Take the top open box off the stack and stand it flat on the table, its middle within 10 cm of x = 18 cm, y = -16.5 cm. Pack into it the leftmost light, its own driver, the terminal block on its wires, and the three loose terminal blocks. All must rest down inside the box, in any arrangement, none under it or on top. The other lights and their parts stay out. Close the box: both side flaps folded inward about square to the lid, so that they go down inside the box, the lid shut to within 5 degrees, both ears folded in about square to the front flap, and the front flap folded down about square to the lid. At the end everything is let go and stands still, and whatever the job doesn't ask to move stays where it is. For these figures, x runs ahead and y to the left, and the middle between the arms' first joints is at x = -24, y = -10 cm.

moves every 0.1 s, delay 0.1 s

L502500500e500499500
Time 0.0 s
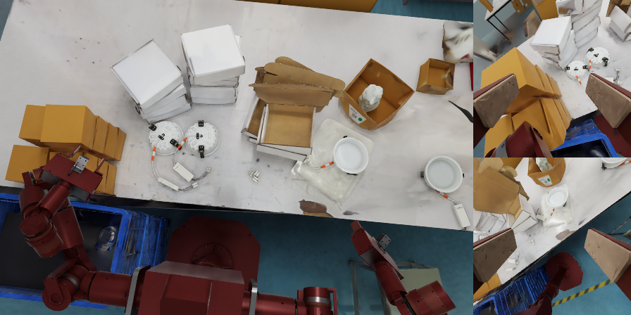C577 R603749249504581558570539440074e647735182 L393750307511566574583535456074e350753286

L506500500501502502500e499497499
L513500499501505504500e498493498
L520501498501507505500e498490496
L526504498500509506500e498487495
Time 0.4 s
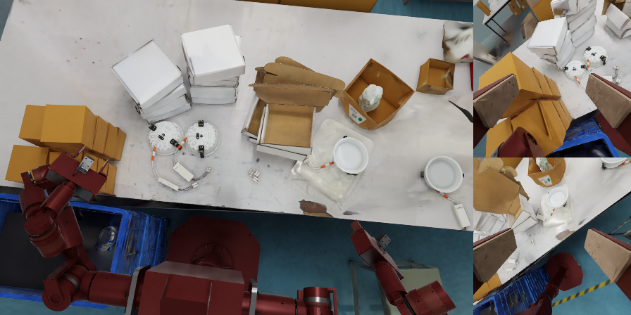C577 R603749249504581558570539440074e647735182 L399751306513567573578539451074e350750285

L530507497499511508500e497484494
L532510496499512509500e497482493
L534515495498512509500e497480492
L534520494496512508500e497479491
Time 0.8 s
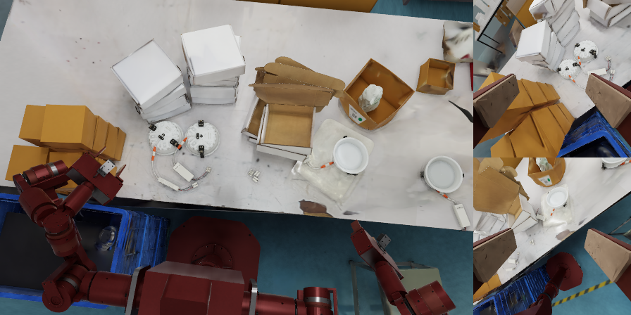C577 R603749249504581558570539440074e647735182 L414756304517571568561547436074e349743282

L533525493494513508500e497479490
L530529493493512508500e497478488
L528532493491511506500e497477488
L525534493490510504500e497478487
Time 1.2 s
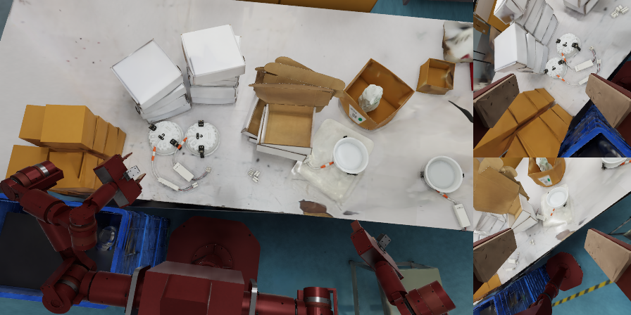C577 R603749249504581558570539440074e647735182 L428769301521581556542544421074e348734278

L521534493490508502500e497479486
L518532494489507500500e498479486
L515531496489505499500e498480486
L513527499490502496500e499482487
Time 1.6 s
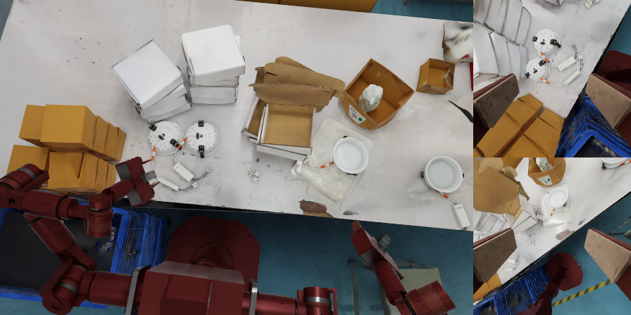C577 R603749249504581558570539440074e647735182 L436783298525589539532530410074e347725272

L511522502490501494500e497483486
L510518505491500493500e498484487
L508515508493497491500e498486488
L505511511494496491500e497488488
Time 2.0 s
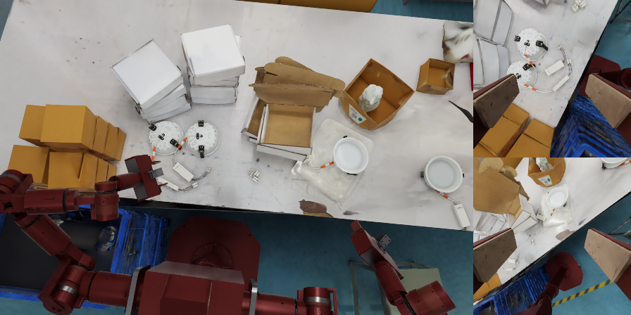C577 R603749249504581558570539440074e647735182 L441792300535590526535514407074e347718267

L504506513496496491500e497489489
L503503514497495491500e497491490
L501502515498495491500e497492491
L499500514499495492500e497494492
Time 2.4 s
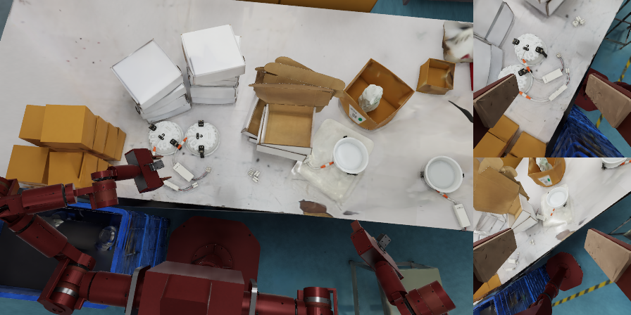C577 R603749249504581558570539440074e647735182 L442794307545586524542503410074e346714263

L498499512500496494500e498495494
L499499509500497496500e499497496
L499500505e499499498
Le499500499
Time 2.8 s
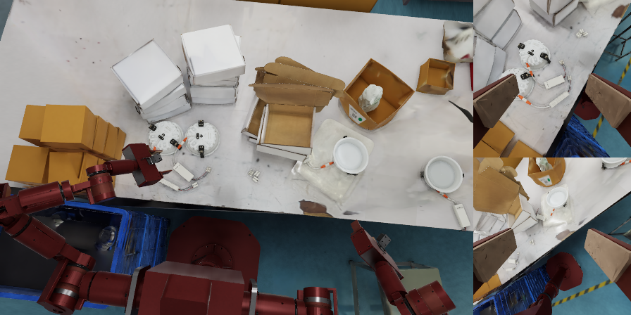C577 R603749249504581558570539440074e647735182 L442794310549583526547500412074e345712261

hold
hold
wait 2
R498505509499498499465
R496509519498497497465
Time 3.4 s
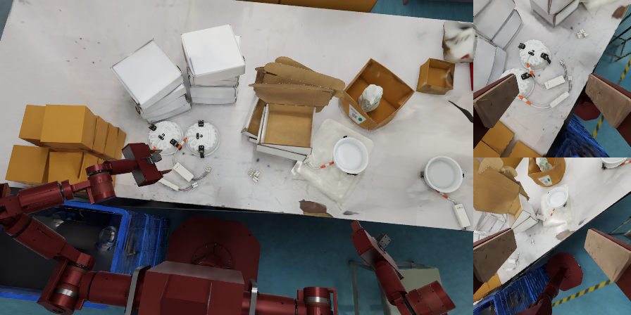C577 R602749251504582558571538441050e647734183 L442794311549583526547500412074e345712261

R493516532496495495490
R491521541495493494500
R490524548495492494500
R489527553494491493500
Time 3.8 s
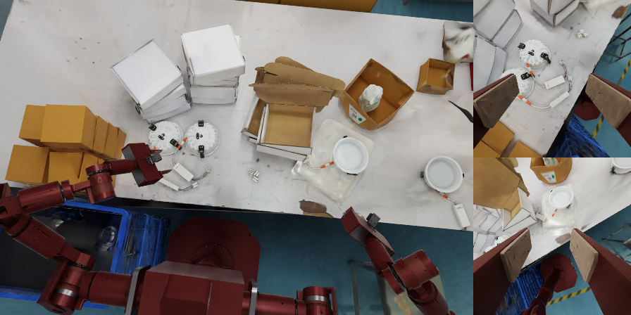C577 R599757268505585553579529446041e644730193 L442794310549583526547500412074e345712261

R488528554494491492500
R487529554494491492500
R488528555494491492500
R488528554494491492500
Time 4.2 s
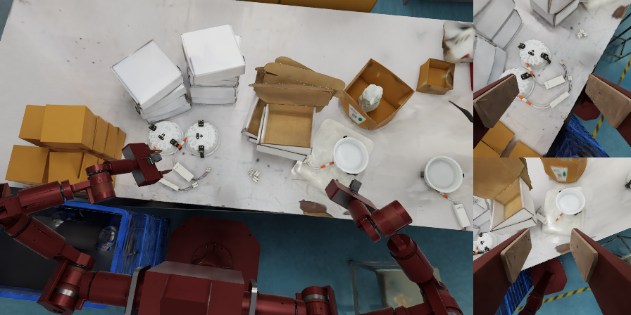C577 R594769291509588547589514456040e637727212 L442794310549583526547500412074e345712261

R487528554493491492500
R487528554493491492500
R487529554494491493500
R487528555494491493500
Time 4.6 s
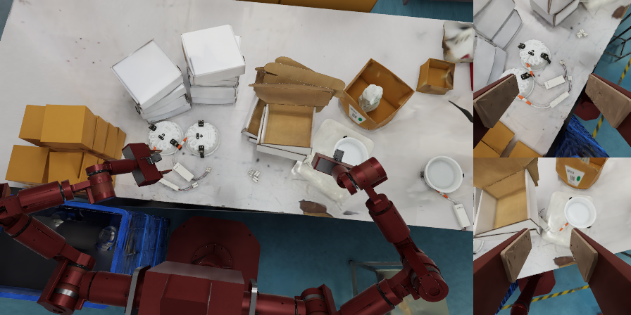C577 R589780315513591540595500469040e624728233 L442794310549583526547500412074e345712261

R487528554494491492500
R487528554494491492500
R488525547495492494500
R489522539496494495500
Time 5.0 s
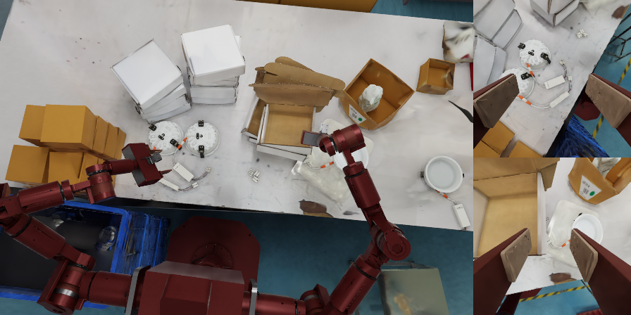C577 R584791338518592534598487482040e607733251 L442794310549583526547500412074e345712261

R493515527497496496500
R494509517498497497500
R497504508
R498501501
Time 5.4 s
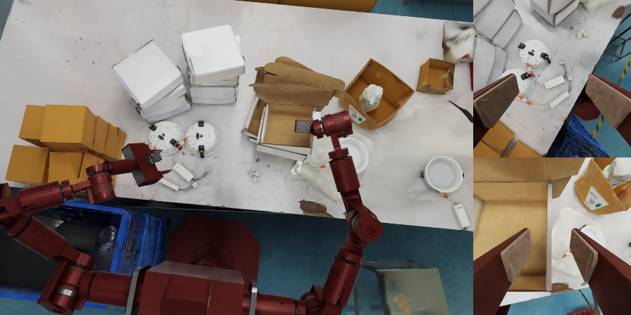C577 R582796347522592532597482487040e596738258 L442794310549583526547500412074e345712261

hold
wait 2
R503511503
R505522506
R504524506501501500500
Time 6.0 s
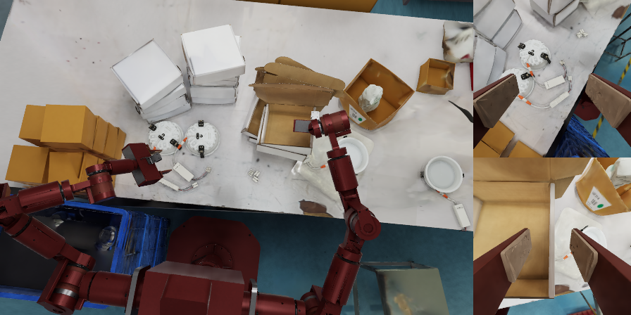C577 R583800348521592533598482487040e596740259 L442794310549583526547500412074e345712261

R504523505
R505520505
R504516505
R503514505
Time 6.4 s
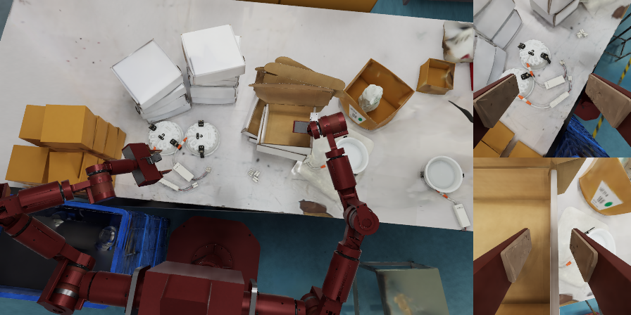C577 R584809350521592533598483486040e597744260 L442794310549583526547500412074e345712261

R503512504
R502507502
R500502501
hold
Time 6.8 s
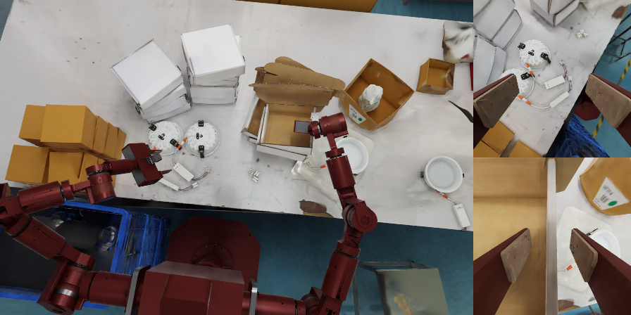C577 R585812351521592533597483486040e597746261 L442794310549583526547500412074e345712261

hold
hold
R500500500500500499460
R500500500500500499460
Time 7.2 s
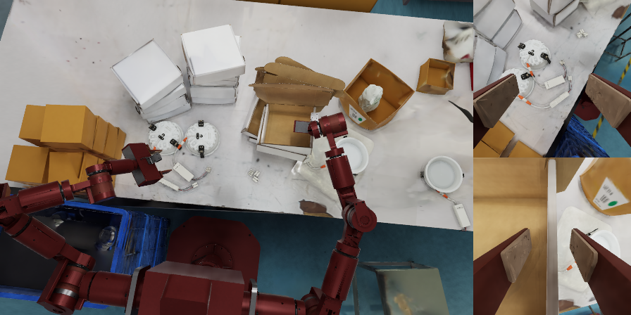C577 R585812351522592533597482486014e596746261 L442794310549583526547500412074e345712261

R500500500500500500486
R500500500500500500492
R500500500500500500492
R500500500500500500492
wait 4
R500494501501501505492
R500489502502502509492
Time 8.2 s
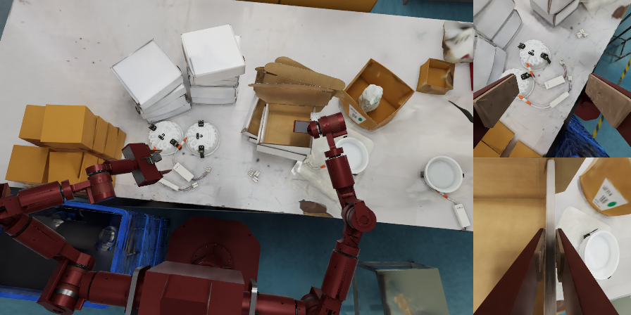C577 R585811351520592533598484486008e597746260 L442794310549583526547500412074e345712261

R501485503502503511492
R501483503503503512492
R501478493508502507492
R503474483513501502492
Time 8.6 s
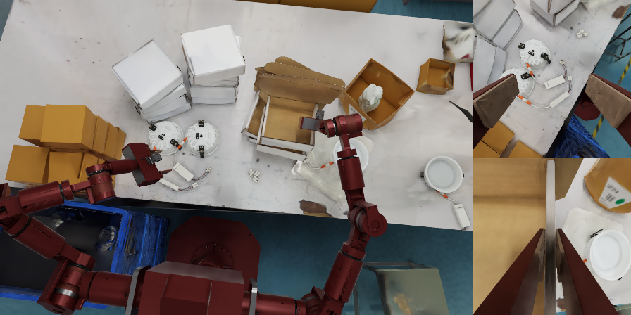C577 R585804351508592539598500481008e606743255 L442794310549583526547500412074e345712261

R502472475515499499492
R501474469515499496492
R491484459509499497492
R482495450503498499492
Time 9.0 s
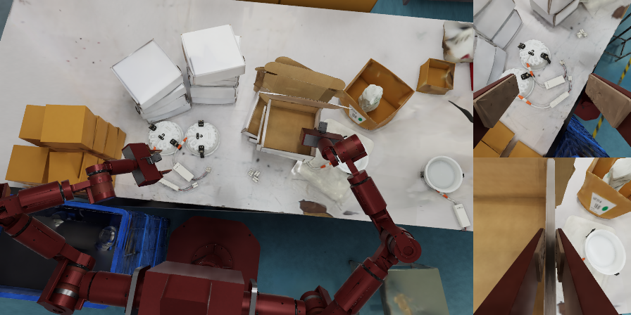C577 R584794337510582556598501482008e622736242 L442794310549583526547500412074e345712261

R479498447
R477500446500497500492
R476501445500497499492
R477500446500498500492
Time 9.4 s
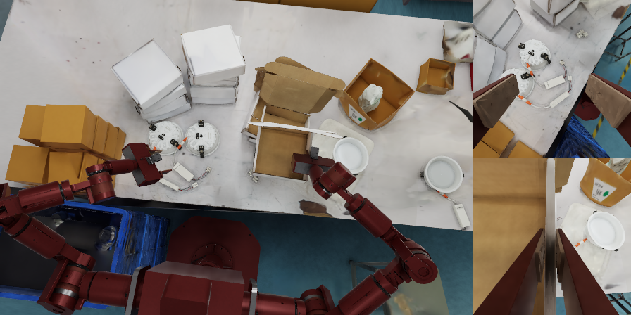C577 R574794313508582557599501485008e626730234 L442794310549583526547500412074e345712261

R470506451
R465513458501498501492
R457524478501497502492
R453532498501499503492
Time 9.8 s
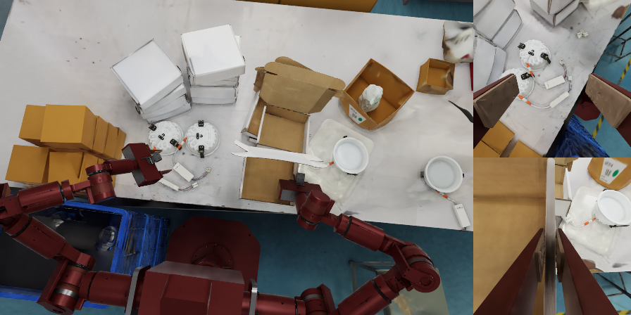C577 R559800296505582557599503487008e621727236 L442794310549583526547500412074e345712261

R452536504500499502492
R450538505500499503492
R450538505500499503492e453513535
R451538504500499503492e452516531
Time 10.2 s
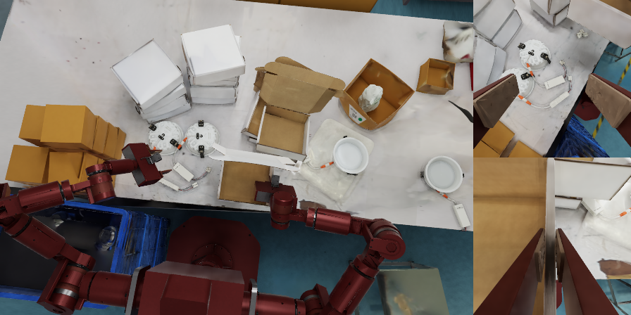C577 R537816298501582557599508488008e604733251 L442794310549583526547500412074e345712261

R452537504500499503492
R453537505500499503492
R469539503
R483541500
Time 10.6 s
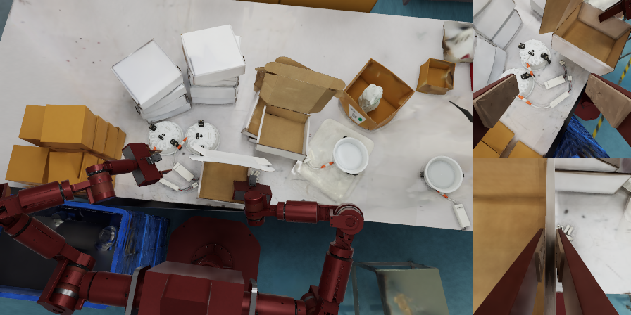C577 R519832300496582558599512489008e588742262 L442794310549583526547500412074e345712261

R493535500
R498529499
R500523499
R500518499
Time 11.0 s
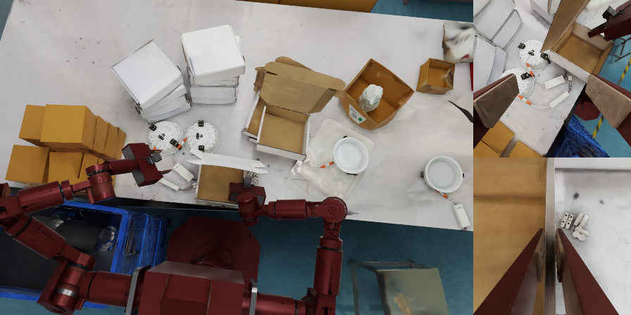C577 R518846300497582557599512488008e583751265 L442794310549583526547500412074e345712261

R499509500
R499502500
hold
hold
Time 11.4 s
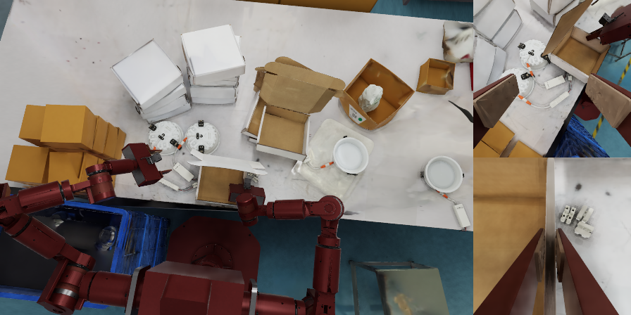C577 R518848300497582558599512488008e582754266 L442794310549583526547500412074e345712261

R500501500
R500502500
R500502500
R500502500
R500503500
R500503500
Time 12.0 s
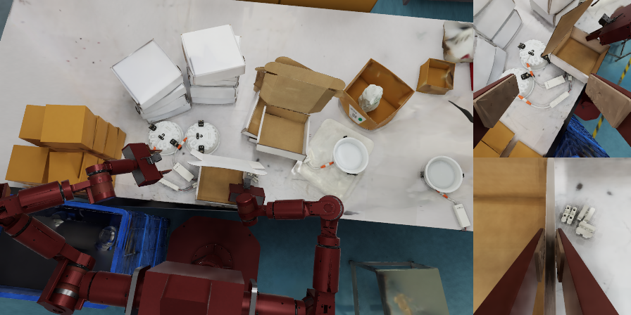C577 R518849301497582558599512488008e582754266 L442794310549583526547500412074e345712261

R500502500
hold
R500502500
R500503500
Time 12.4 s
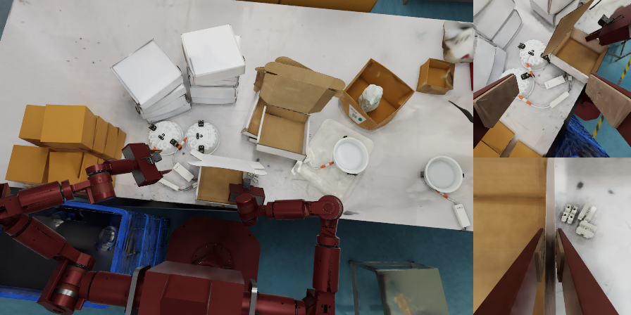C577 R518849301497581558599512488008e582755266 L442794310549583526547500412074e345712261

R500503500
R500500500
R500500500
R500500499
R500499499
hold
R505498499 L508503494498496501460
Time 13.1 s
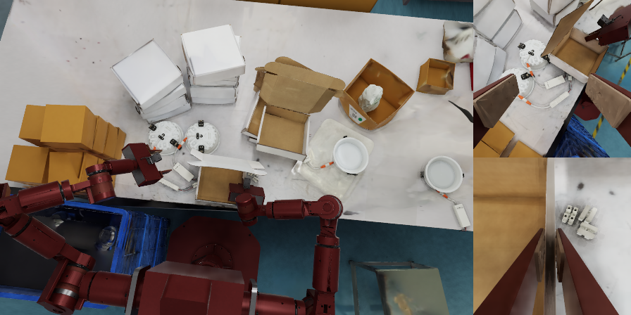C577 R518849301497581558599512488008e582754266 L442794310549583526547500412074e349710260

R509497498501501500492 L515507489495491503460
R512498498 L526513481492486506460
R514500498 L535517475489482507463
R516500499 L541517474489479507484
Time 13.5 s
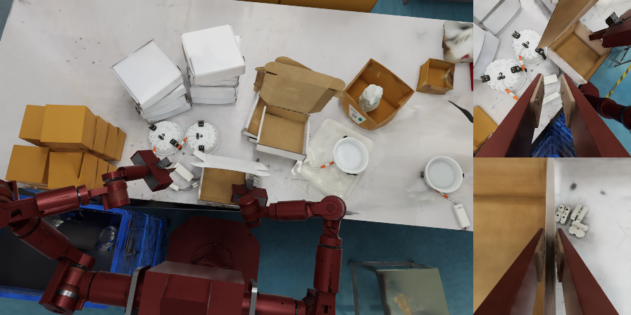C577 R522849300497581558598512488008e585753265 L452799303538589525565493424000e367703258

R516500499 L545516475490476506500
R516500498499500499492 L545509484497476499500
R515500498 L542501495503476493500
R515500499 L541495501506476491500
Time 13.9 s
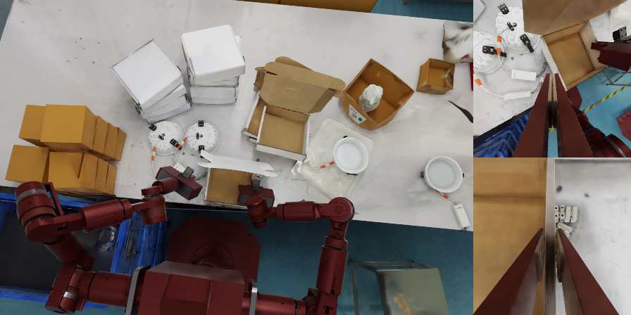C577 R529849299498581558599511488008e591752264 L472802296530591530588486455000e398697246

R516500499500500499492 L541495502508476490500
R514500498500500497492 L537495502508478491500
R512500499500500497492 L533495503507480492500
R512500499500500497492 L524494508504486494500e525511486
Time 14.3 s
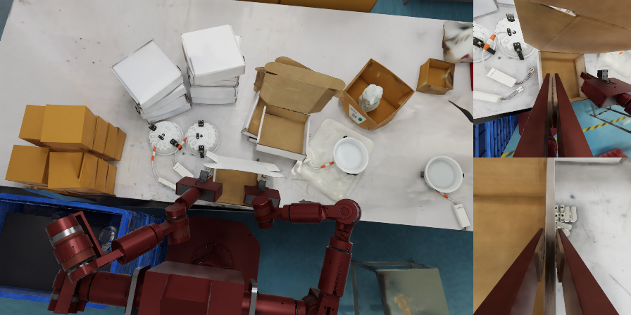C577 R535849299500581558599508488008e594750263 L488800297528582550596475486000e419697230

R512500498500500497492 L516495513502492497500e507508512
R510500499500500497492 L510494518499496499500
R508501499499500497492 L505494520497499501500
R498501500 L503495520497500500500
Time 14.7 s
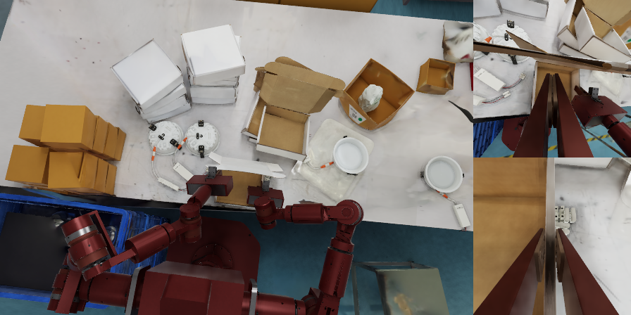C577 R539849298503582557599504488008e594749263 L494797304527582551596473494000e423700233

R489500501500500498492 L502495520497500500500
R487501501 L502495520497500501500e485510537
R487501501500500498492 L502495520497500500500e485512537
R491502501e485500503 L502496518497500500500
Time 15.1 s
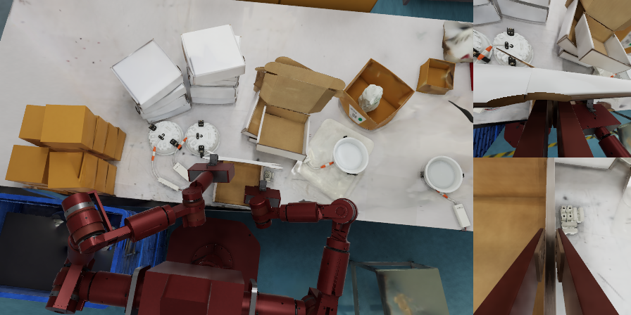C577 R535849299507582558599501487008e590750264 L494795313526584548596473495000e419704246

R493503500 L502496516497500500500
R497502500 L501498509
hold
hold
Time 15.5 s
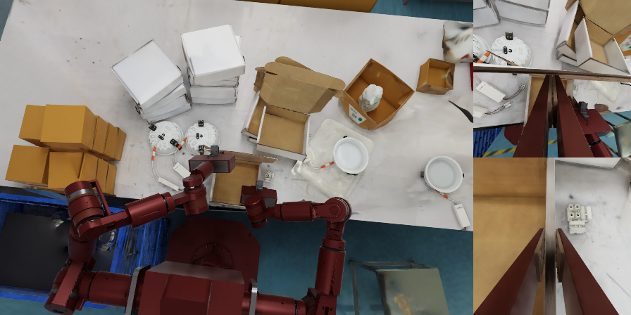C577 R533849299507582557599501487008e587750265 L495793317527585546596473495000e416706252

hold
R500500500499499500534 L496499490500500500540
R500500500500499500534 L491498480500500500540
R500500500500500500515 L480499477500504503519
L472501477500509505500
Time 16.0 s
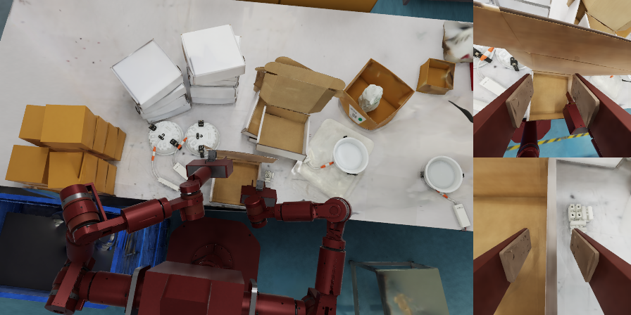C577 R533849299506582557599501488042e587749264 L490794310526586545596475493041e411703251

R500489498 L464507489499516508500e459495518
R500478495 L458511503498521511500e452506534
R496468492501498500500 L454516507497523511500
R492462490501495500500 L453517508498523511500
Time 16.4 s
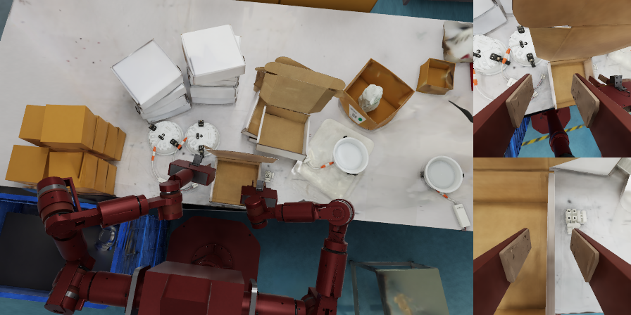C577 R532842297506582557599501489042e588744262 L473798309525590536593489464041e395703258

R479468485501485500500 L452521515498519510500
R469477481502477501500 L453523521498516509500
R465482480503474501500 L457526528499510505500
R463485480503473501500 L462528534499504502500
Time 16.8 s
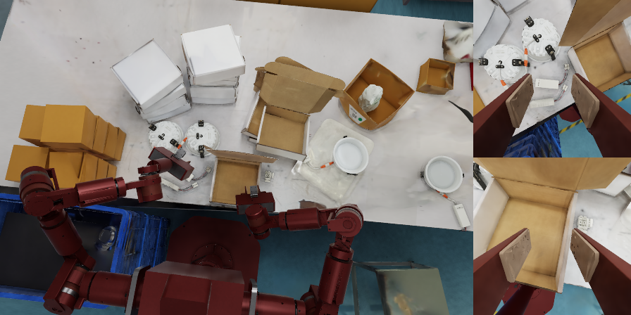C577 R521831289488580558598501519042e589735259 L453807318521593529582499442041e379711270

R459488481503473501500 L465529536
R456490483504474502500e492491497 L466529537
R448496489504475503500e485498502 L466529538
R442501495504475502500 L466529538
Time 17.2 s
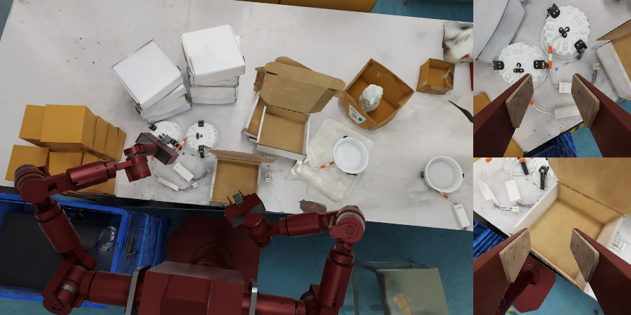C577 R501826282463576553582501557042e586734259 L438819334520594528580500441041e369722277

R442508504503481503500 L470526534
R443514511502486504500 L474523529
R444517514503488503500 L482517520
R444518513503488504500 L488512513
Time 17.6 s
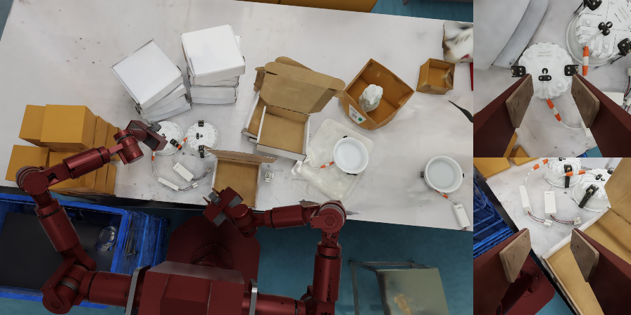C577 R476831286447572545566501575042e575742263 L426829347520594528581500441041e364731282

R444517513502488504500e472535510 L494505506
R444517513502489504500e471537507 L498501501
R449516512502490504500
R455514510502491503500
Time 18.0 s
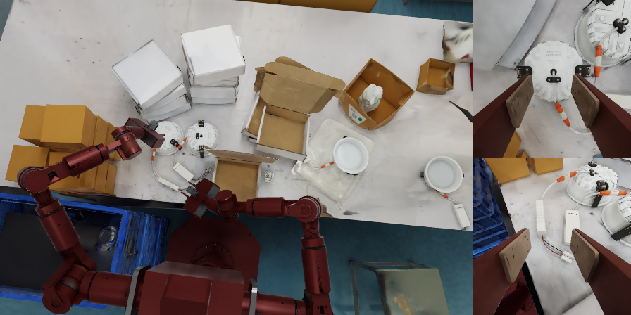C577 R452838293435566538551500586042e563755267 L425830349520594528581500441041e363733283

R469510507501494502500
R479505504500496501500e493525501
R490502501e502521502
R497501499
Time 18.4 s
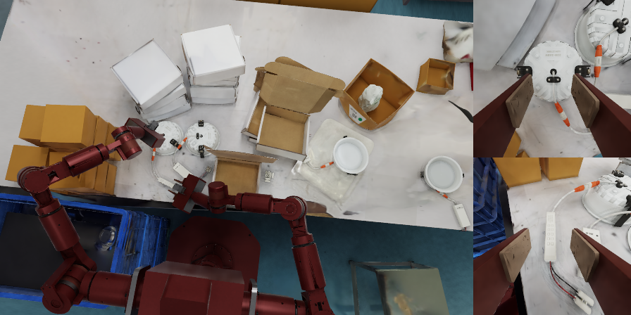C577 R442841294432565534545500589042e556762267 L425830349520594528581500441041e363733283

hold
hold
Le509489497
Le520479494
Le525477493
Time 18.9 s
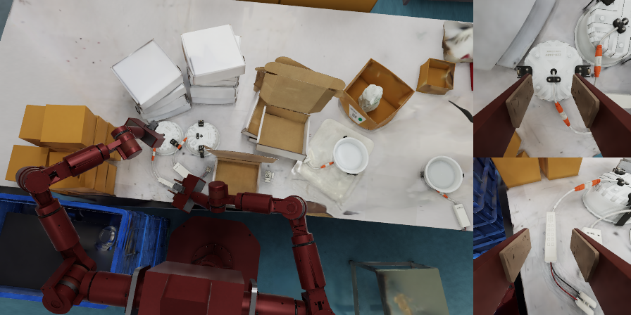C577 R442841294432565534545500589042e556763267 L425830349520594528581500441041e365731283

hold
L498499502
L497499503
L498499502
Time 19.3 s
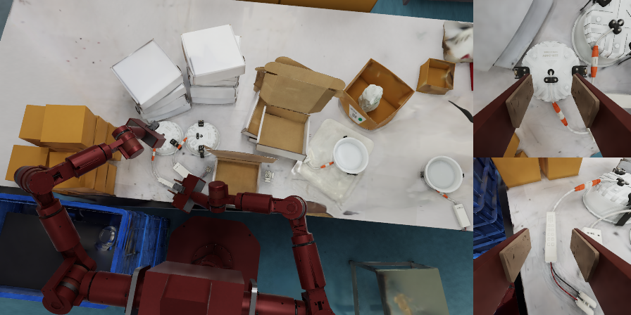C577 R442841294432565534545500589042e556763267 L425831348520594527581500441041e369727282

hold
hold
hold
hold
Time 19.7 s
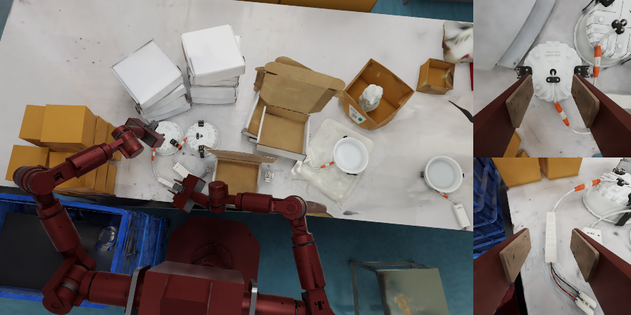C577 R442841294432565534545500589042e556764267 L425830349520594528581500441041e371726281

R495507502 L501508501
R489514505501500501500 L503517503
R490516503e496527499 L502520502500499500500
R494517501e501529499 L502520502
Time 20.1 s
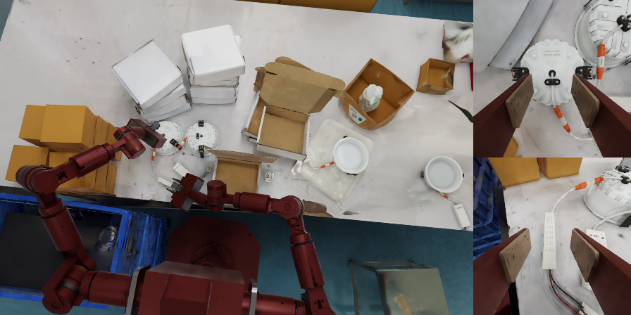C577 R439845295431564535545500589042e555768267 L426835349520594528581500442041e372728283

R497516500 L501518501
R500516499 L500516500
R500515500 L500513500
R500513500e505524498 L500511500
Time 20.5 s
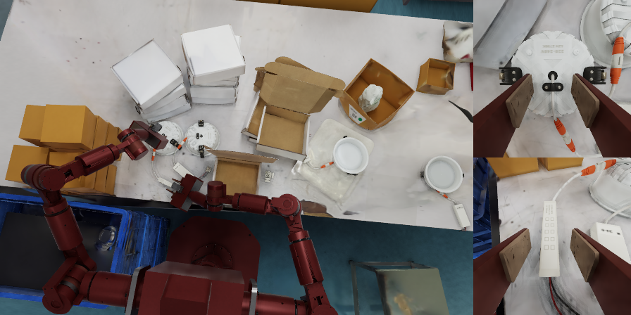C577 R439852296431564535546501589042e555777266 L426842350520594528581500442041e374732285

R500507499e505520498 L500506500
R501503500
hold
hold
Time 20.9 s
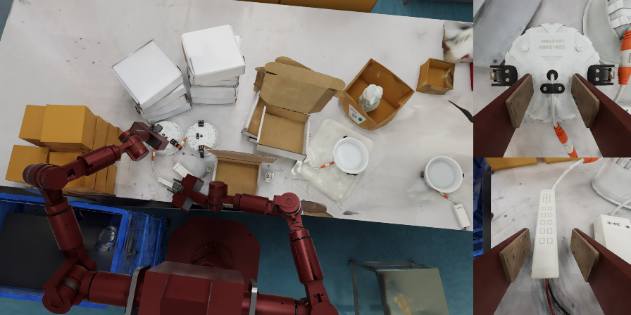C577 R439854297432564535546500589042e556782266 L426844350520594528581500442041e375733285

hold
L500501500
L500502500
L500503500
L500503500
L500502500
L500502500
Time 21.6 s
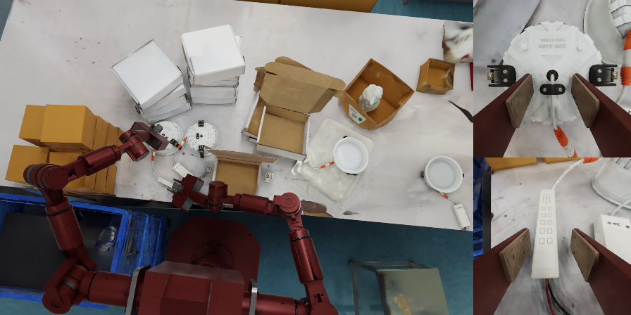C577 R439854297432564535546500589042e556782266 L427845349520594528581500442041e375733285

hold
L500502500
L501503500
L500500500
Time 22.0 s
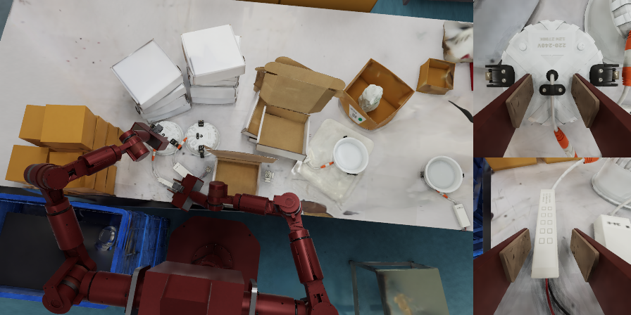C577 R439854297432564535546500589042e556782266 L427845350520594529581500442041e376733286

L500500500
hold
hold
R500500500500499500460 L500500500500500500460
R500500500500499500460 L500501500500500500460
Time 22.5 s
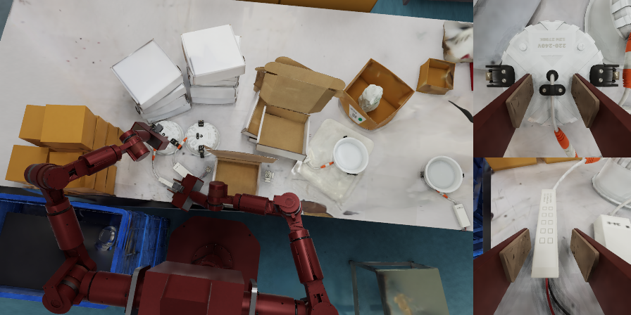C577 R439854296431564535545500589017e556781266 L427845350520594529581500442029e376734286

R500499500500500500483 L500501500500500500472
R500500500500500500483 L500500500500500500472
R500500500500500500483 L500500499500500500472
hold
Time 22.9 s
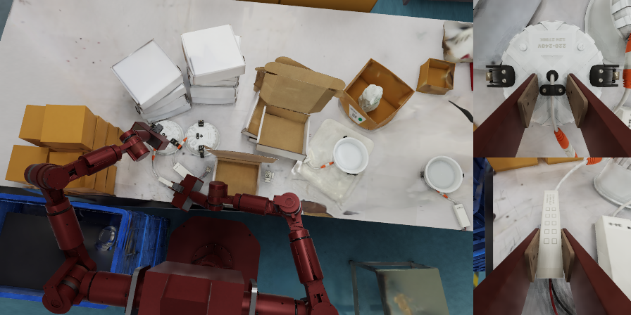C577 R439854296431564535545500589018e556781266 L427845350521594529581500442029e376734286

hold
hold
hold
R498491500 L493493500
R497481500 L486486499
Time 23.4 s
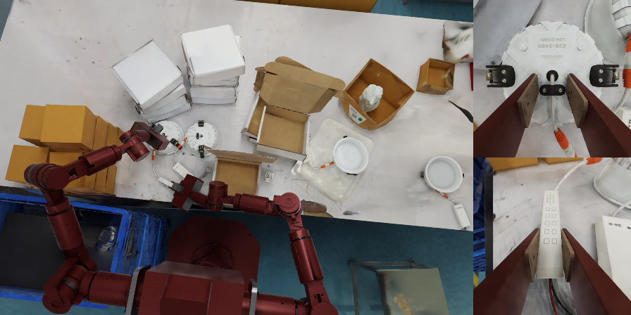C577 R439853297432564535546500589018e556780266 L426845349520594528581500441029e374732285

R498471499 L488476498
R499465497e507488502 L493469497
R501460496e509487502 L496462496
R502458496 L498459495
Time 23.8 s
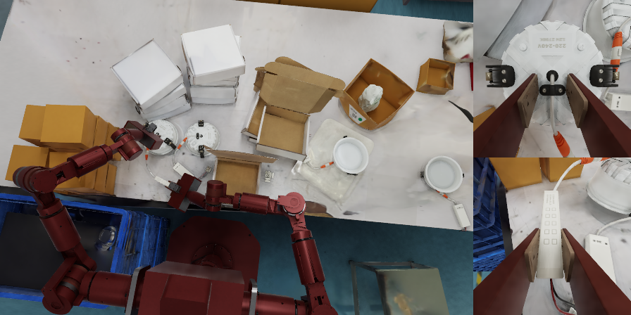C577 R438839295431564535545500589018e558773267 L421833348520594528581500442029e370726281

R512464490500499499490 L510466484500501500490
R522471484 L521475474500502500490
R530483481499498499490e530487502 L530485466501503500490
R534490478499497498490e533491501 L536492461501504500490
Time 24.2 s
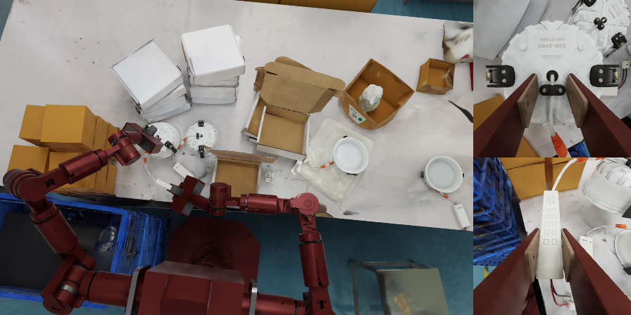C577 R446826288431565532542500591018e566764268 L429822337521594528580500440029e372716274

R537493477499498498490 L537496459500504500490
R536493477499498498490 L538496460501504500490
R537494478499498497490 L538496460501504500490
R537494478499498498490 L539495461500503500490
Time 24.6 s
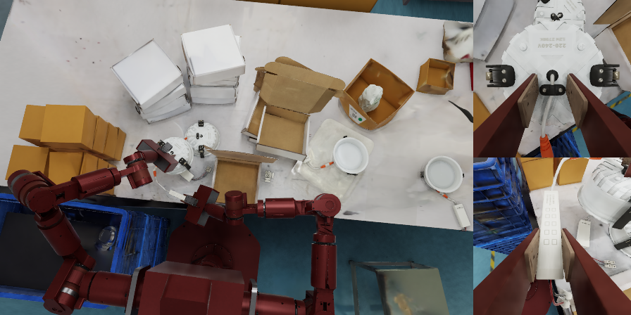C577 R461823277432568528539500592018e580759267 L445821319522594527577500436029e385708267

R538495480499497497490 L540496464500503501490
R540497481499496496490 L543496466
R542498482498495496490 L546495469
R543498483498494495490 L548494472
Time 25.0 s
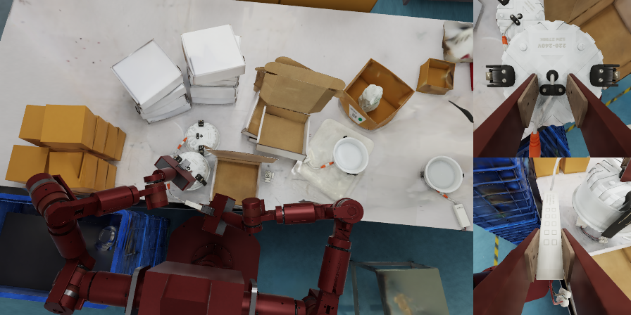C577 R478822268434572522532500595018e595753263 L464819304523594526575500434029e400705260

R543499486498494495490 L550495477
R544499489498494496490 L550496482
R542499493499494498490e542494476 L548498492
R539500496499494500490e541500475 L544499500
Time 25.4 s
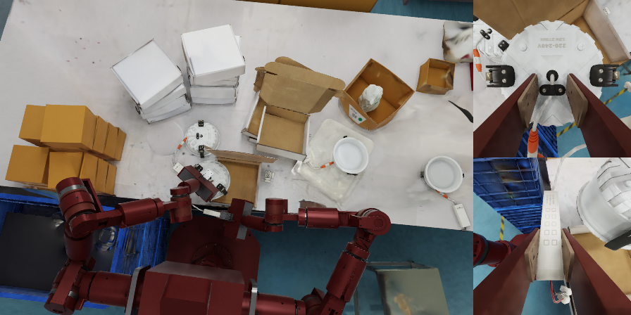C577 R497822263437576514521499598018e611750255 L486816297523594526575500434029e414708256

R529500499499495500490 L533500501e516519511
R519499500499497500490 L522501501e508516512
R509500500 L510501500
R503500500 L503500500
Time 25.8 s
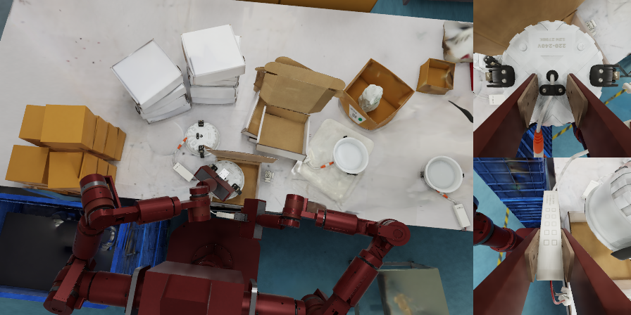C577 R506822262436577510516500599018e621751249 L496817297523594526575500434029e420714259

hold
hold
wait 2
R500500511501499503490 L500500501
R501501523501497507490 L499500502
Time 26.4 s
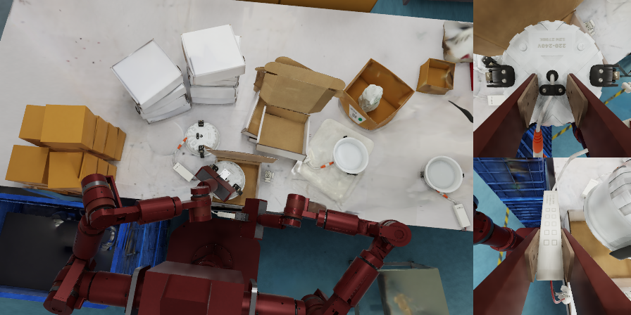C577 R506822263435575509514500599018e623754248 L496817298523594526575500434029e420715260

R502502529500497509490 L499501503
R503502531500497509490 L499502503e493505510
R503512522499497507490 L500512503e497510512
R503522512499497505490 L502522503
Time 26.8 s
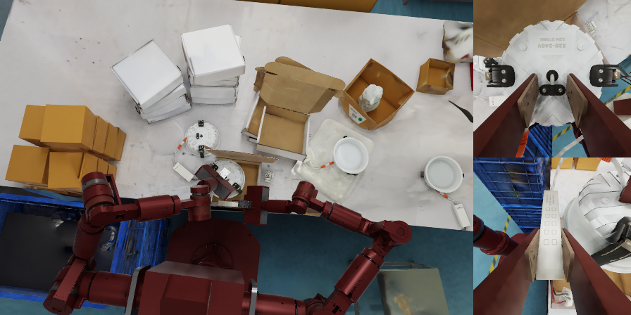C577 R507824276426567506508499600018e627767246 L496818299523594526575500434029e420717262

R507523507499497503490 L507523501
R511521505499498502490 L511522501
R516512505500497501490 L516514501e509520510
R520504506500497500490 L520507500e508521510
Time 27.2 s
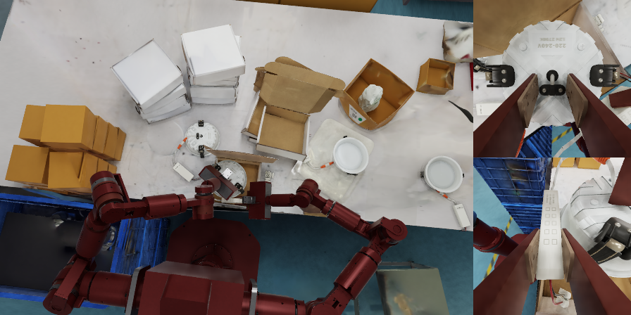C577 R511832278423564502502499600018e630777243 L500827300523594526575500434029e424723264

R517505506499498501490 L516510500
R513509504 L511514500
R506512502 L505516500
R502513501 L500518501e498514511
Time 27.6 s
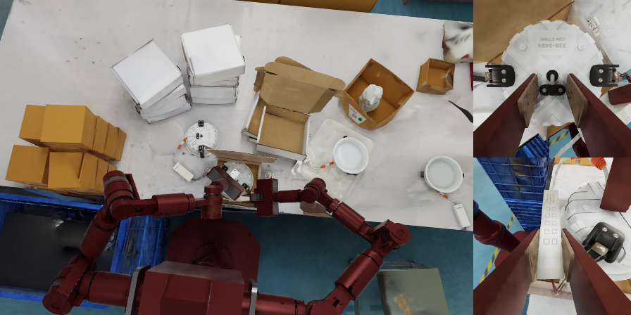C577 R517835280423564501501500600018e632781240 L505832300523594526575500434029e427730267

R500514501 L498518502e495515514
R500514501500499499490 L497518502
R500511500 L498515501
R500509499 L500512500
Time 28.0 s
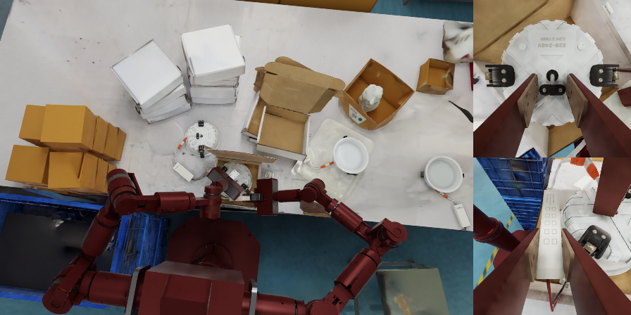C577 R517840281423564500500500600018e631783240 L504839301522594526575500434029e427736270

R500510500500499499490 L500512500e496513510
R500510500 L500511500e494515512
R500510499500499498490 L500509501
R500511499 L500506500
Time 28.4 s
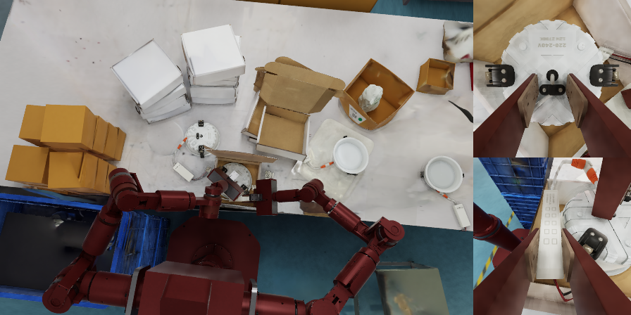C577 R517845281424565499499500600018e630785241 L504844301522594526575500434029e427740272

R499511499500499497490 L500503500
R499512499500499496490 Le493509509
R500511498500499497490 Le491511510
R500510498500500497490 L499502500
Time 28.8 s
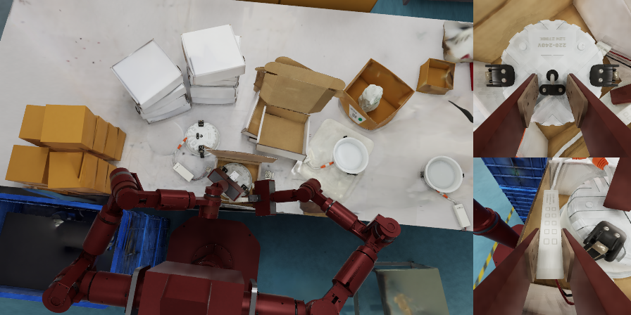C577 R517849280427569498497500600018e628785243 L505845301523594526575500434029e426742274

R500506499
hold
hold
hold
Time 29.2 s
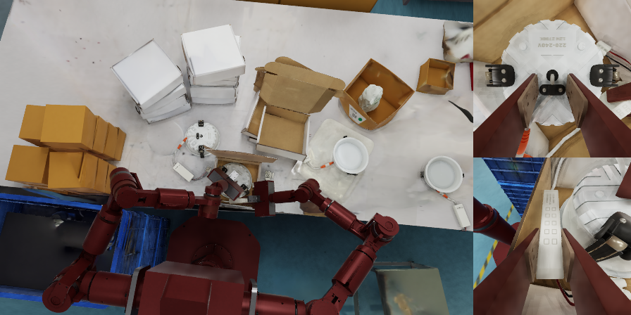C577 R517851280429570498497500600018e628785243 L504845301523594526575500434029e425743275

R500500500500500500514 L500500500500501499514
R500500500500500500508 L500500500500501499512
L500500500500500500506
hold
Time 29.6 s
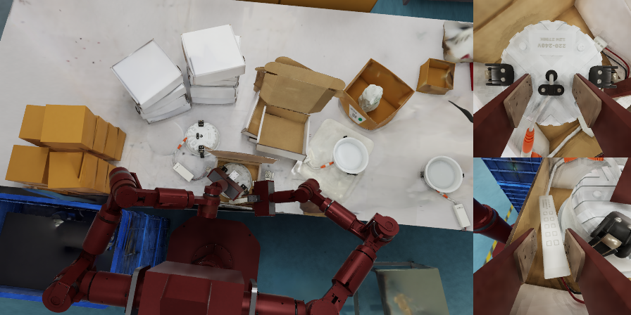C577 R517851280428570499498500600026e628785243 L504844301523594526575500433042e425743275

hold
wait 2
L500490500
L500479500
R502488500 L496472501
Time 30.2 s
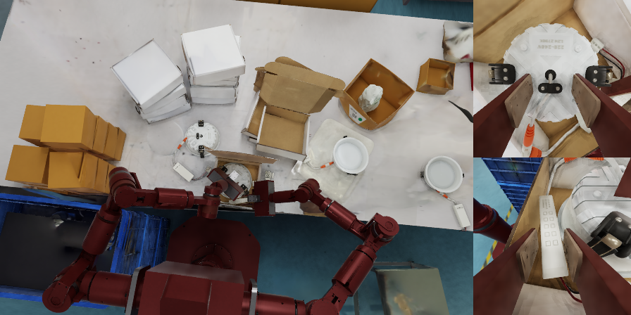C577 R517851280428570499498500600026e628784243 L505840301523594526574500433042e423741275

R504476500 L492467502500498501500
R507468502500502499500 L476469505498496502500e475487508
R509465504499505499500 L462473506496494502500e464487513
R511475509498515498500 L454474508495492502500
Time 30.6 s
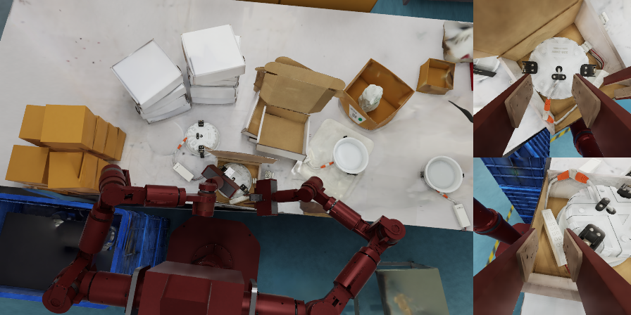C577 R520839281429571500501501600026e630777242 L495828302520595524578500437042e414734277

R514486513497524496500 L450473510496492503500
R513493513498522496500 L461479508497494503500
R511497511498520497500 L472485506497495502500
R510500510497519497500 L474487504497496501500
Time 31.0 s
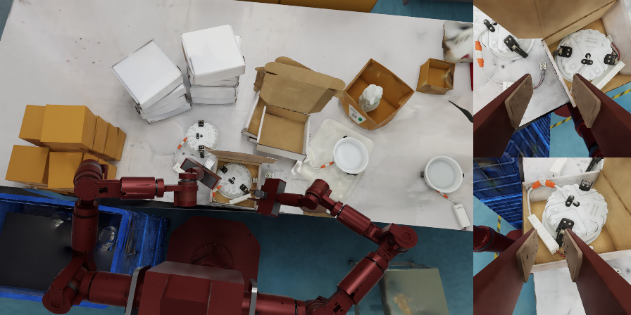C577 R525835285436575520536506593026e633766240 L478819306514597520584499446042e400728279

R510499510498519497500 L474487505498496501500
R510499510498520496500 L478488505498496501500
R511499511497520496500 L481490503498497501500
R511499511497520496500 L481490503498497501500
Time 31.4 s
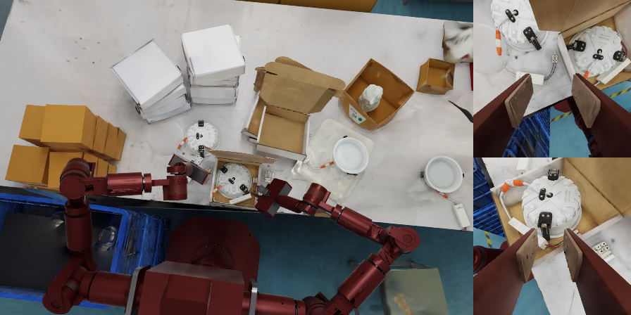C577 R530835290449579534564509576026e630756242 L468814307511598518587499450042e393726280

R511499511498521496500 L481490503498497502500
R515499515496530495500 L483491503499497501500
R520499519494540493500 L486493503499498501500
R521498518494539492500 L492496502
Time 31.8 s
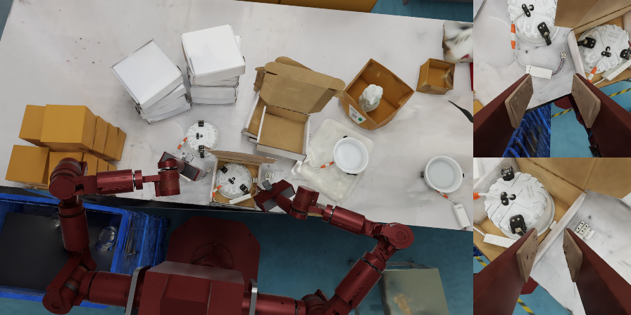C577 R537836295475586545593508537026e621750248 L461810308508598516589500454042e388724279

R518497518495536493500 L498499501
R515504517496528495500
R513511516496521496500
R509515513498511498500
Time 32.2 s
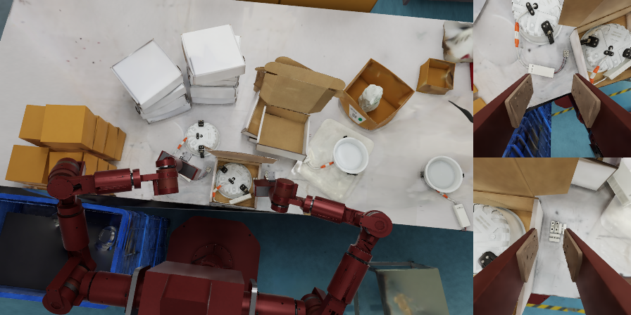C577 R545837304503590544600501492025e609748256 L460810309508598515589500454042e387724279

R504516511
R503509505
R501503501
hold
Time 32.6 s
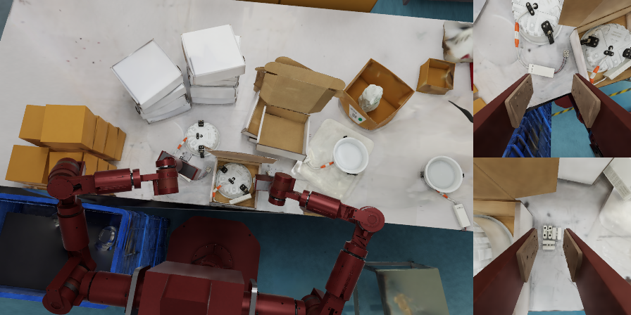C577 R545841306504590544599500490025e607751258 L460810309508598515589500454042e387724279

hold
R501507505503501500522
R502516509506501499522
R502520509506500499505
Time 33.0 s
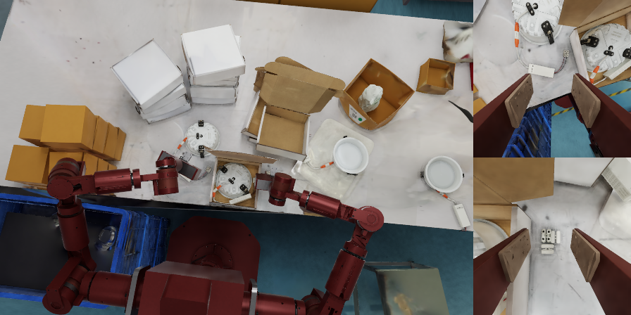C577 R547844309505588548599500488047e607753258 L460810309508598515589500454042e387724279

R502521509506500499500
R501520507503500500500
R500519504
R500514503
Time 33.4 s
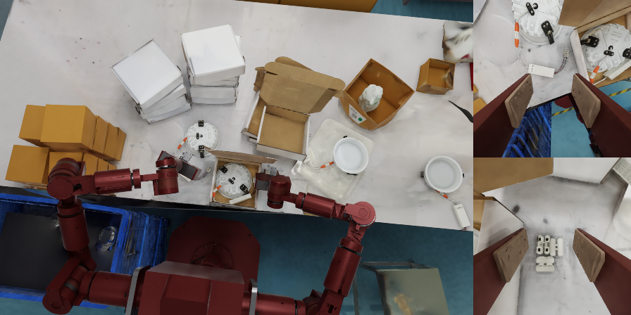C577 R547853311505585552599501489047e606758260 L460810309508598515589500454042e387724279

R500509501
R500508500
R500507500
R500504500
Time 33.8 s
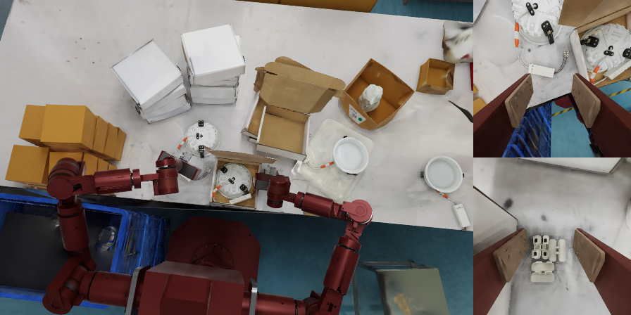C577 R547856312505585552599501489047e605761260 L460810309508598515589500454042e387724279

hold
hold
hold
R500500500500500500460
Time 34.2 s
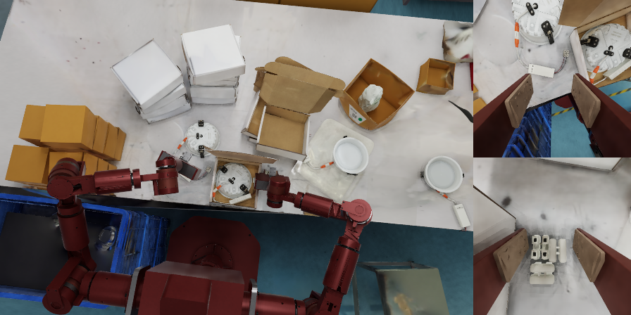C577 R547857312505585552599501489047e605761260 L460810309508598515589500454042e387724279

R500500500500500500460
R500500500500500500466
R500500500500500500466
R500500500500500500466
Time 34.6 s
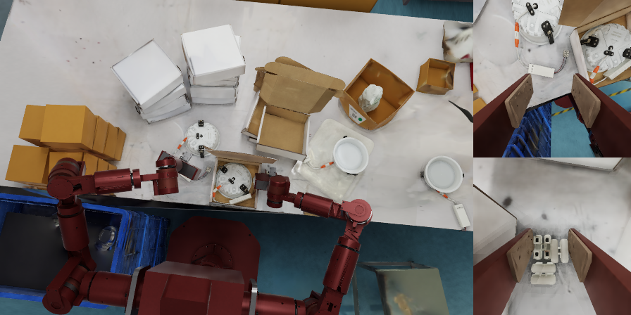C577 R547857312505585552599501489035e605761260 L460810309508598515589500454042e387724279

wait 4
R500489500
R500478499
R499467490
R500461481
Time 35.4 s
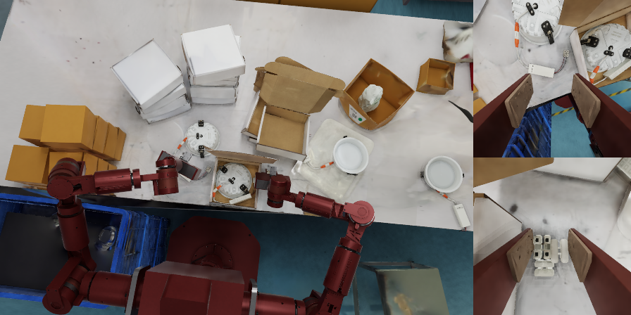C577 R547849310505585552599501489035e605756259 L460810309508598515589500454042e387724279

R490464476499500500490
R480469475497500500490
R462483475494500501490
R449495477491501501490
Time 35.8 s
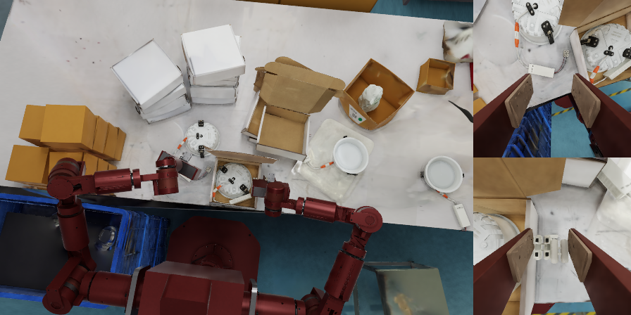C577 R538836299505588548599500488035e600748260 L460810309508598515589500454042e387724279

R444500475490500501490
R443500475490500501490
R444500475490500501490
R444500476490500501490
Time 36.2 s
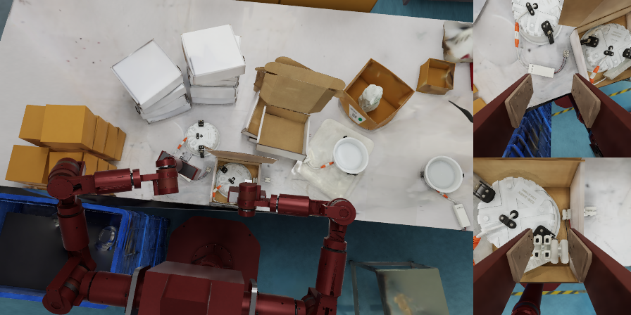C577 R514836289504594534599500488035e581750265 L460810309508598515589500454042e387724279

R451505484492500501490
R457510492495500501490
R470510498
R482508503
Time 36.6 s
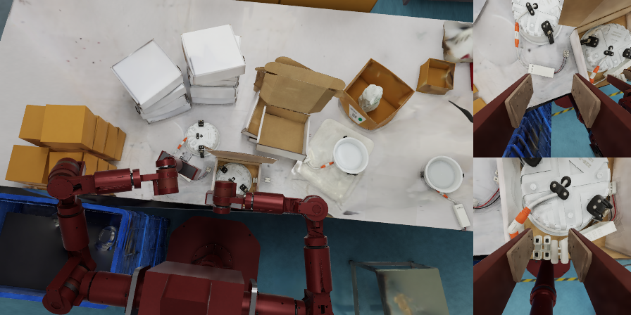C577 R496839284503597525599500487035e565755267 L460810309508598515589500454042e387724279

R491505502
R498501500e498507501
Re501505501
hold
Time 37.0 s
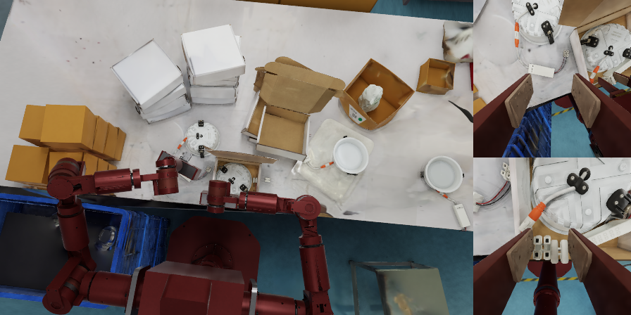C577 R494840285503597525599500487035e562757267 L460810309508598515589500454042e387724279

hold
hold
R500507500
R501515499
R500516499
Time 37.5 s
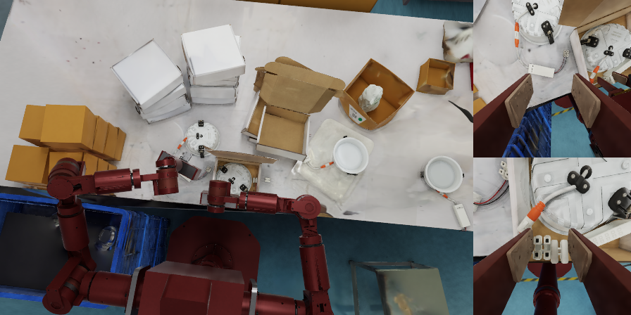C577 R494843285503597525599500487035e562759267 L460810309508598515589500454042e387724279

R500516500
R500514500
R500514499e501517501
R500510499e501517501
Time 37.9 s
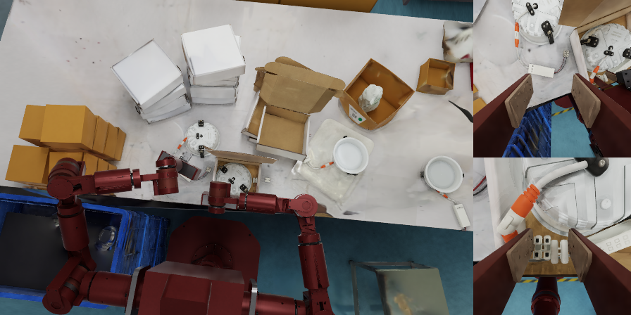C577 R494850285503597526599500487035e561763267 L460810309508598515589500454042e387724279

R500508500
R500507500
R500506500
R500503500
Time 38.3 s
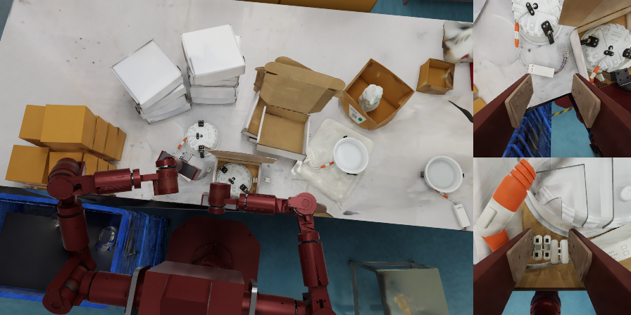C577 R494852285503597525599501487035e562767268 L460810309508598515589500454042e387724279

hold
hold
hold
R500501500500500500514
R500500500500500500511
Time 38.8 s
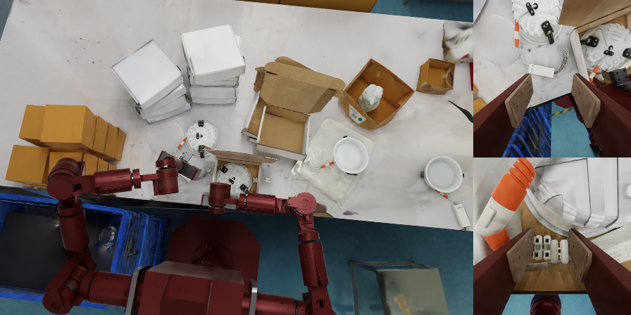C577 R493853285502597525599501487040e562767268 L460810309508598515589500454042e387724279

hold
hold
hold
hold
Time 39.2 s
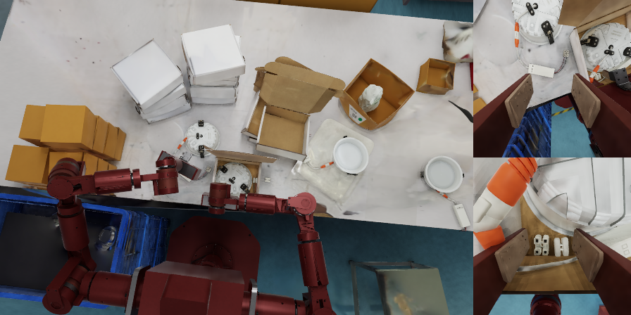C577 R494853285503597525599501487046e562767268 L460810309508598515589500454042e387724279

hold
R500490500
R500480499
R500471499
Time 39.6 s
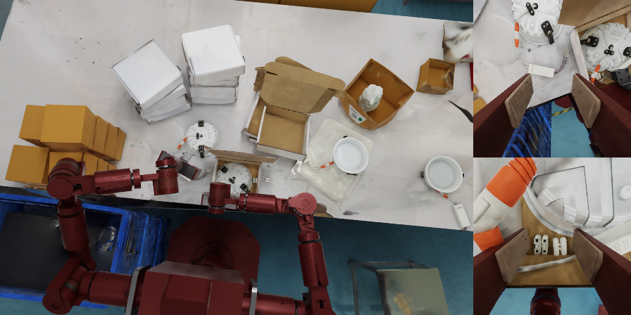C577 R494849285503597526599500487045e562765267 L460810309508598515589500454042e387724279

R501467498
R514473502
R527480506502500500500
R542489511503500499500
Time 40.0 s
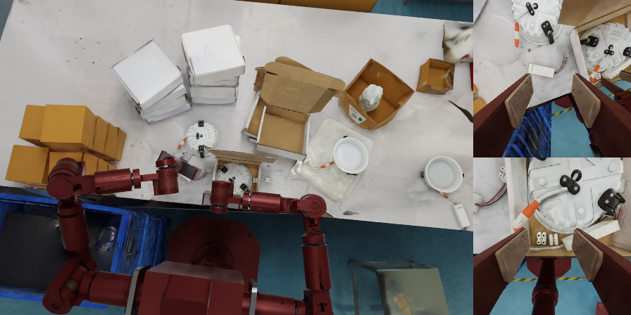C577 R499837285503596527599500488045e569758267 L460810309508598515589500454042e387724279

R552495514503500499500e551497497
R556498514503501500500e556498494
R557499514503501500500
R557498514
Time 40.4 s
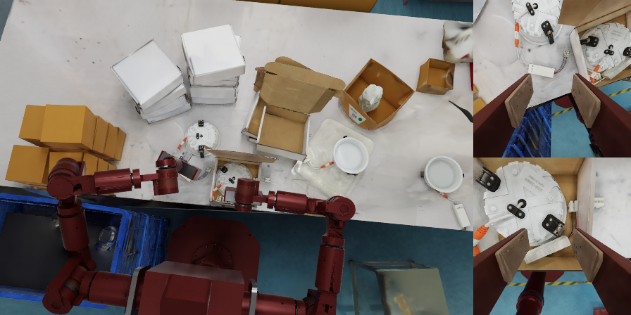C577 R522836291504595531599500488045e590756264 L460810309508598515589500454042e387724279

R557498515502500500500
R545506515503500500500
R533513515
R519515511
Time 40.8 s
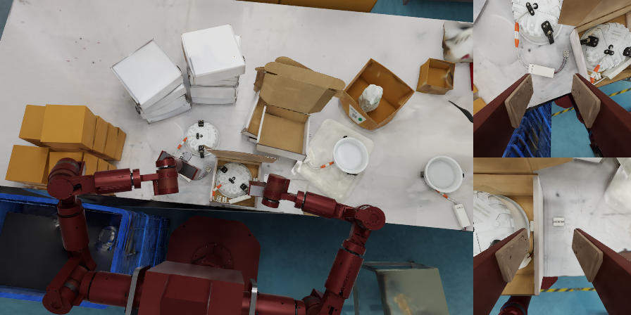C577 R541838297503594534599500489045e606756259 L460810309508598515589500454042e387724279

R508514508
R502508504
R501503501
R500500500
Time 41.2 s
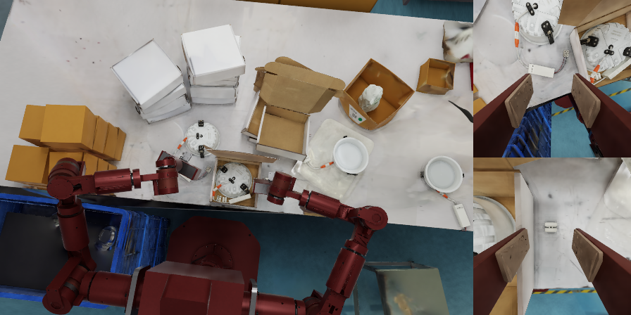C577 R544842299503594534599501488045e609758258 L460810309508598515589500454042e387724279

hold
R500508504500499500492
R501516509500498500492
R501520510
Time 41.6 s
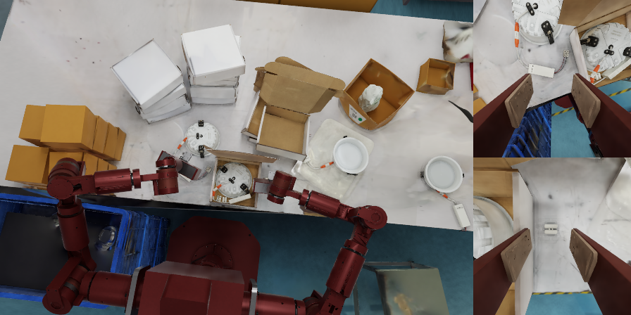C577 R544845301503594534599501490038e609760258 L460810309508598515589500454042e387724279

R501521509500499500500
R500520507
R500519505
R500514502
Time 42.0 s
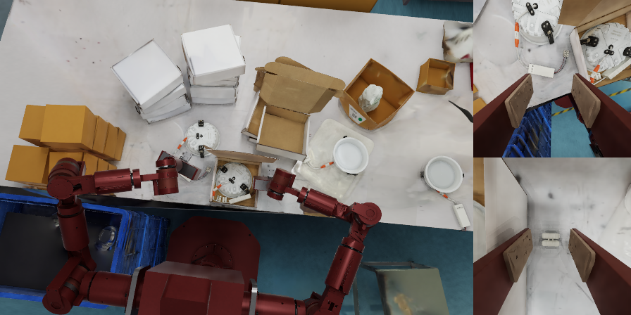C577 R544853305503594534600501490038e608765259 L460810309508598515589500454042e387724279

R500509501
R500507501
R500507500
R500504500
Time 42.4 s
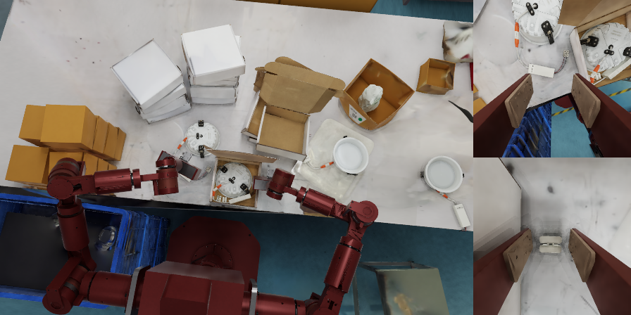C577 R544857305503594534600501491038e607767259 L460810309508598515589500454042e387724279

hold
hold
hold
R500500500500500500462
R500500500500499500462
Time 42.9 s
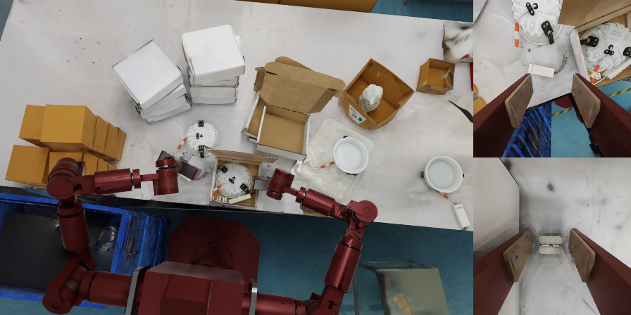C577 R544857305503594534600501491023e607768260 L460810309508598515589500454042e387724279

R500500500500500500477
R500500500500500500477
R501500499500500500477
hold
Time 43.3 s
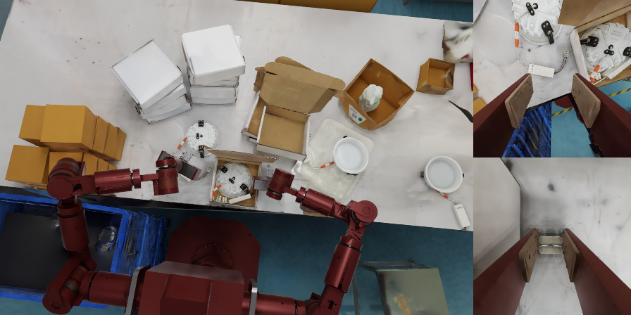C577 R544857305502594534600501491023e608767259 L460810309508598515589500454042e387724279

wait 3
R500490499
R500479497
R501467496
R501459495
R489463490
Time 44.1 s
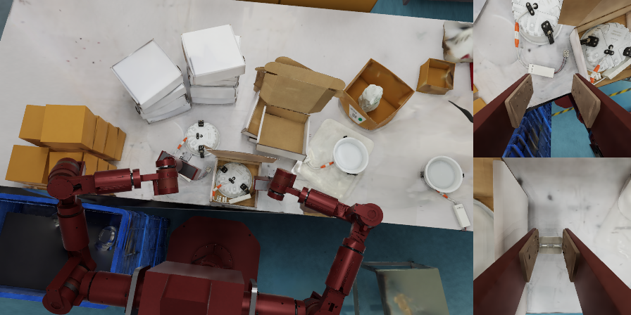C577 R545845303503594534600500491023e607761259 L460810309508598515589500454042e387724279

R477469486499500500490
R462482481498500500490
R451495478497501501490
R446500477497501501490
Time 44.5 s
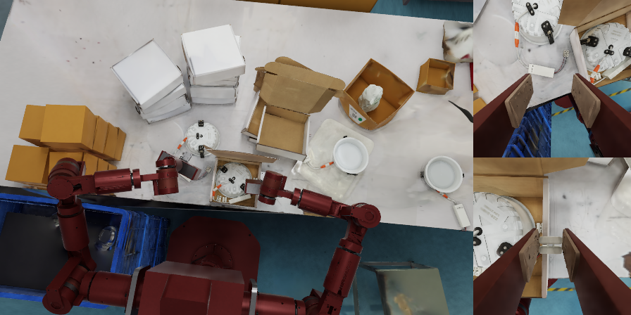C577 R530836295503595531599501490023e597756262 L460810309508598515589500454042e387724279

R447499477497501500490
R447499477497500500490
R447500477497500500490
R454505486
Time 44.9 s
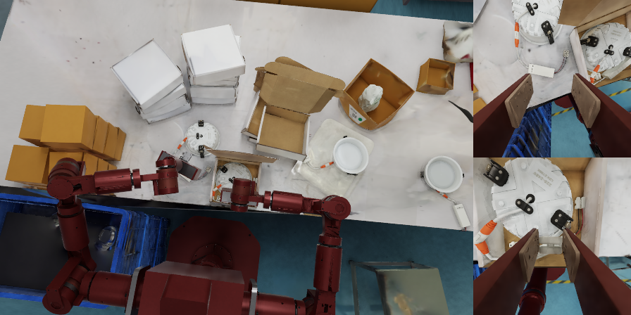C577 R507836286503596527599500488023e577757267 L460810309508598515589500454042e387724279

R459510494
R473510500
R483508502
R492504502
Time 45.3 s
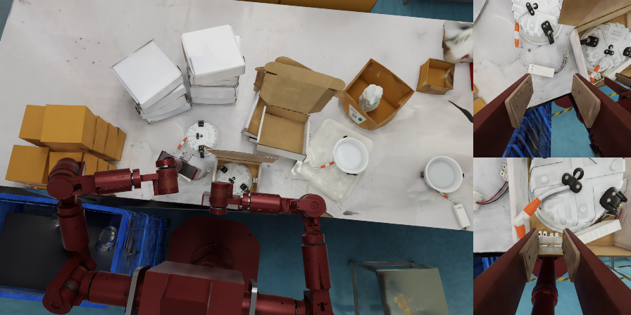C577 R495840285503596526599500488023e564760267 L460810309508598515589500454042e387724279

R498501500
hold
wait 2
R500508501499501500490
R501516501
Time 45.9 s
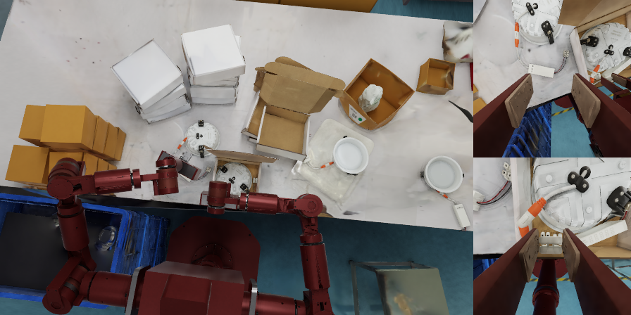C577 R494841285503597526599500487023e562762267 L460810309508598515589500454042e387724279

R501518500
R501517500
R500513500
R500509500
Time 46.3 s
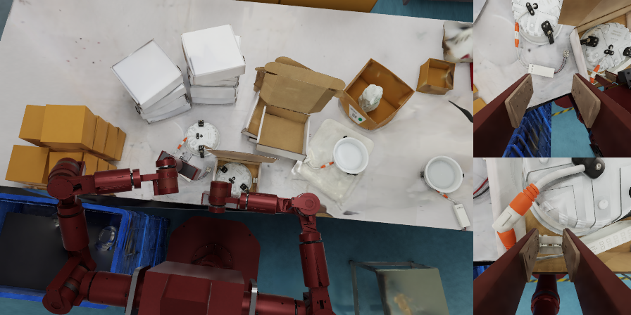C577 R494848285503597525599500487023e562766268 L460810309508598515589500454042e387724279

R500507500e502512500
R500507500e502513500
R500504499
hold
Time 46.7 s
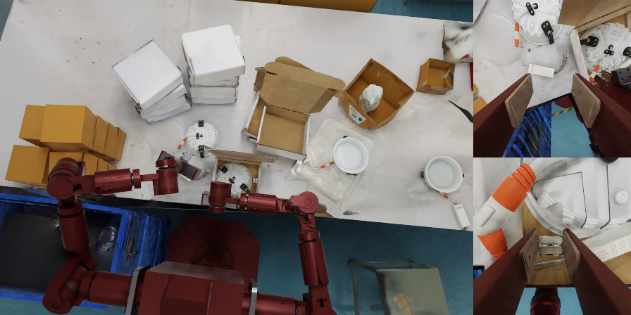C577 R494851285503597525599500487023e562769268 L460810309508598515589500454042e387724279

hold
hold
R500500500500500500514 L500500499500500500460
R500500500500500500511 L500500499500500500460
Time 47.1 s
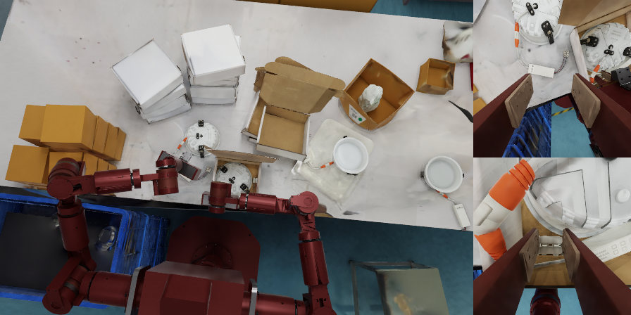C577 R494851285503597525599500487030e562770268 L460810309508598515589500454014e387724279

L500499500500500500486
hold
hold
hold
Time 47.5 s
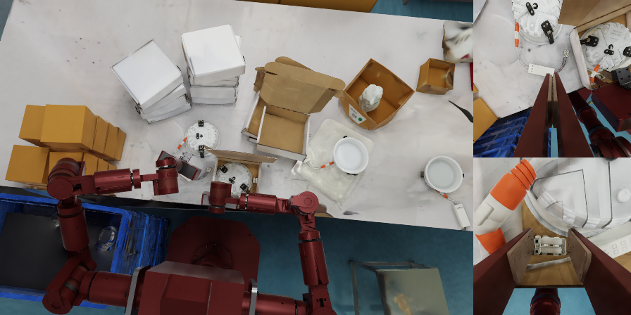C577 R494851285503597525599500487034e562768268 L460810309508598515589500454000e386724279

hold
R499488499 L501498505500498498500
R499477497 L502497510500496496500
R500468496 L503494516499494494500
R500463496 L505492519498493492500
R506462502501500501500 L506491523498492490500
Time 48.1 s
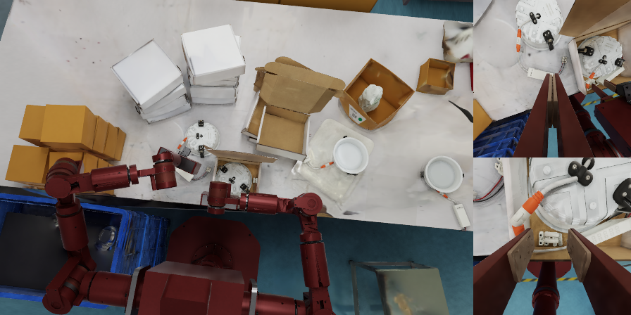C577 R494838284503597525599500487034e564762267 L461807315515598515592492461000e384725280

R512461507502499501500 L506490526498491489500
R520463515504499501500 L505490526499490490500
R526464521505499502500 L506490528499490490500
R528465523505500502500 L506489527498491489500
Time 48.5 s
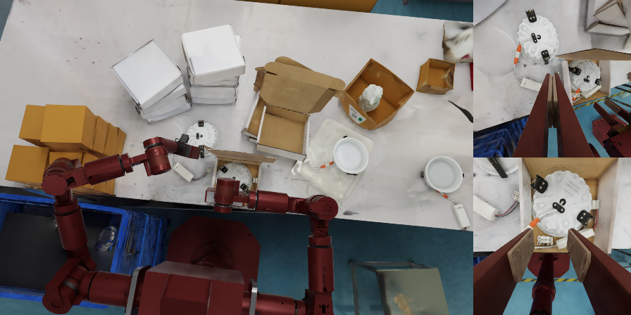C577 R502822290501595530599503489034e572753266 L464802327528595516594476475000e380729282

R528465523506500502500 L506489527498490489500
R528465522506499502500 L507491525498491490500
R529464523505499503500 L508492524498491490500
R528466522505500503500 L513498515499494493500
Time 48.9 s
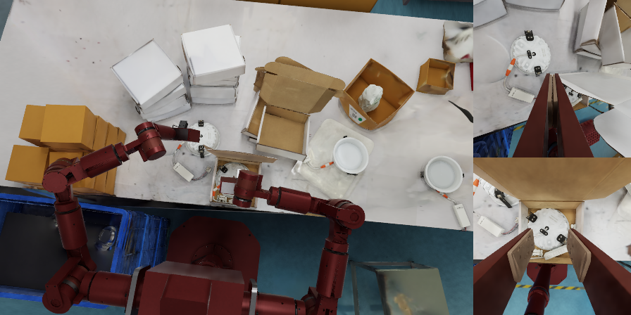C577 R514807299497592538599507491034e586745263 L467798338541589518591461489000e380732284

R529466522505500502500 L518503507500497497500
R522473520504500501500 L519506500
R517480519503500501500 L519508497
R510490518 L518508496
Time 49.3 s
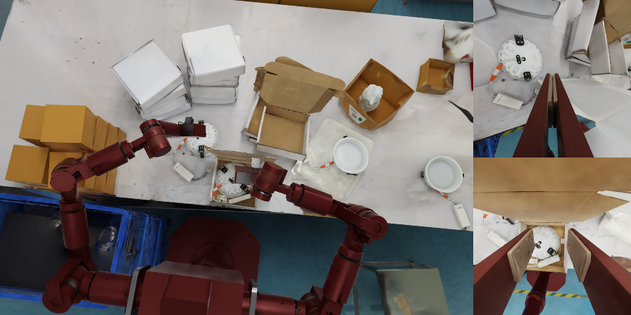C577 R524796308495590544599509493034e595741260 L475800339543588519590458491000e384734285

R505498517 L517507496
R502501515 L513505497
R502501515 L509504498
R501501508 L504502500
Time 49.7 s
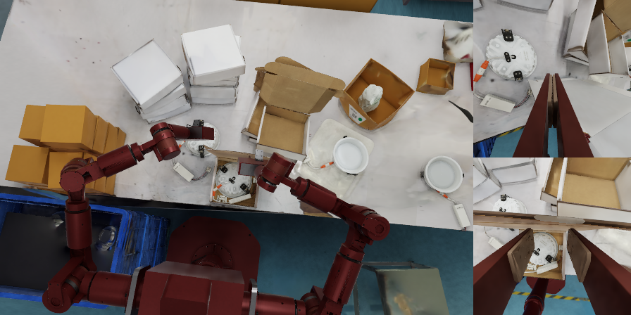C577 R526795315495590544599509492034e596741259 L481802337543588519590458491000e389735285

hold
hold
hold
R500500500500500501466 L498500490
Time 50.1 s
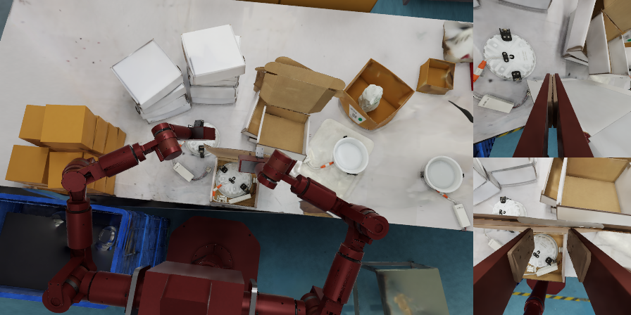C577 R526795316495590544599509492034e596742260 L481802337543588519590458491000e389735285

R500500500500500501466 L497501480499500500500
R499500500500500500493 L497501476498500500500
L497500475
L500500476
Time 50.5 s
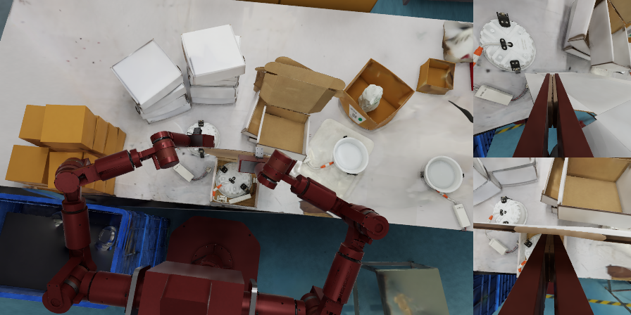C577 R526795316494590544599510492000e596742260 L480803327543589517590457493000e386732284

L503500480
L505501482
L507502484
L508501489
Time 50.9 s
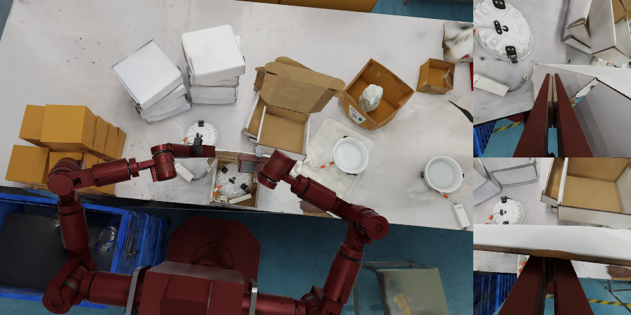C577 R526795316494590544599510492000e596742260 L482804319543588517590457493000e385728282

L507500493
L505498496
L503495498
L500487500
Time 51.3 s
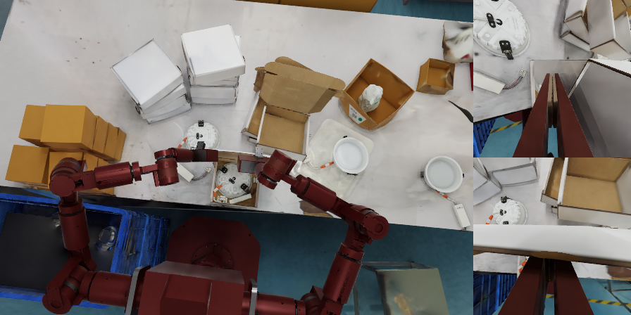C577 R526795316494590544599510492000e596742260 L484803317543588518590458493000e386727281

L498480501
R505499490 L498478501
R509499480 L499478501
R520499477498501504500 L498476500501501502500
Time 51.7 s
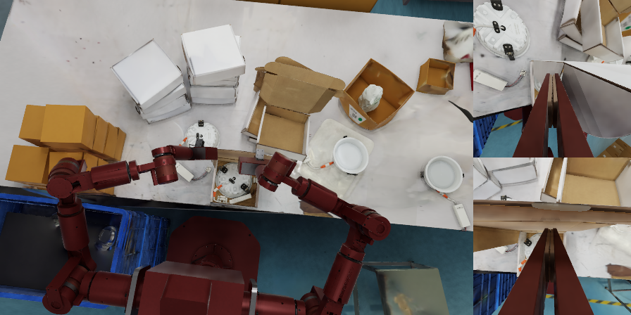C577 R527795312494590544599510492000e601743257 L484794318543588518590457493000e387724279

R530500475496501507500 L496473500502502504500
R540500486494501513500 L495471499504502506500
R546501494492502517500 L494468498505503508500
R547502501491503518500 L508478494506503509500
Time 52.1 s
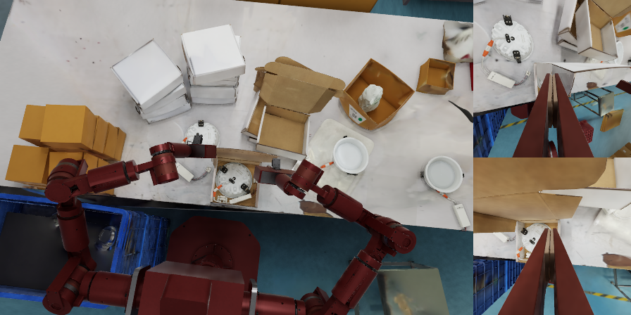C577 R544795305479591536596527489000e618747249 L481781318536591521593466488000e392719275

R547502504490502518500 L522489491506502509500e542487481
R533503522493502512500 L528497489505502509500
R518505538497502506500 L530502488505502508500
R507505544 L522519490507501508500
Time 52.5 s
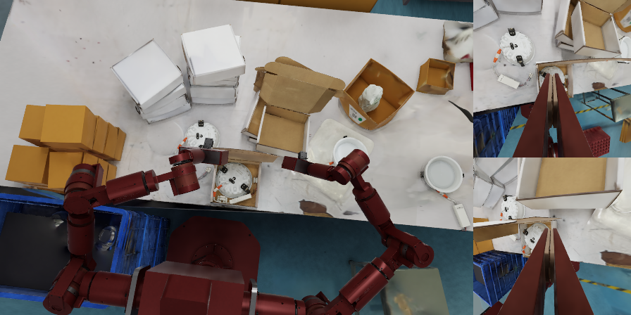C577 R557796314463588528589543484000e628755244 L492779313525593528596479483000e406715268

R504505545 L512533494509499507500
R494506537 L505532501508499504500
R485509529 L501528504506500503500
R477511515 L501517510504500502500
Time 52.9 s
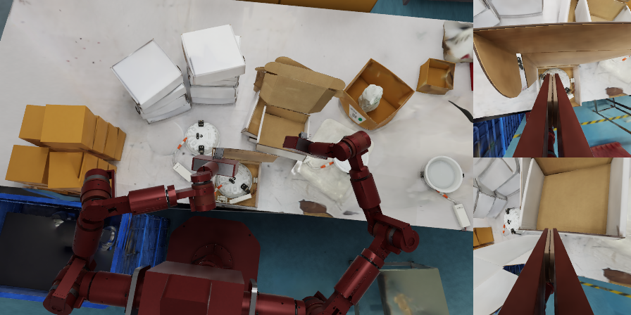C577 R556799330462588528589543484000e619757251 L495792313518591539598489482000e415717265

R471511504 L502507515
R475510501 L502503516
R481508501 L502502514
R491504501 L501501508
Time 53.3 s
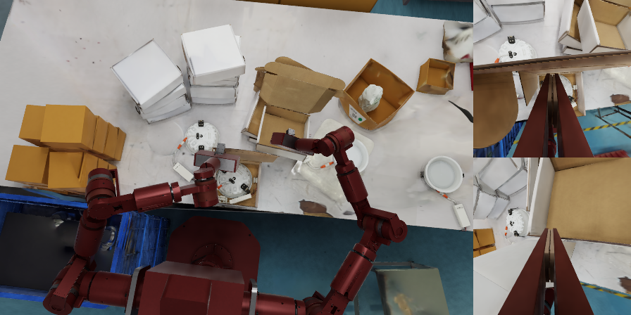C577 R546802332462588528589543484000e614759256 L497794319517590540598489482000e417720266

R498501500 Le500506505
Le499504504
hold
hold
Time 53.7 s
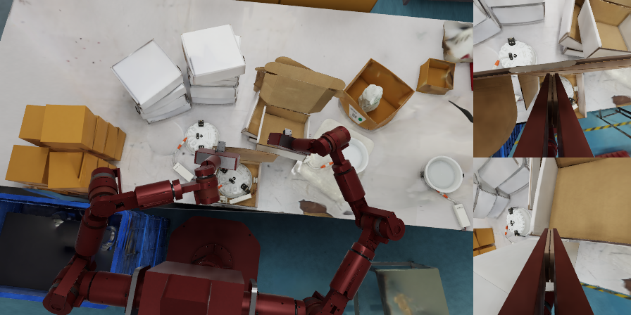C577 R544803332462588528589543484000e613759256 L496795319517590540598490481000e417721267

hold
R498500490
R496501481499499500500
R496502477
R496501475499499500500
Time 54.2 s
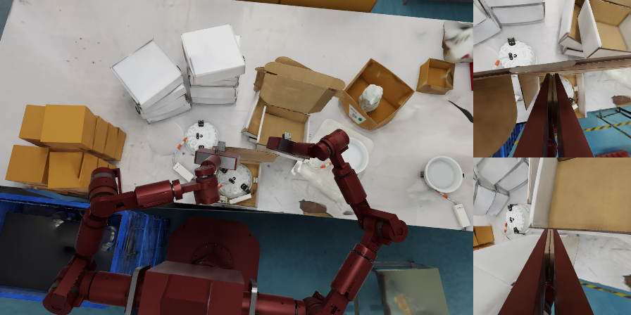C577 R543803325462588527589543484000e616759254 L496795320517590540598490481000e417721267

R495501477
R494501478
R493501481
R492501484
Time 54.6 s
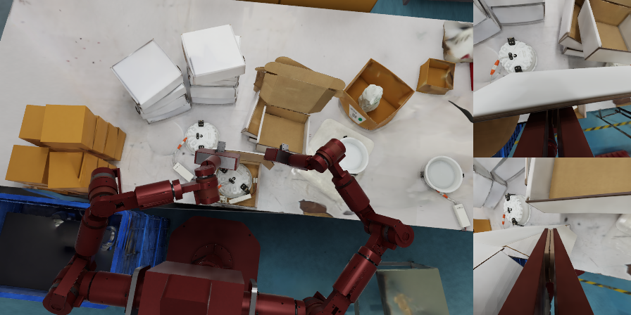C577 R541804316462589526589543484000e620759252 L497795319517590540598490481000e417721267

R491502488
R491502491
R493500494
R495498497
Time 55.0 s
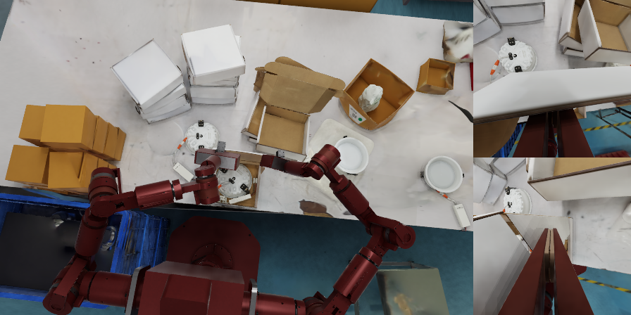C577 R537804311462589526589543484000e620759251 L497795319517590540598490481000e417721267

R497491500
R499484501
R500479501
R500478501
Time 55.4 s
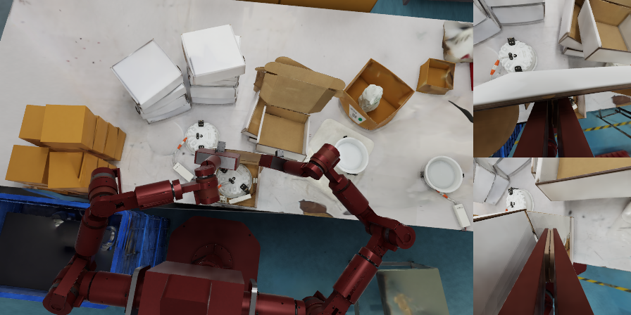C577 R537799312462589526589543484000e619756252 L496795319517590540598490481000e417721267

R499480501
R499483501
R500491501
R500498500
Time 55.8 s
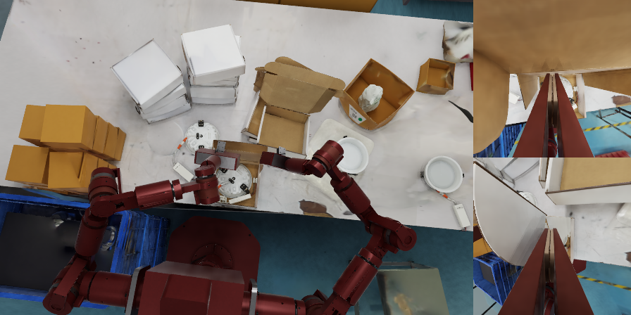C577 R537792312462589527589542484000e617753252 L496795319517590540598490481000e417721267

hold
hold
R500501498504500498500
R500503495508499496500
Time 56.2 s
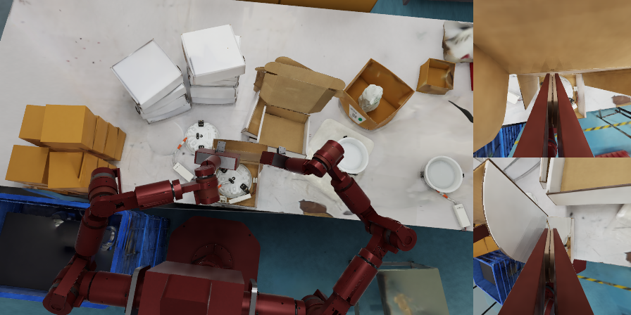C577 R537792312463588529589542485000e618752251 L496795319517590540598490481000e417721267

R501505492515499493500
R502506490520500491500
R503507488526499488500
R503508487530499486500
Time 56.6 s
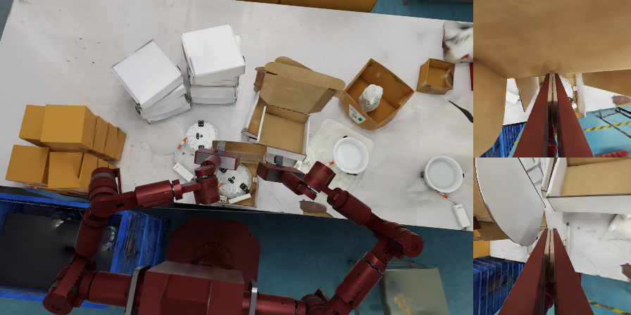C577 R537795307474581553595532497000e621749248 L496795319517590540598490481000e417721267

R502507488527498488500
R502506489523498490500
R496512489515499493500e483481506
R490517492508499495500e469452502
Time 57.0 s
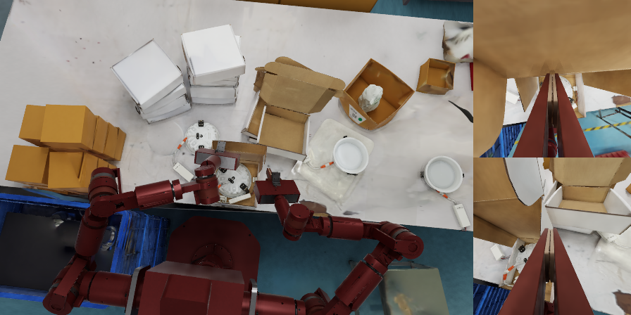C577 R537800302484562577598518506000e618743248 L496795319517590540598490481000e417721267

R487517494504499497500
R485517495
R482512499
R479506503
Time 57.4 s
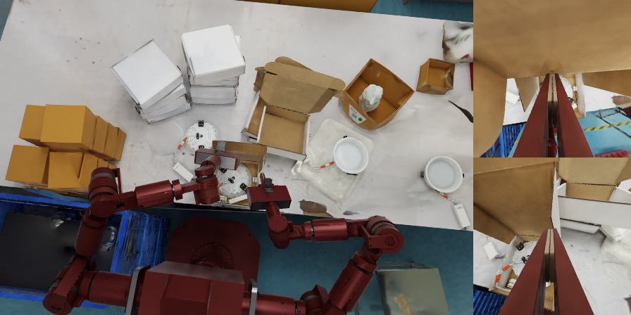C577 R531806300485560579599515507000e608735252 L496795319517590540598490481000e417721267

R487502509
R495501514e496493499
R500500515e500491496
R503499513
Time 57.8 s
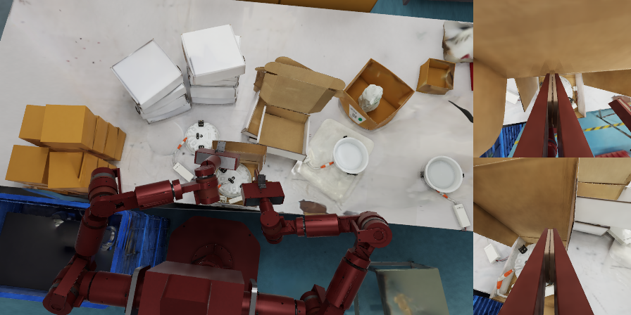C577 R527807305485559579599515508000e603735254 L496795319517590540598490481000e417721267

R505500507
R506500502
R506500500e503492494
R506500499e502490494
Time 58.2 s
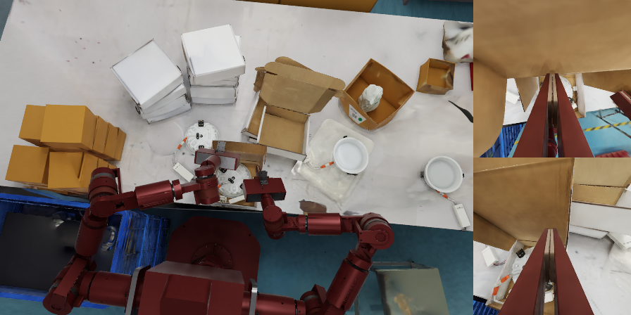C577 R530807307485559579599515507000e605734252 L496795319517590540598490481000e417721267

R503499499
R501500500
hold
hold
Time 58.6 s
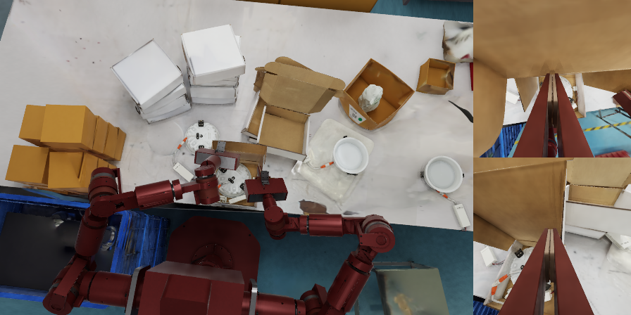C577 R530807307485559579599514507000e605732251 L496795319517590540598490481000e417721267

R502500500
R504500500
R503500500
hold
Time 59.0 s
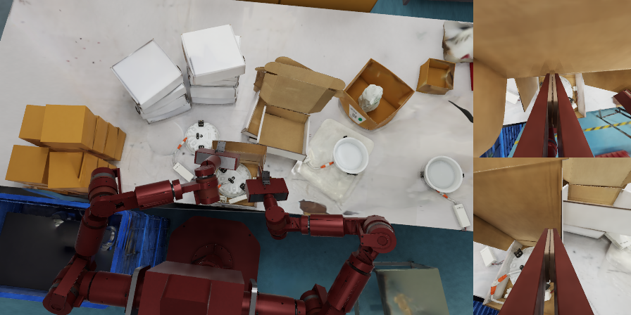C577 R531807307485559579599515507000e606732251 L496795319517590540598490481000e417721267

hold
hold
R498500493
R496501486
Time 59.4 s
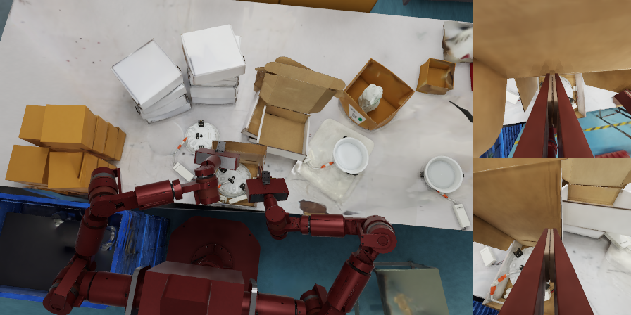C577 R531807306486559579599515507000e606732251 L496795319517590540598490481000e417721267

R501501487
R507500489
R514500494e510489488
R519500498e514487484
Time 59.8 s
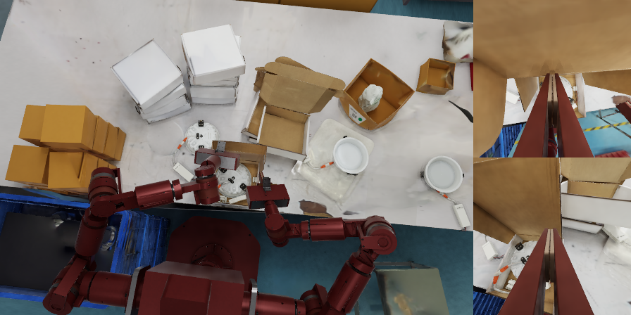C577 R534807301485560579599515507000e607730249 L496795319517590540598490481000e417721267

R514499506
R507499513
R503499512
R500499510
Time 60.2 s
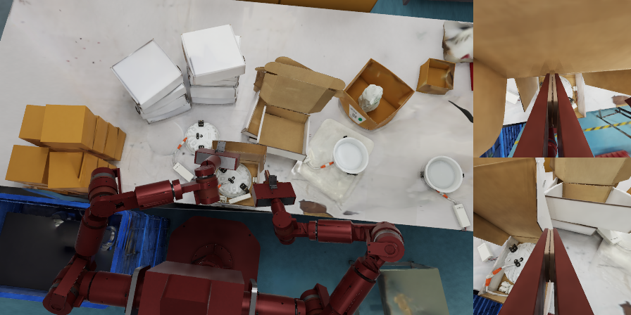C577 R537807304485559579599514508000e610728246 L496795319517590540598490481000e417721267

R498500506e495493498
R497500502e492491499
R496499501
R496500501
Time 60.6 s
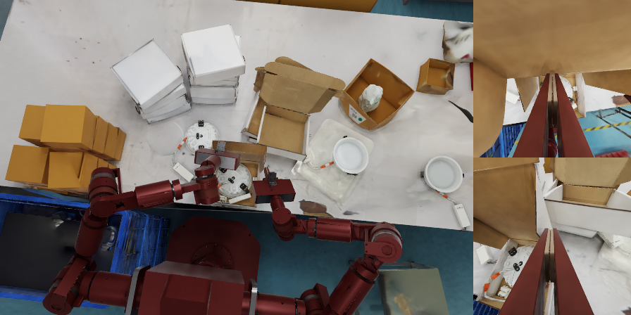C577 R537807306485559579599514508000e608726246 L496795319517590540598490481000e417721267

R497500500
hold
hold
hold
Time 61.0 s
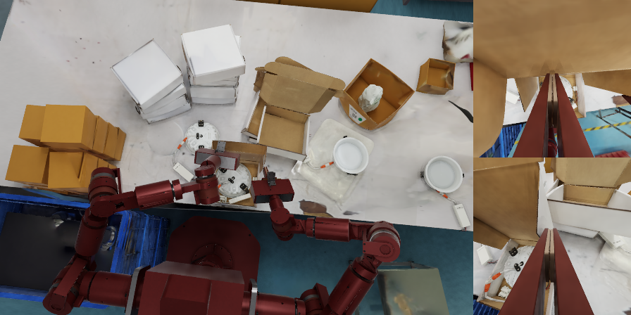C577 R536807306485559579599514508000e609726245 L496795319517590540598490481000e417720267

R509497500498500501500 L498492494
R518493499496500502500 L496483488
R513488503488501506500 L494474483
R507484508481501509500 L493468478
R505479510478502512500 L480473487497504503500
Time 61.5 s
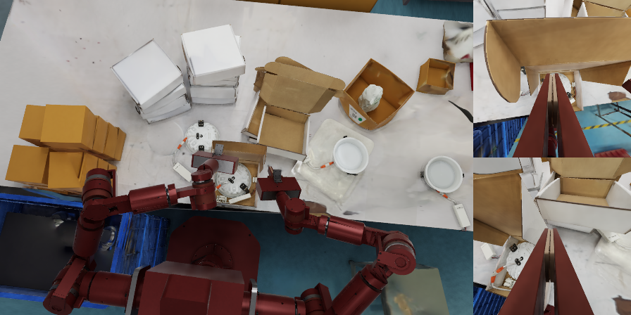C577 R541803307481571567598522505000e617725239 L494784313517590540598490482000e412716265

R505477510475503514500 L468479497495509505500
R504478509474502514500 L457487509492513507500
R505479511475502513500 L448493518489517509500
R506483520483501506500 L452512511489514508500
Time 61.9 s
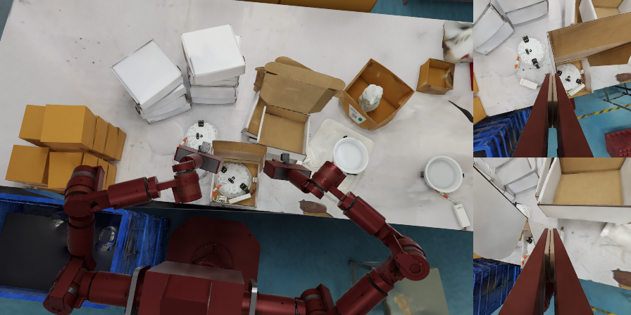C577 R544793313467586539591539491000e620729239 L476778316513596526592498462000e401715269

R508483534493500500500 L457528503491510506500
R505487538501498496500 L471543493495505503500
R505490542506497493500 L483551486498500501500
R486494529504499493500 L487548484
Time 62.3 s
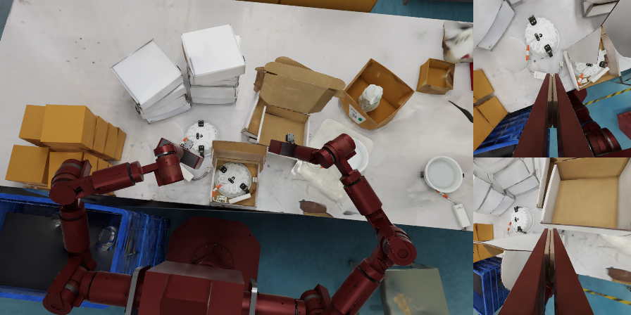C577 R546786329470588536593535493000e611731247 L463795313509598517589500454000e390720276

R468496516501502495500 L489541487498501501500
R461497509499502496500 L492529491
R459498505499502496500 L495519494
R469500494499501496500 L498508498
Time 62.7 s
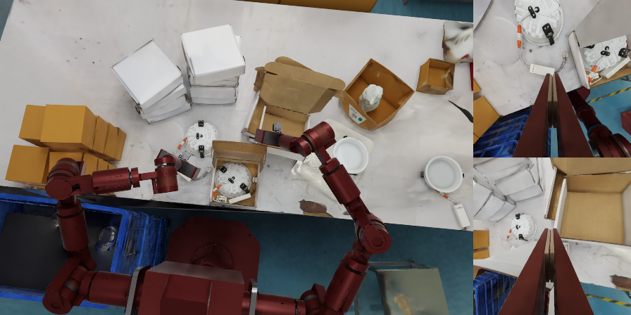C577 R531785334477590537595529489000e597729253 L460808309508598515589500454000e386723279

R480503484 L500502499
R488504478500500498500
R493504474
R494504471500499498500
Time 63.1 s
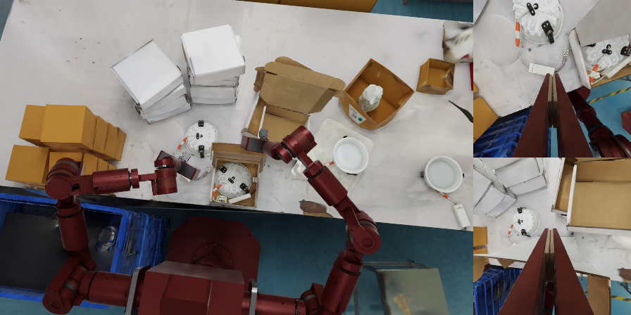C577 R524787325480591536596526489000e593725253 L460808308508599515589499454000e386724279

R493505467500498497500
R492506466500498496500
R493507467500499496500e499484489
R492510466500498496500e498485490
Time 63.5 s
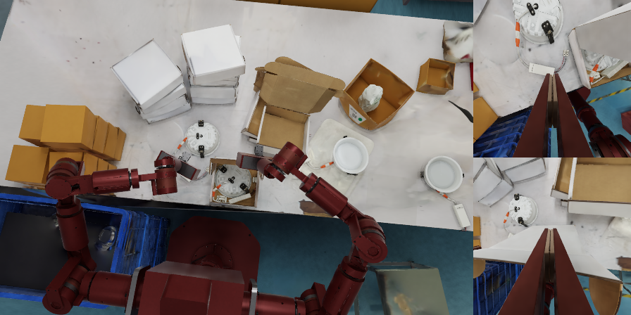C577 R522790311484592536597521490000e594721249 L460808308508599515589499454000e386724279

R491513465500498496500
R491516465500498496500
R492518465500498496500
R493521468500498496500
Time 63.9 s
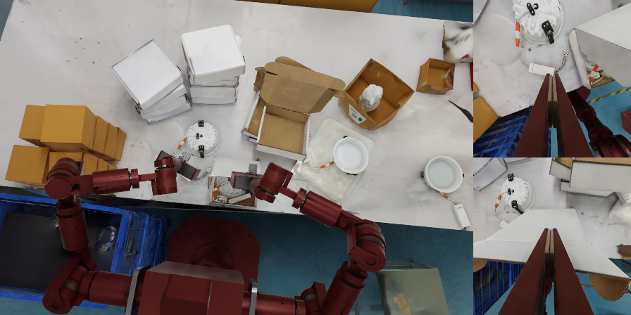C577 R518797295488593535599515492000e592716246 L460808308508599515589499454000e386724279

R493524469500498496500
R493526471500498496500
R493528473500498496500
R493529476500498496500
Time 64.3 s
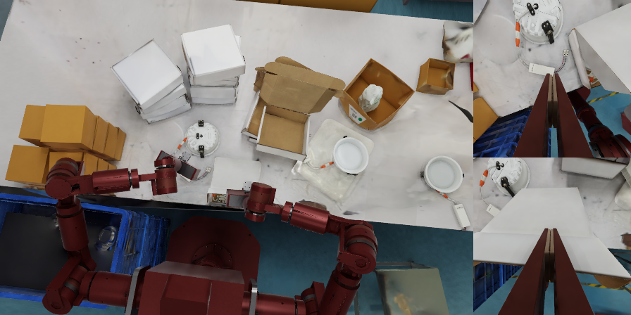C577 R515808282493594534599510494000e585714247 L460808308508599515589499454000e386724279

R492529478500498496500
R492529481500498496500
R494528484500498497500
R495528487499498497500
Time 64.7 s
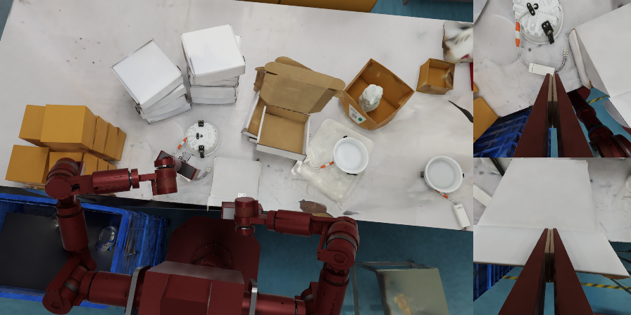C577 R512820274497594534600504496000e575716249 L460808308508599515589499454000e386724279

R495528488499498497500
R496525490
R497523493e489518513
R498522494e493521514
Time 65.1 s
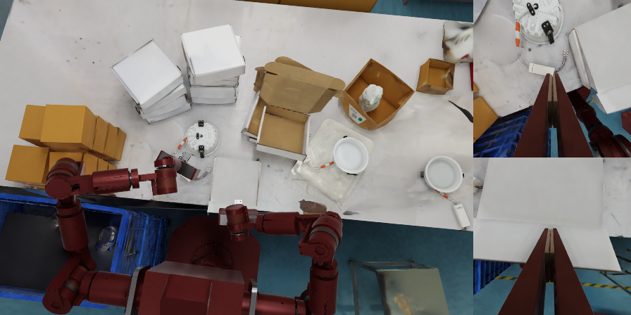C577 R510831270499594534600502498000e568721253 L460808308508599515589499454000e386724279

R499522493500499499500
R499520493
R499519492
R499520494e496523512
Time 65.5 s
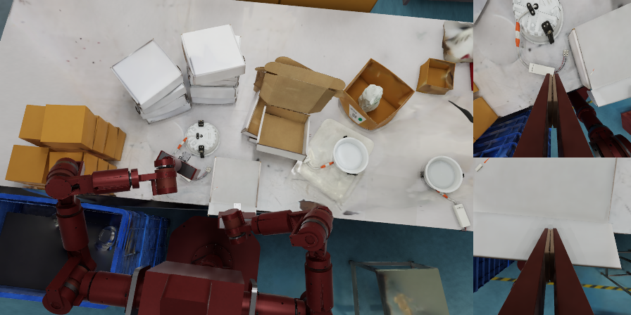C577 R509840267500594534600501498000e564728257 L460808308508599515589499454000e386724279

R500520498e500528514
R501520502
R500520505
R501514507
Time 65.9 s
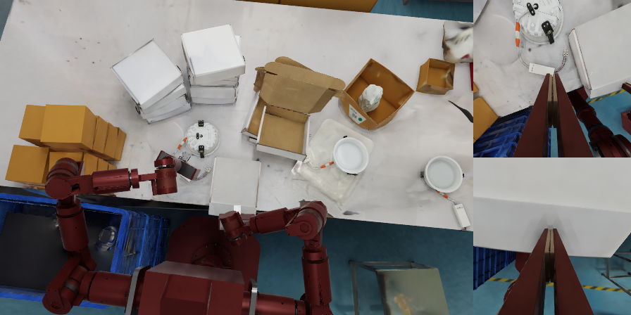C577 R510849267500594533600501499000e564736262 L460808308508599515589499454000e386724279

R501509508e510521509
R501506509e513522509
R501505508
R500497496
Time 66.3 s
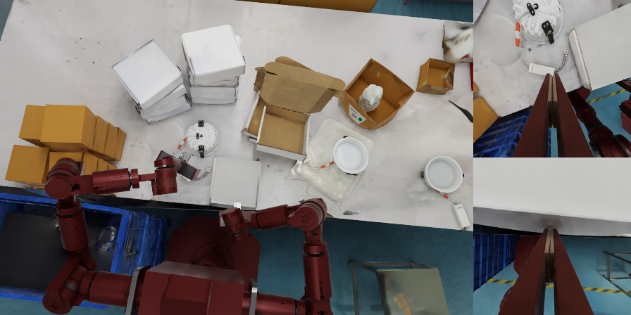C577 R510852270500594533600501499000e566742264 L460808308508599515589499454000e386724279

R498489483
R506479486500496500500e514493498
R515472492500492500500e530487496
R523468499500490500500
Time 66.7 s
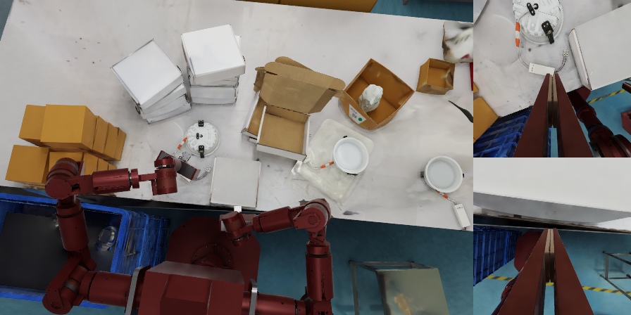C577 R513844266498594533600500505000e572738262 L460808308508599515589499454000e386724279

R527465502500489500500
R520473503501493501500
R512483503501495501500
R506492501
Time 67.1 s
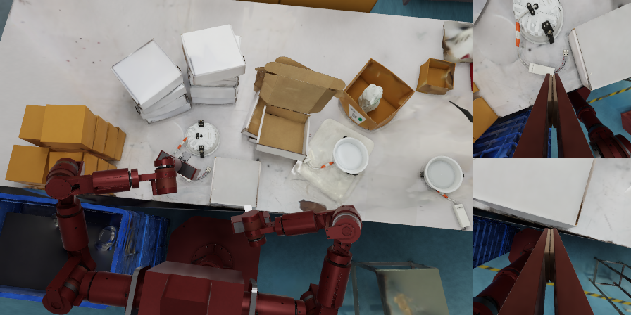C577 R521833266493594533598500519000e586731258 L460808308508599515589499454000e386724279

R502498501
hold
hold
R500500500500500500540 L500500500500500500540
R500500500500500500540 L500500500500500500540
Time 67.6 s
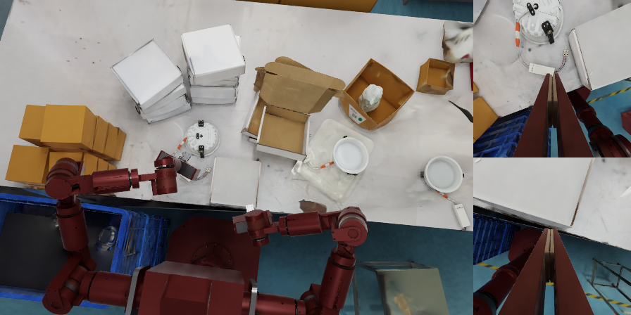C577 R522832266493594533598501519021e588730257 L460808308508599515589499454022e386724279

R500500500500500500540 L500500500500500500540
R500500500500500500534 L500500500500500500534
R500500500500500500517 L500500500500500500517
hold
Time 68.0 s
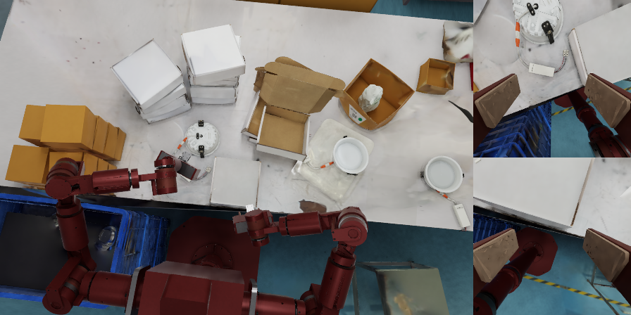C577 R522832266493594533598501519073e588730257 L460808308508599515589499454074e386724279

hold
hold
hold
hold
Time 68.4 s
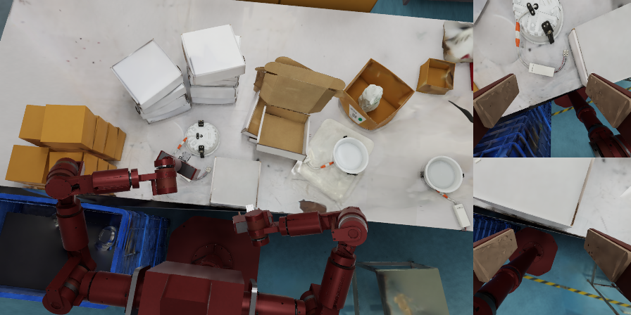C577 R522832266493594533598501519073e588730257 L460808308508599515589499454074e386724279

hold
hold
hold
hold
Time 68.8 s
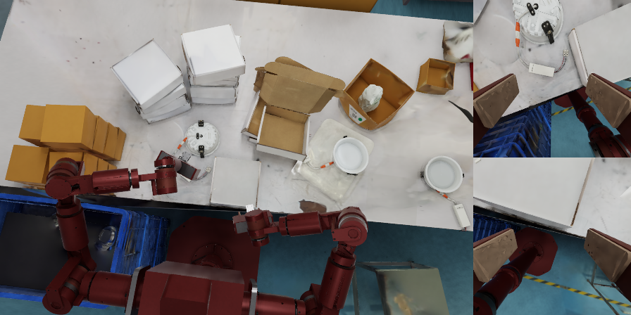C577 R522832266493594533598501519073e588730257 L460808308508599515589499454074e386724279

hold
hold
hold
hold
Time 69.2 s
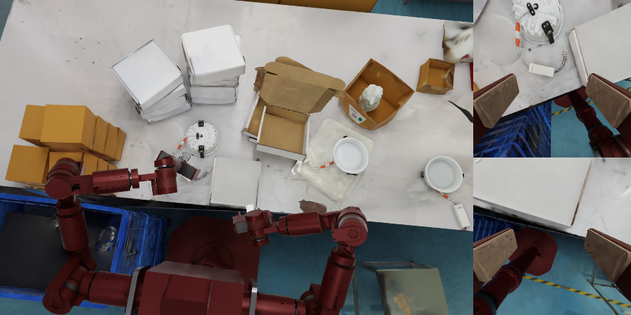C577 R522832266493594533598501519073e588730257 L460808308508599515589499454074e386724279

done
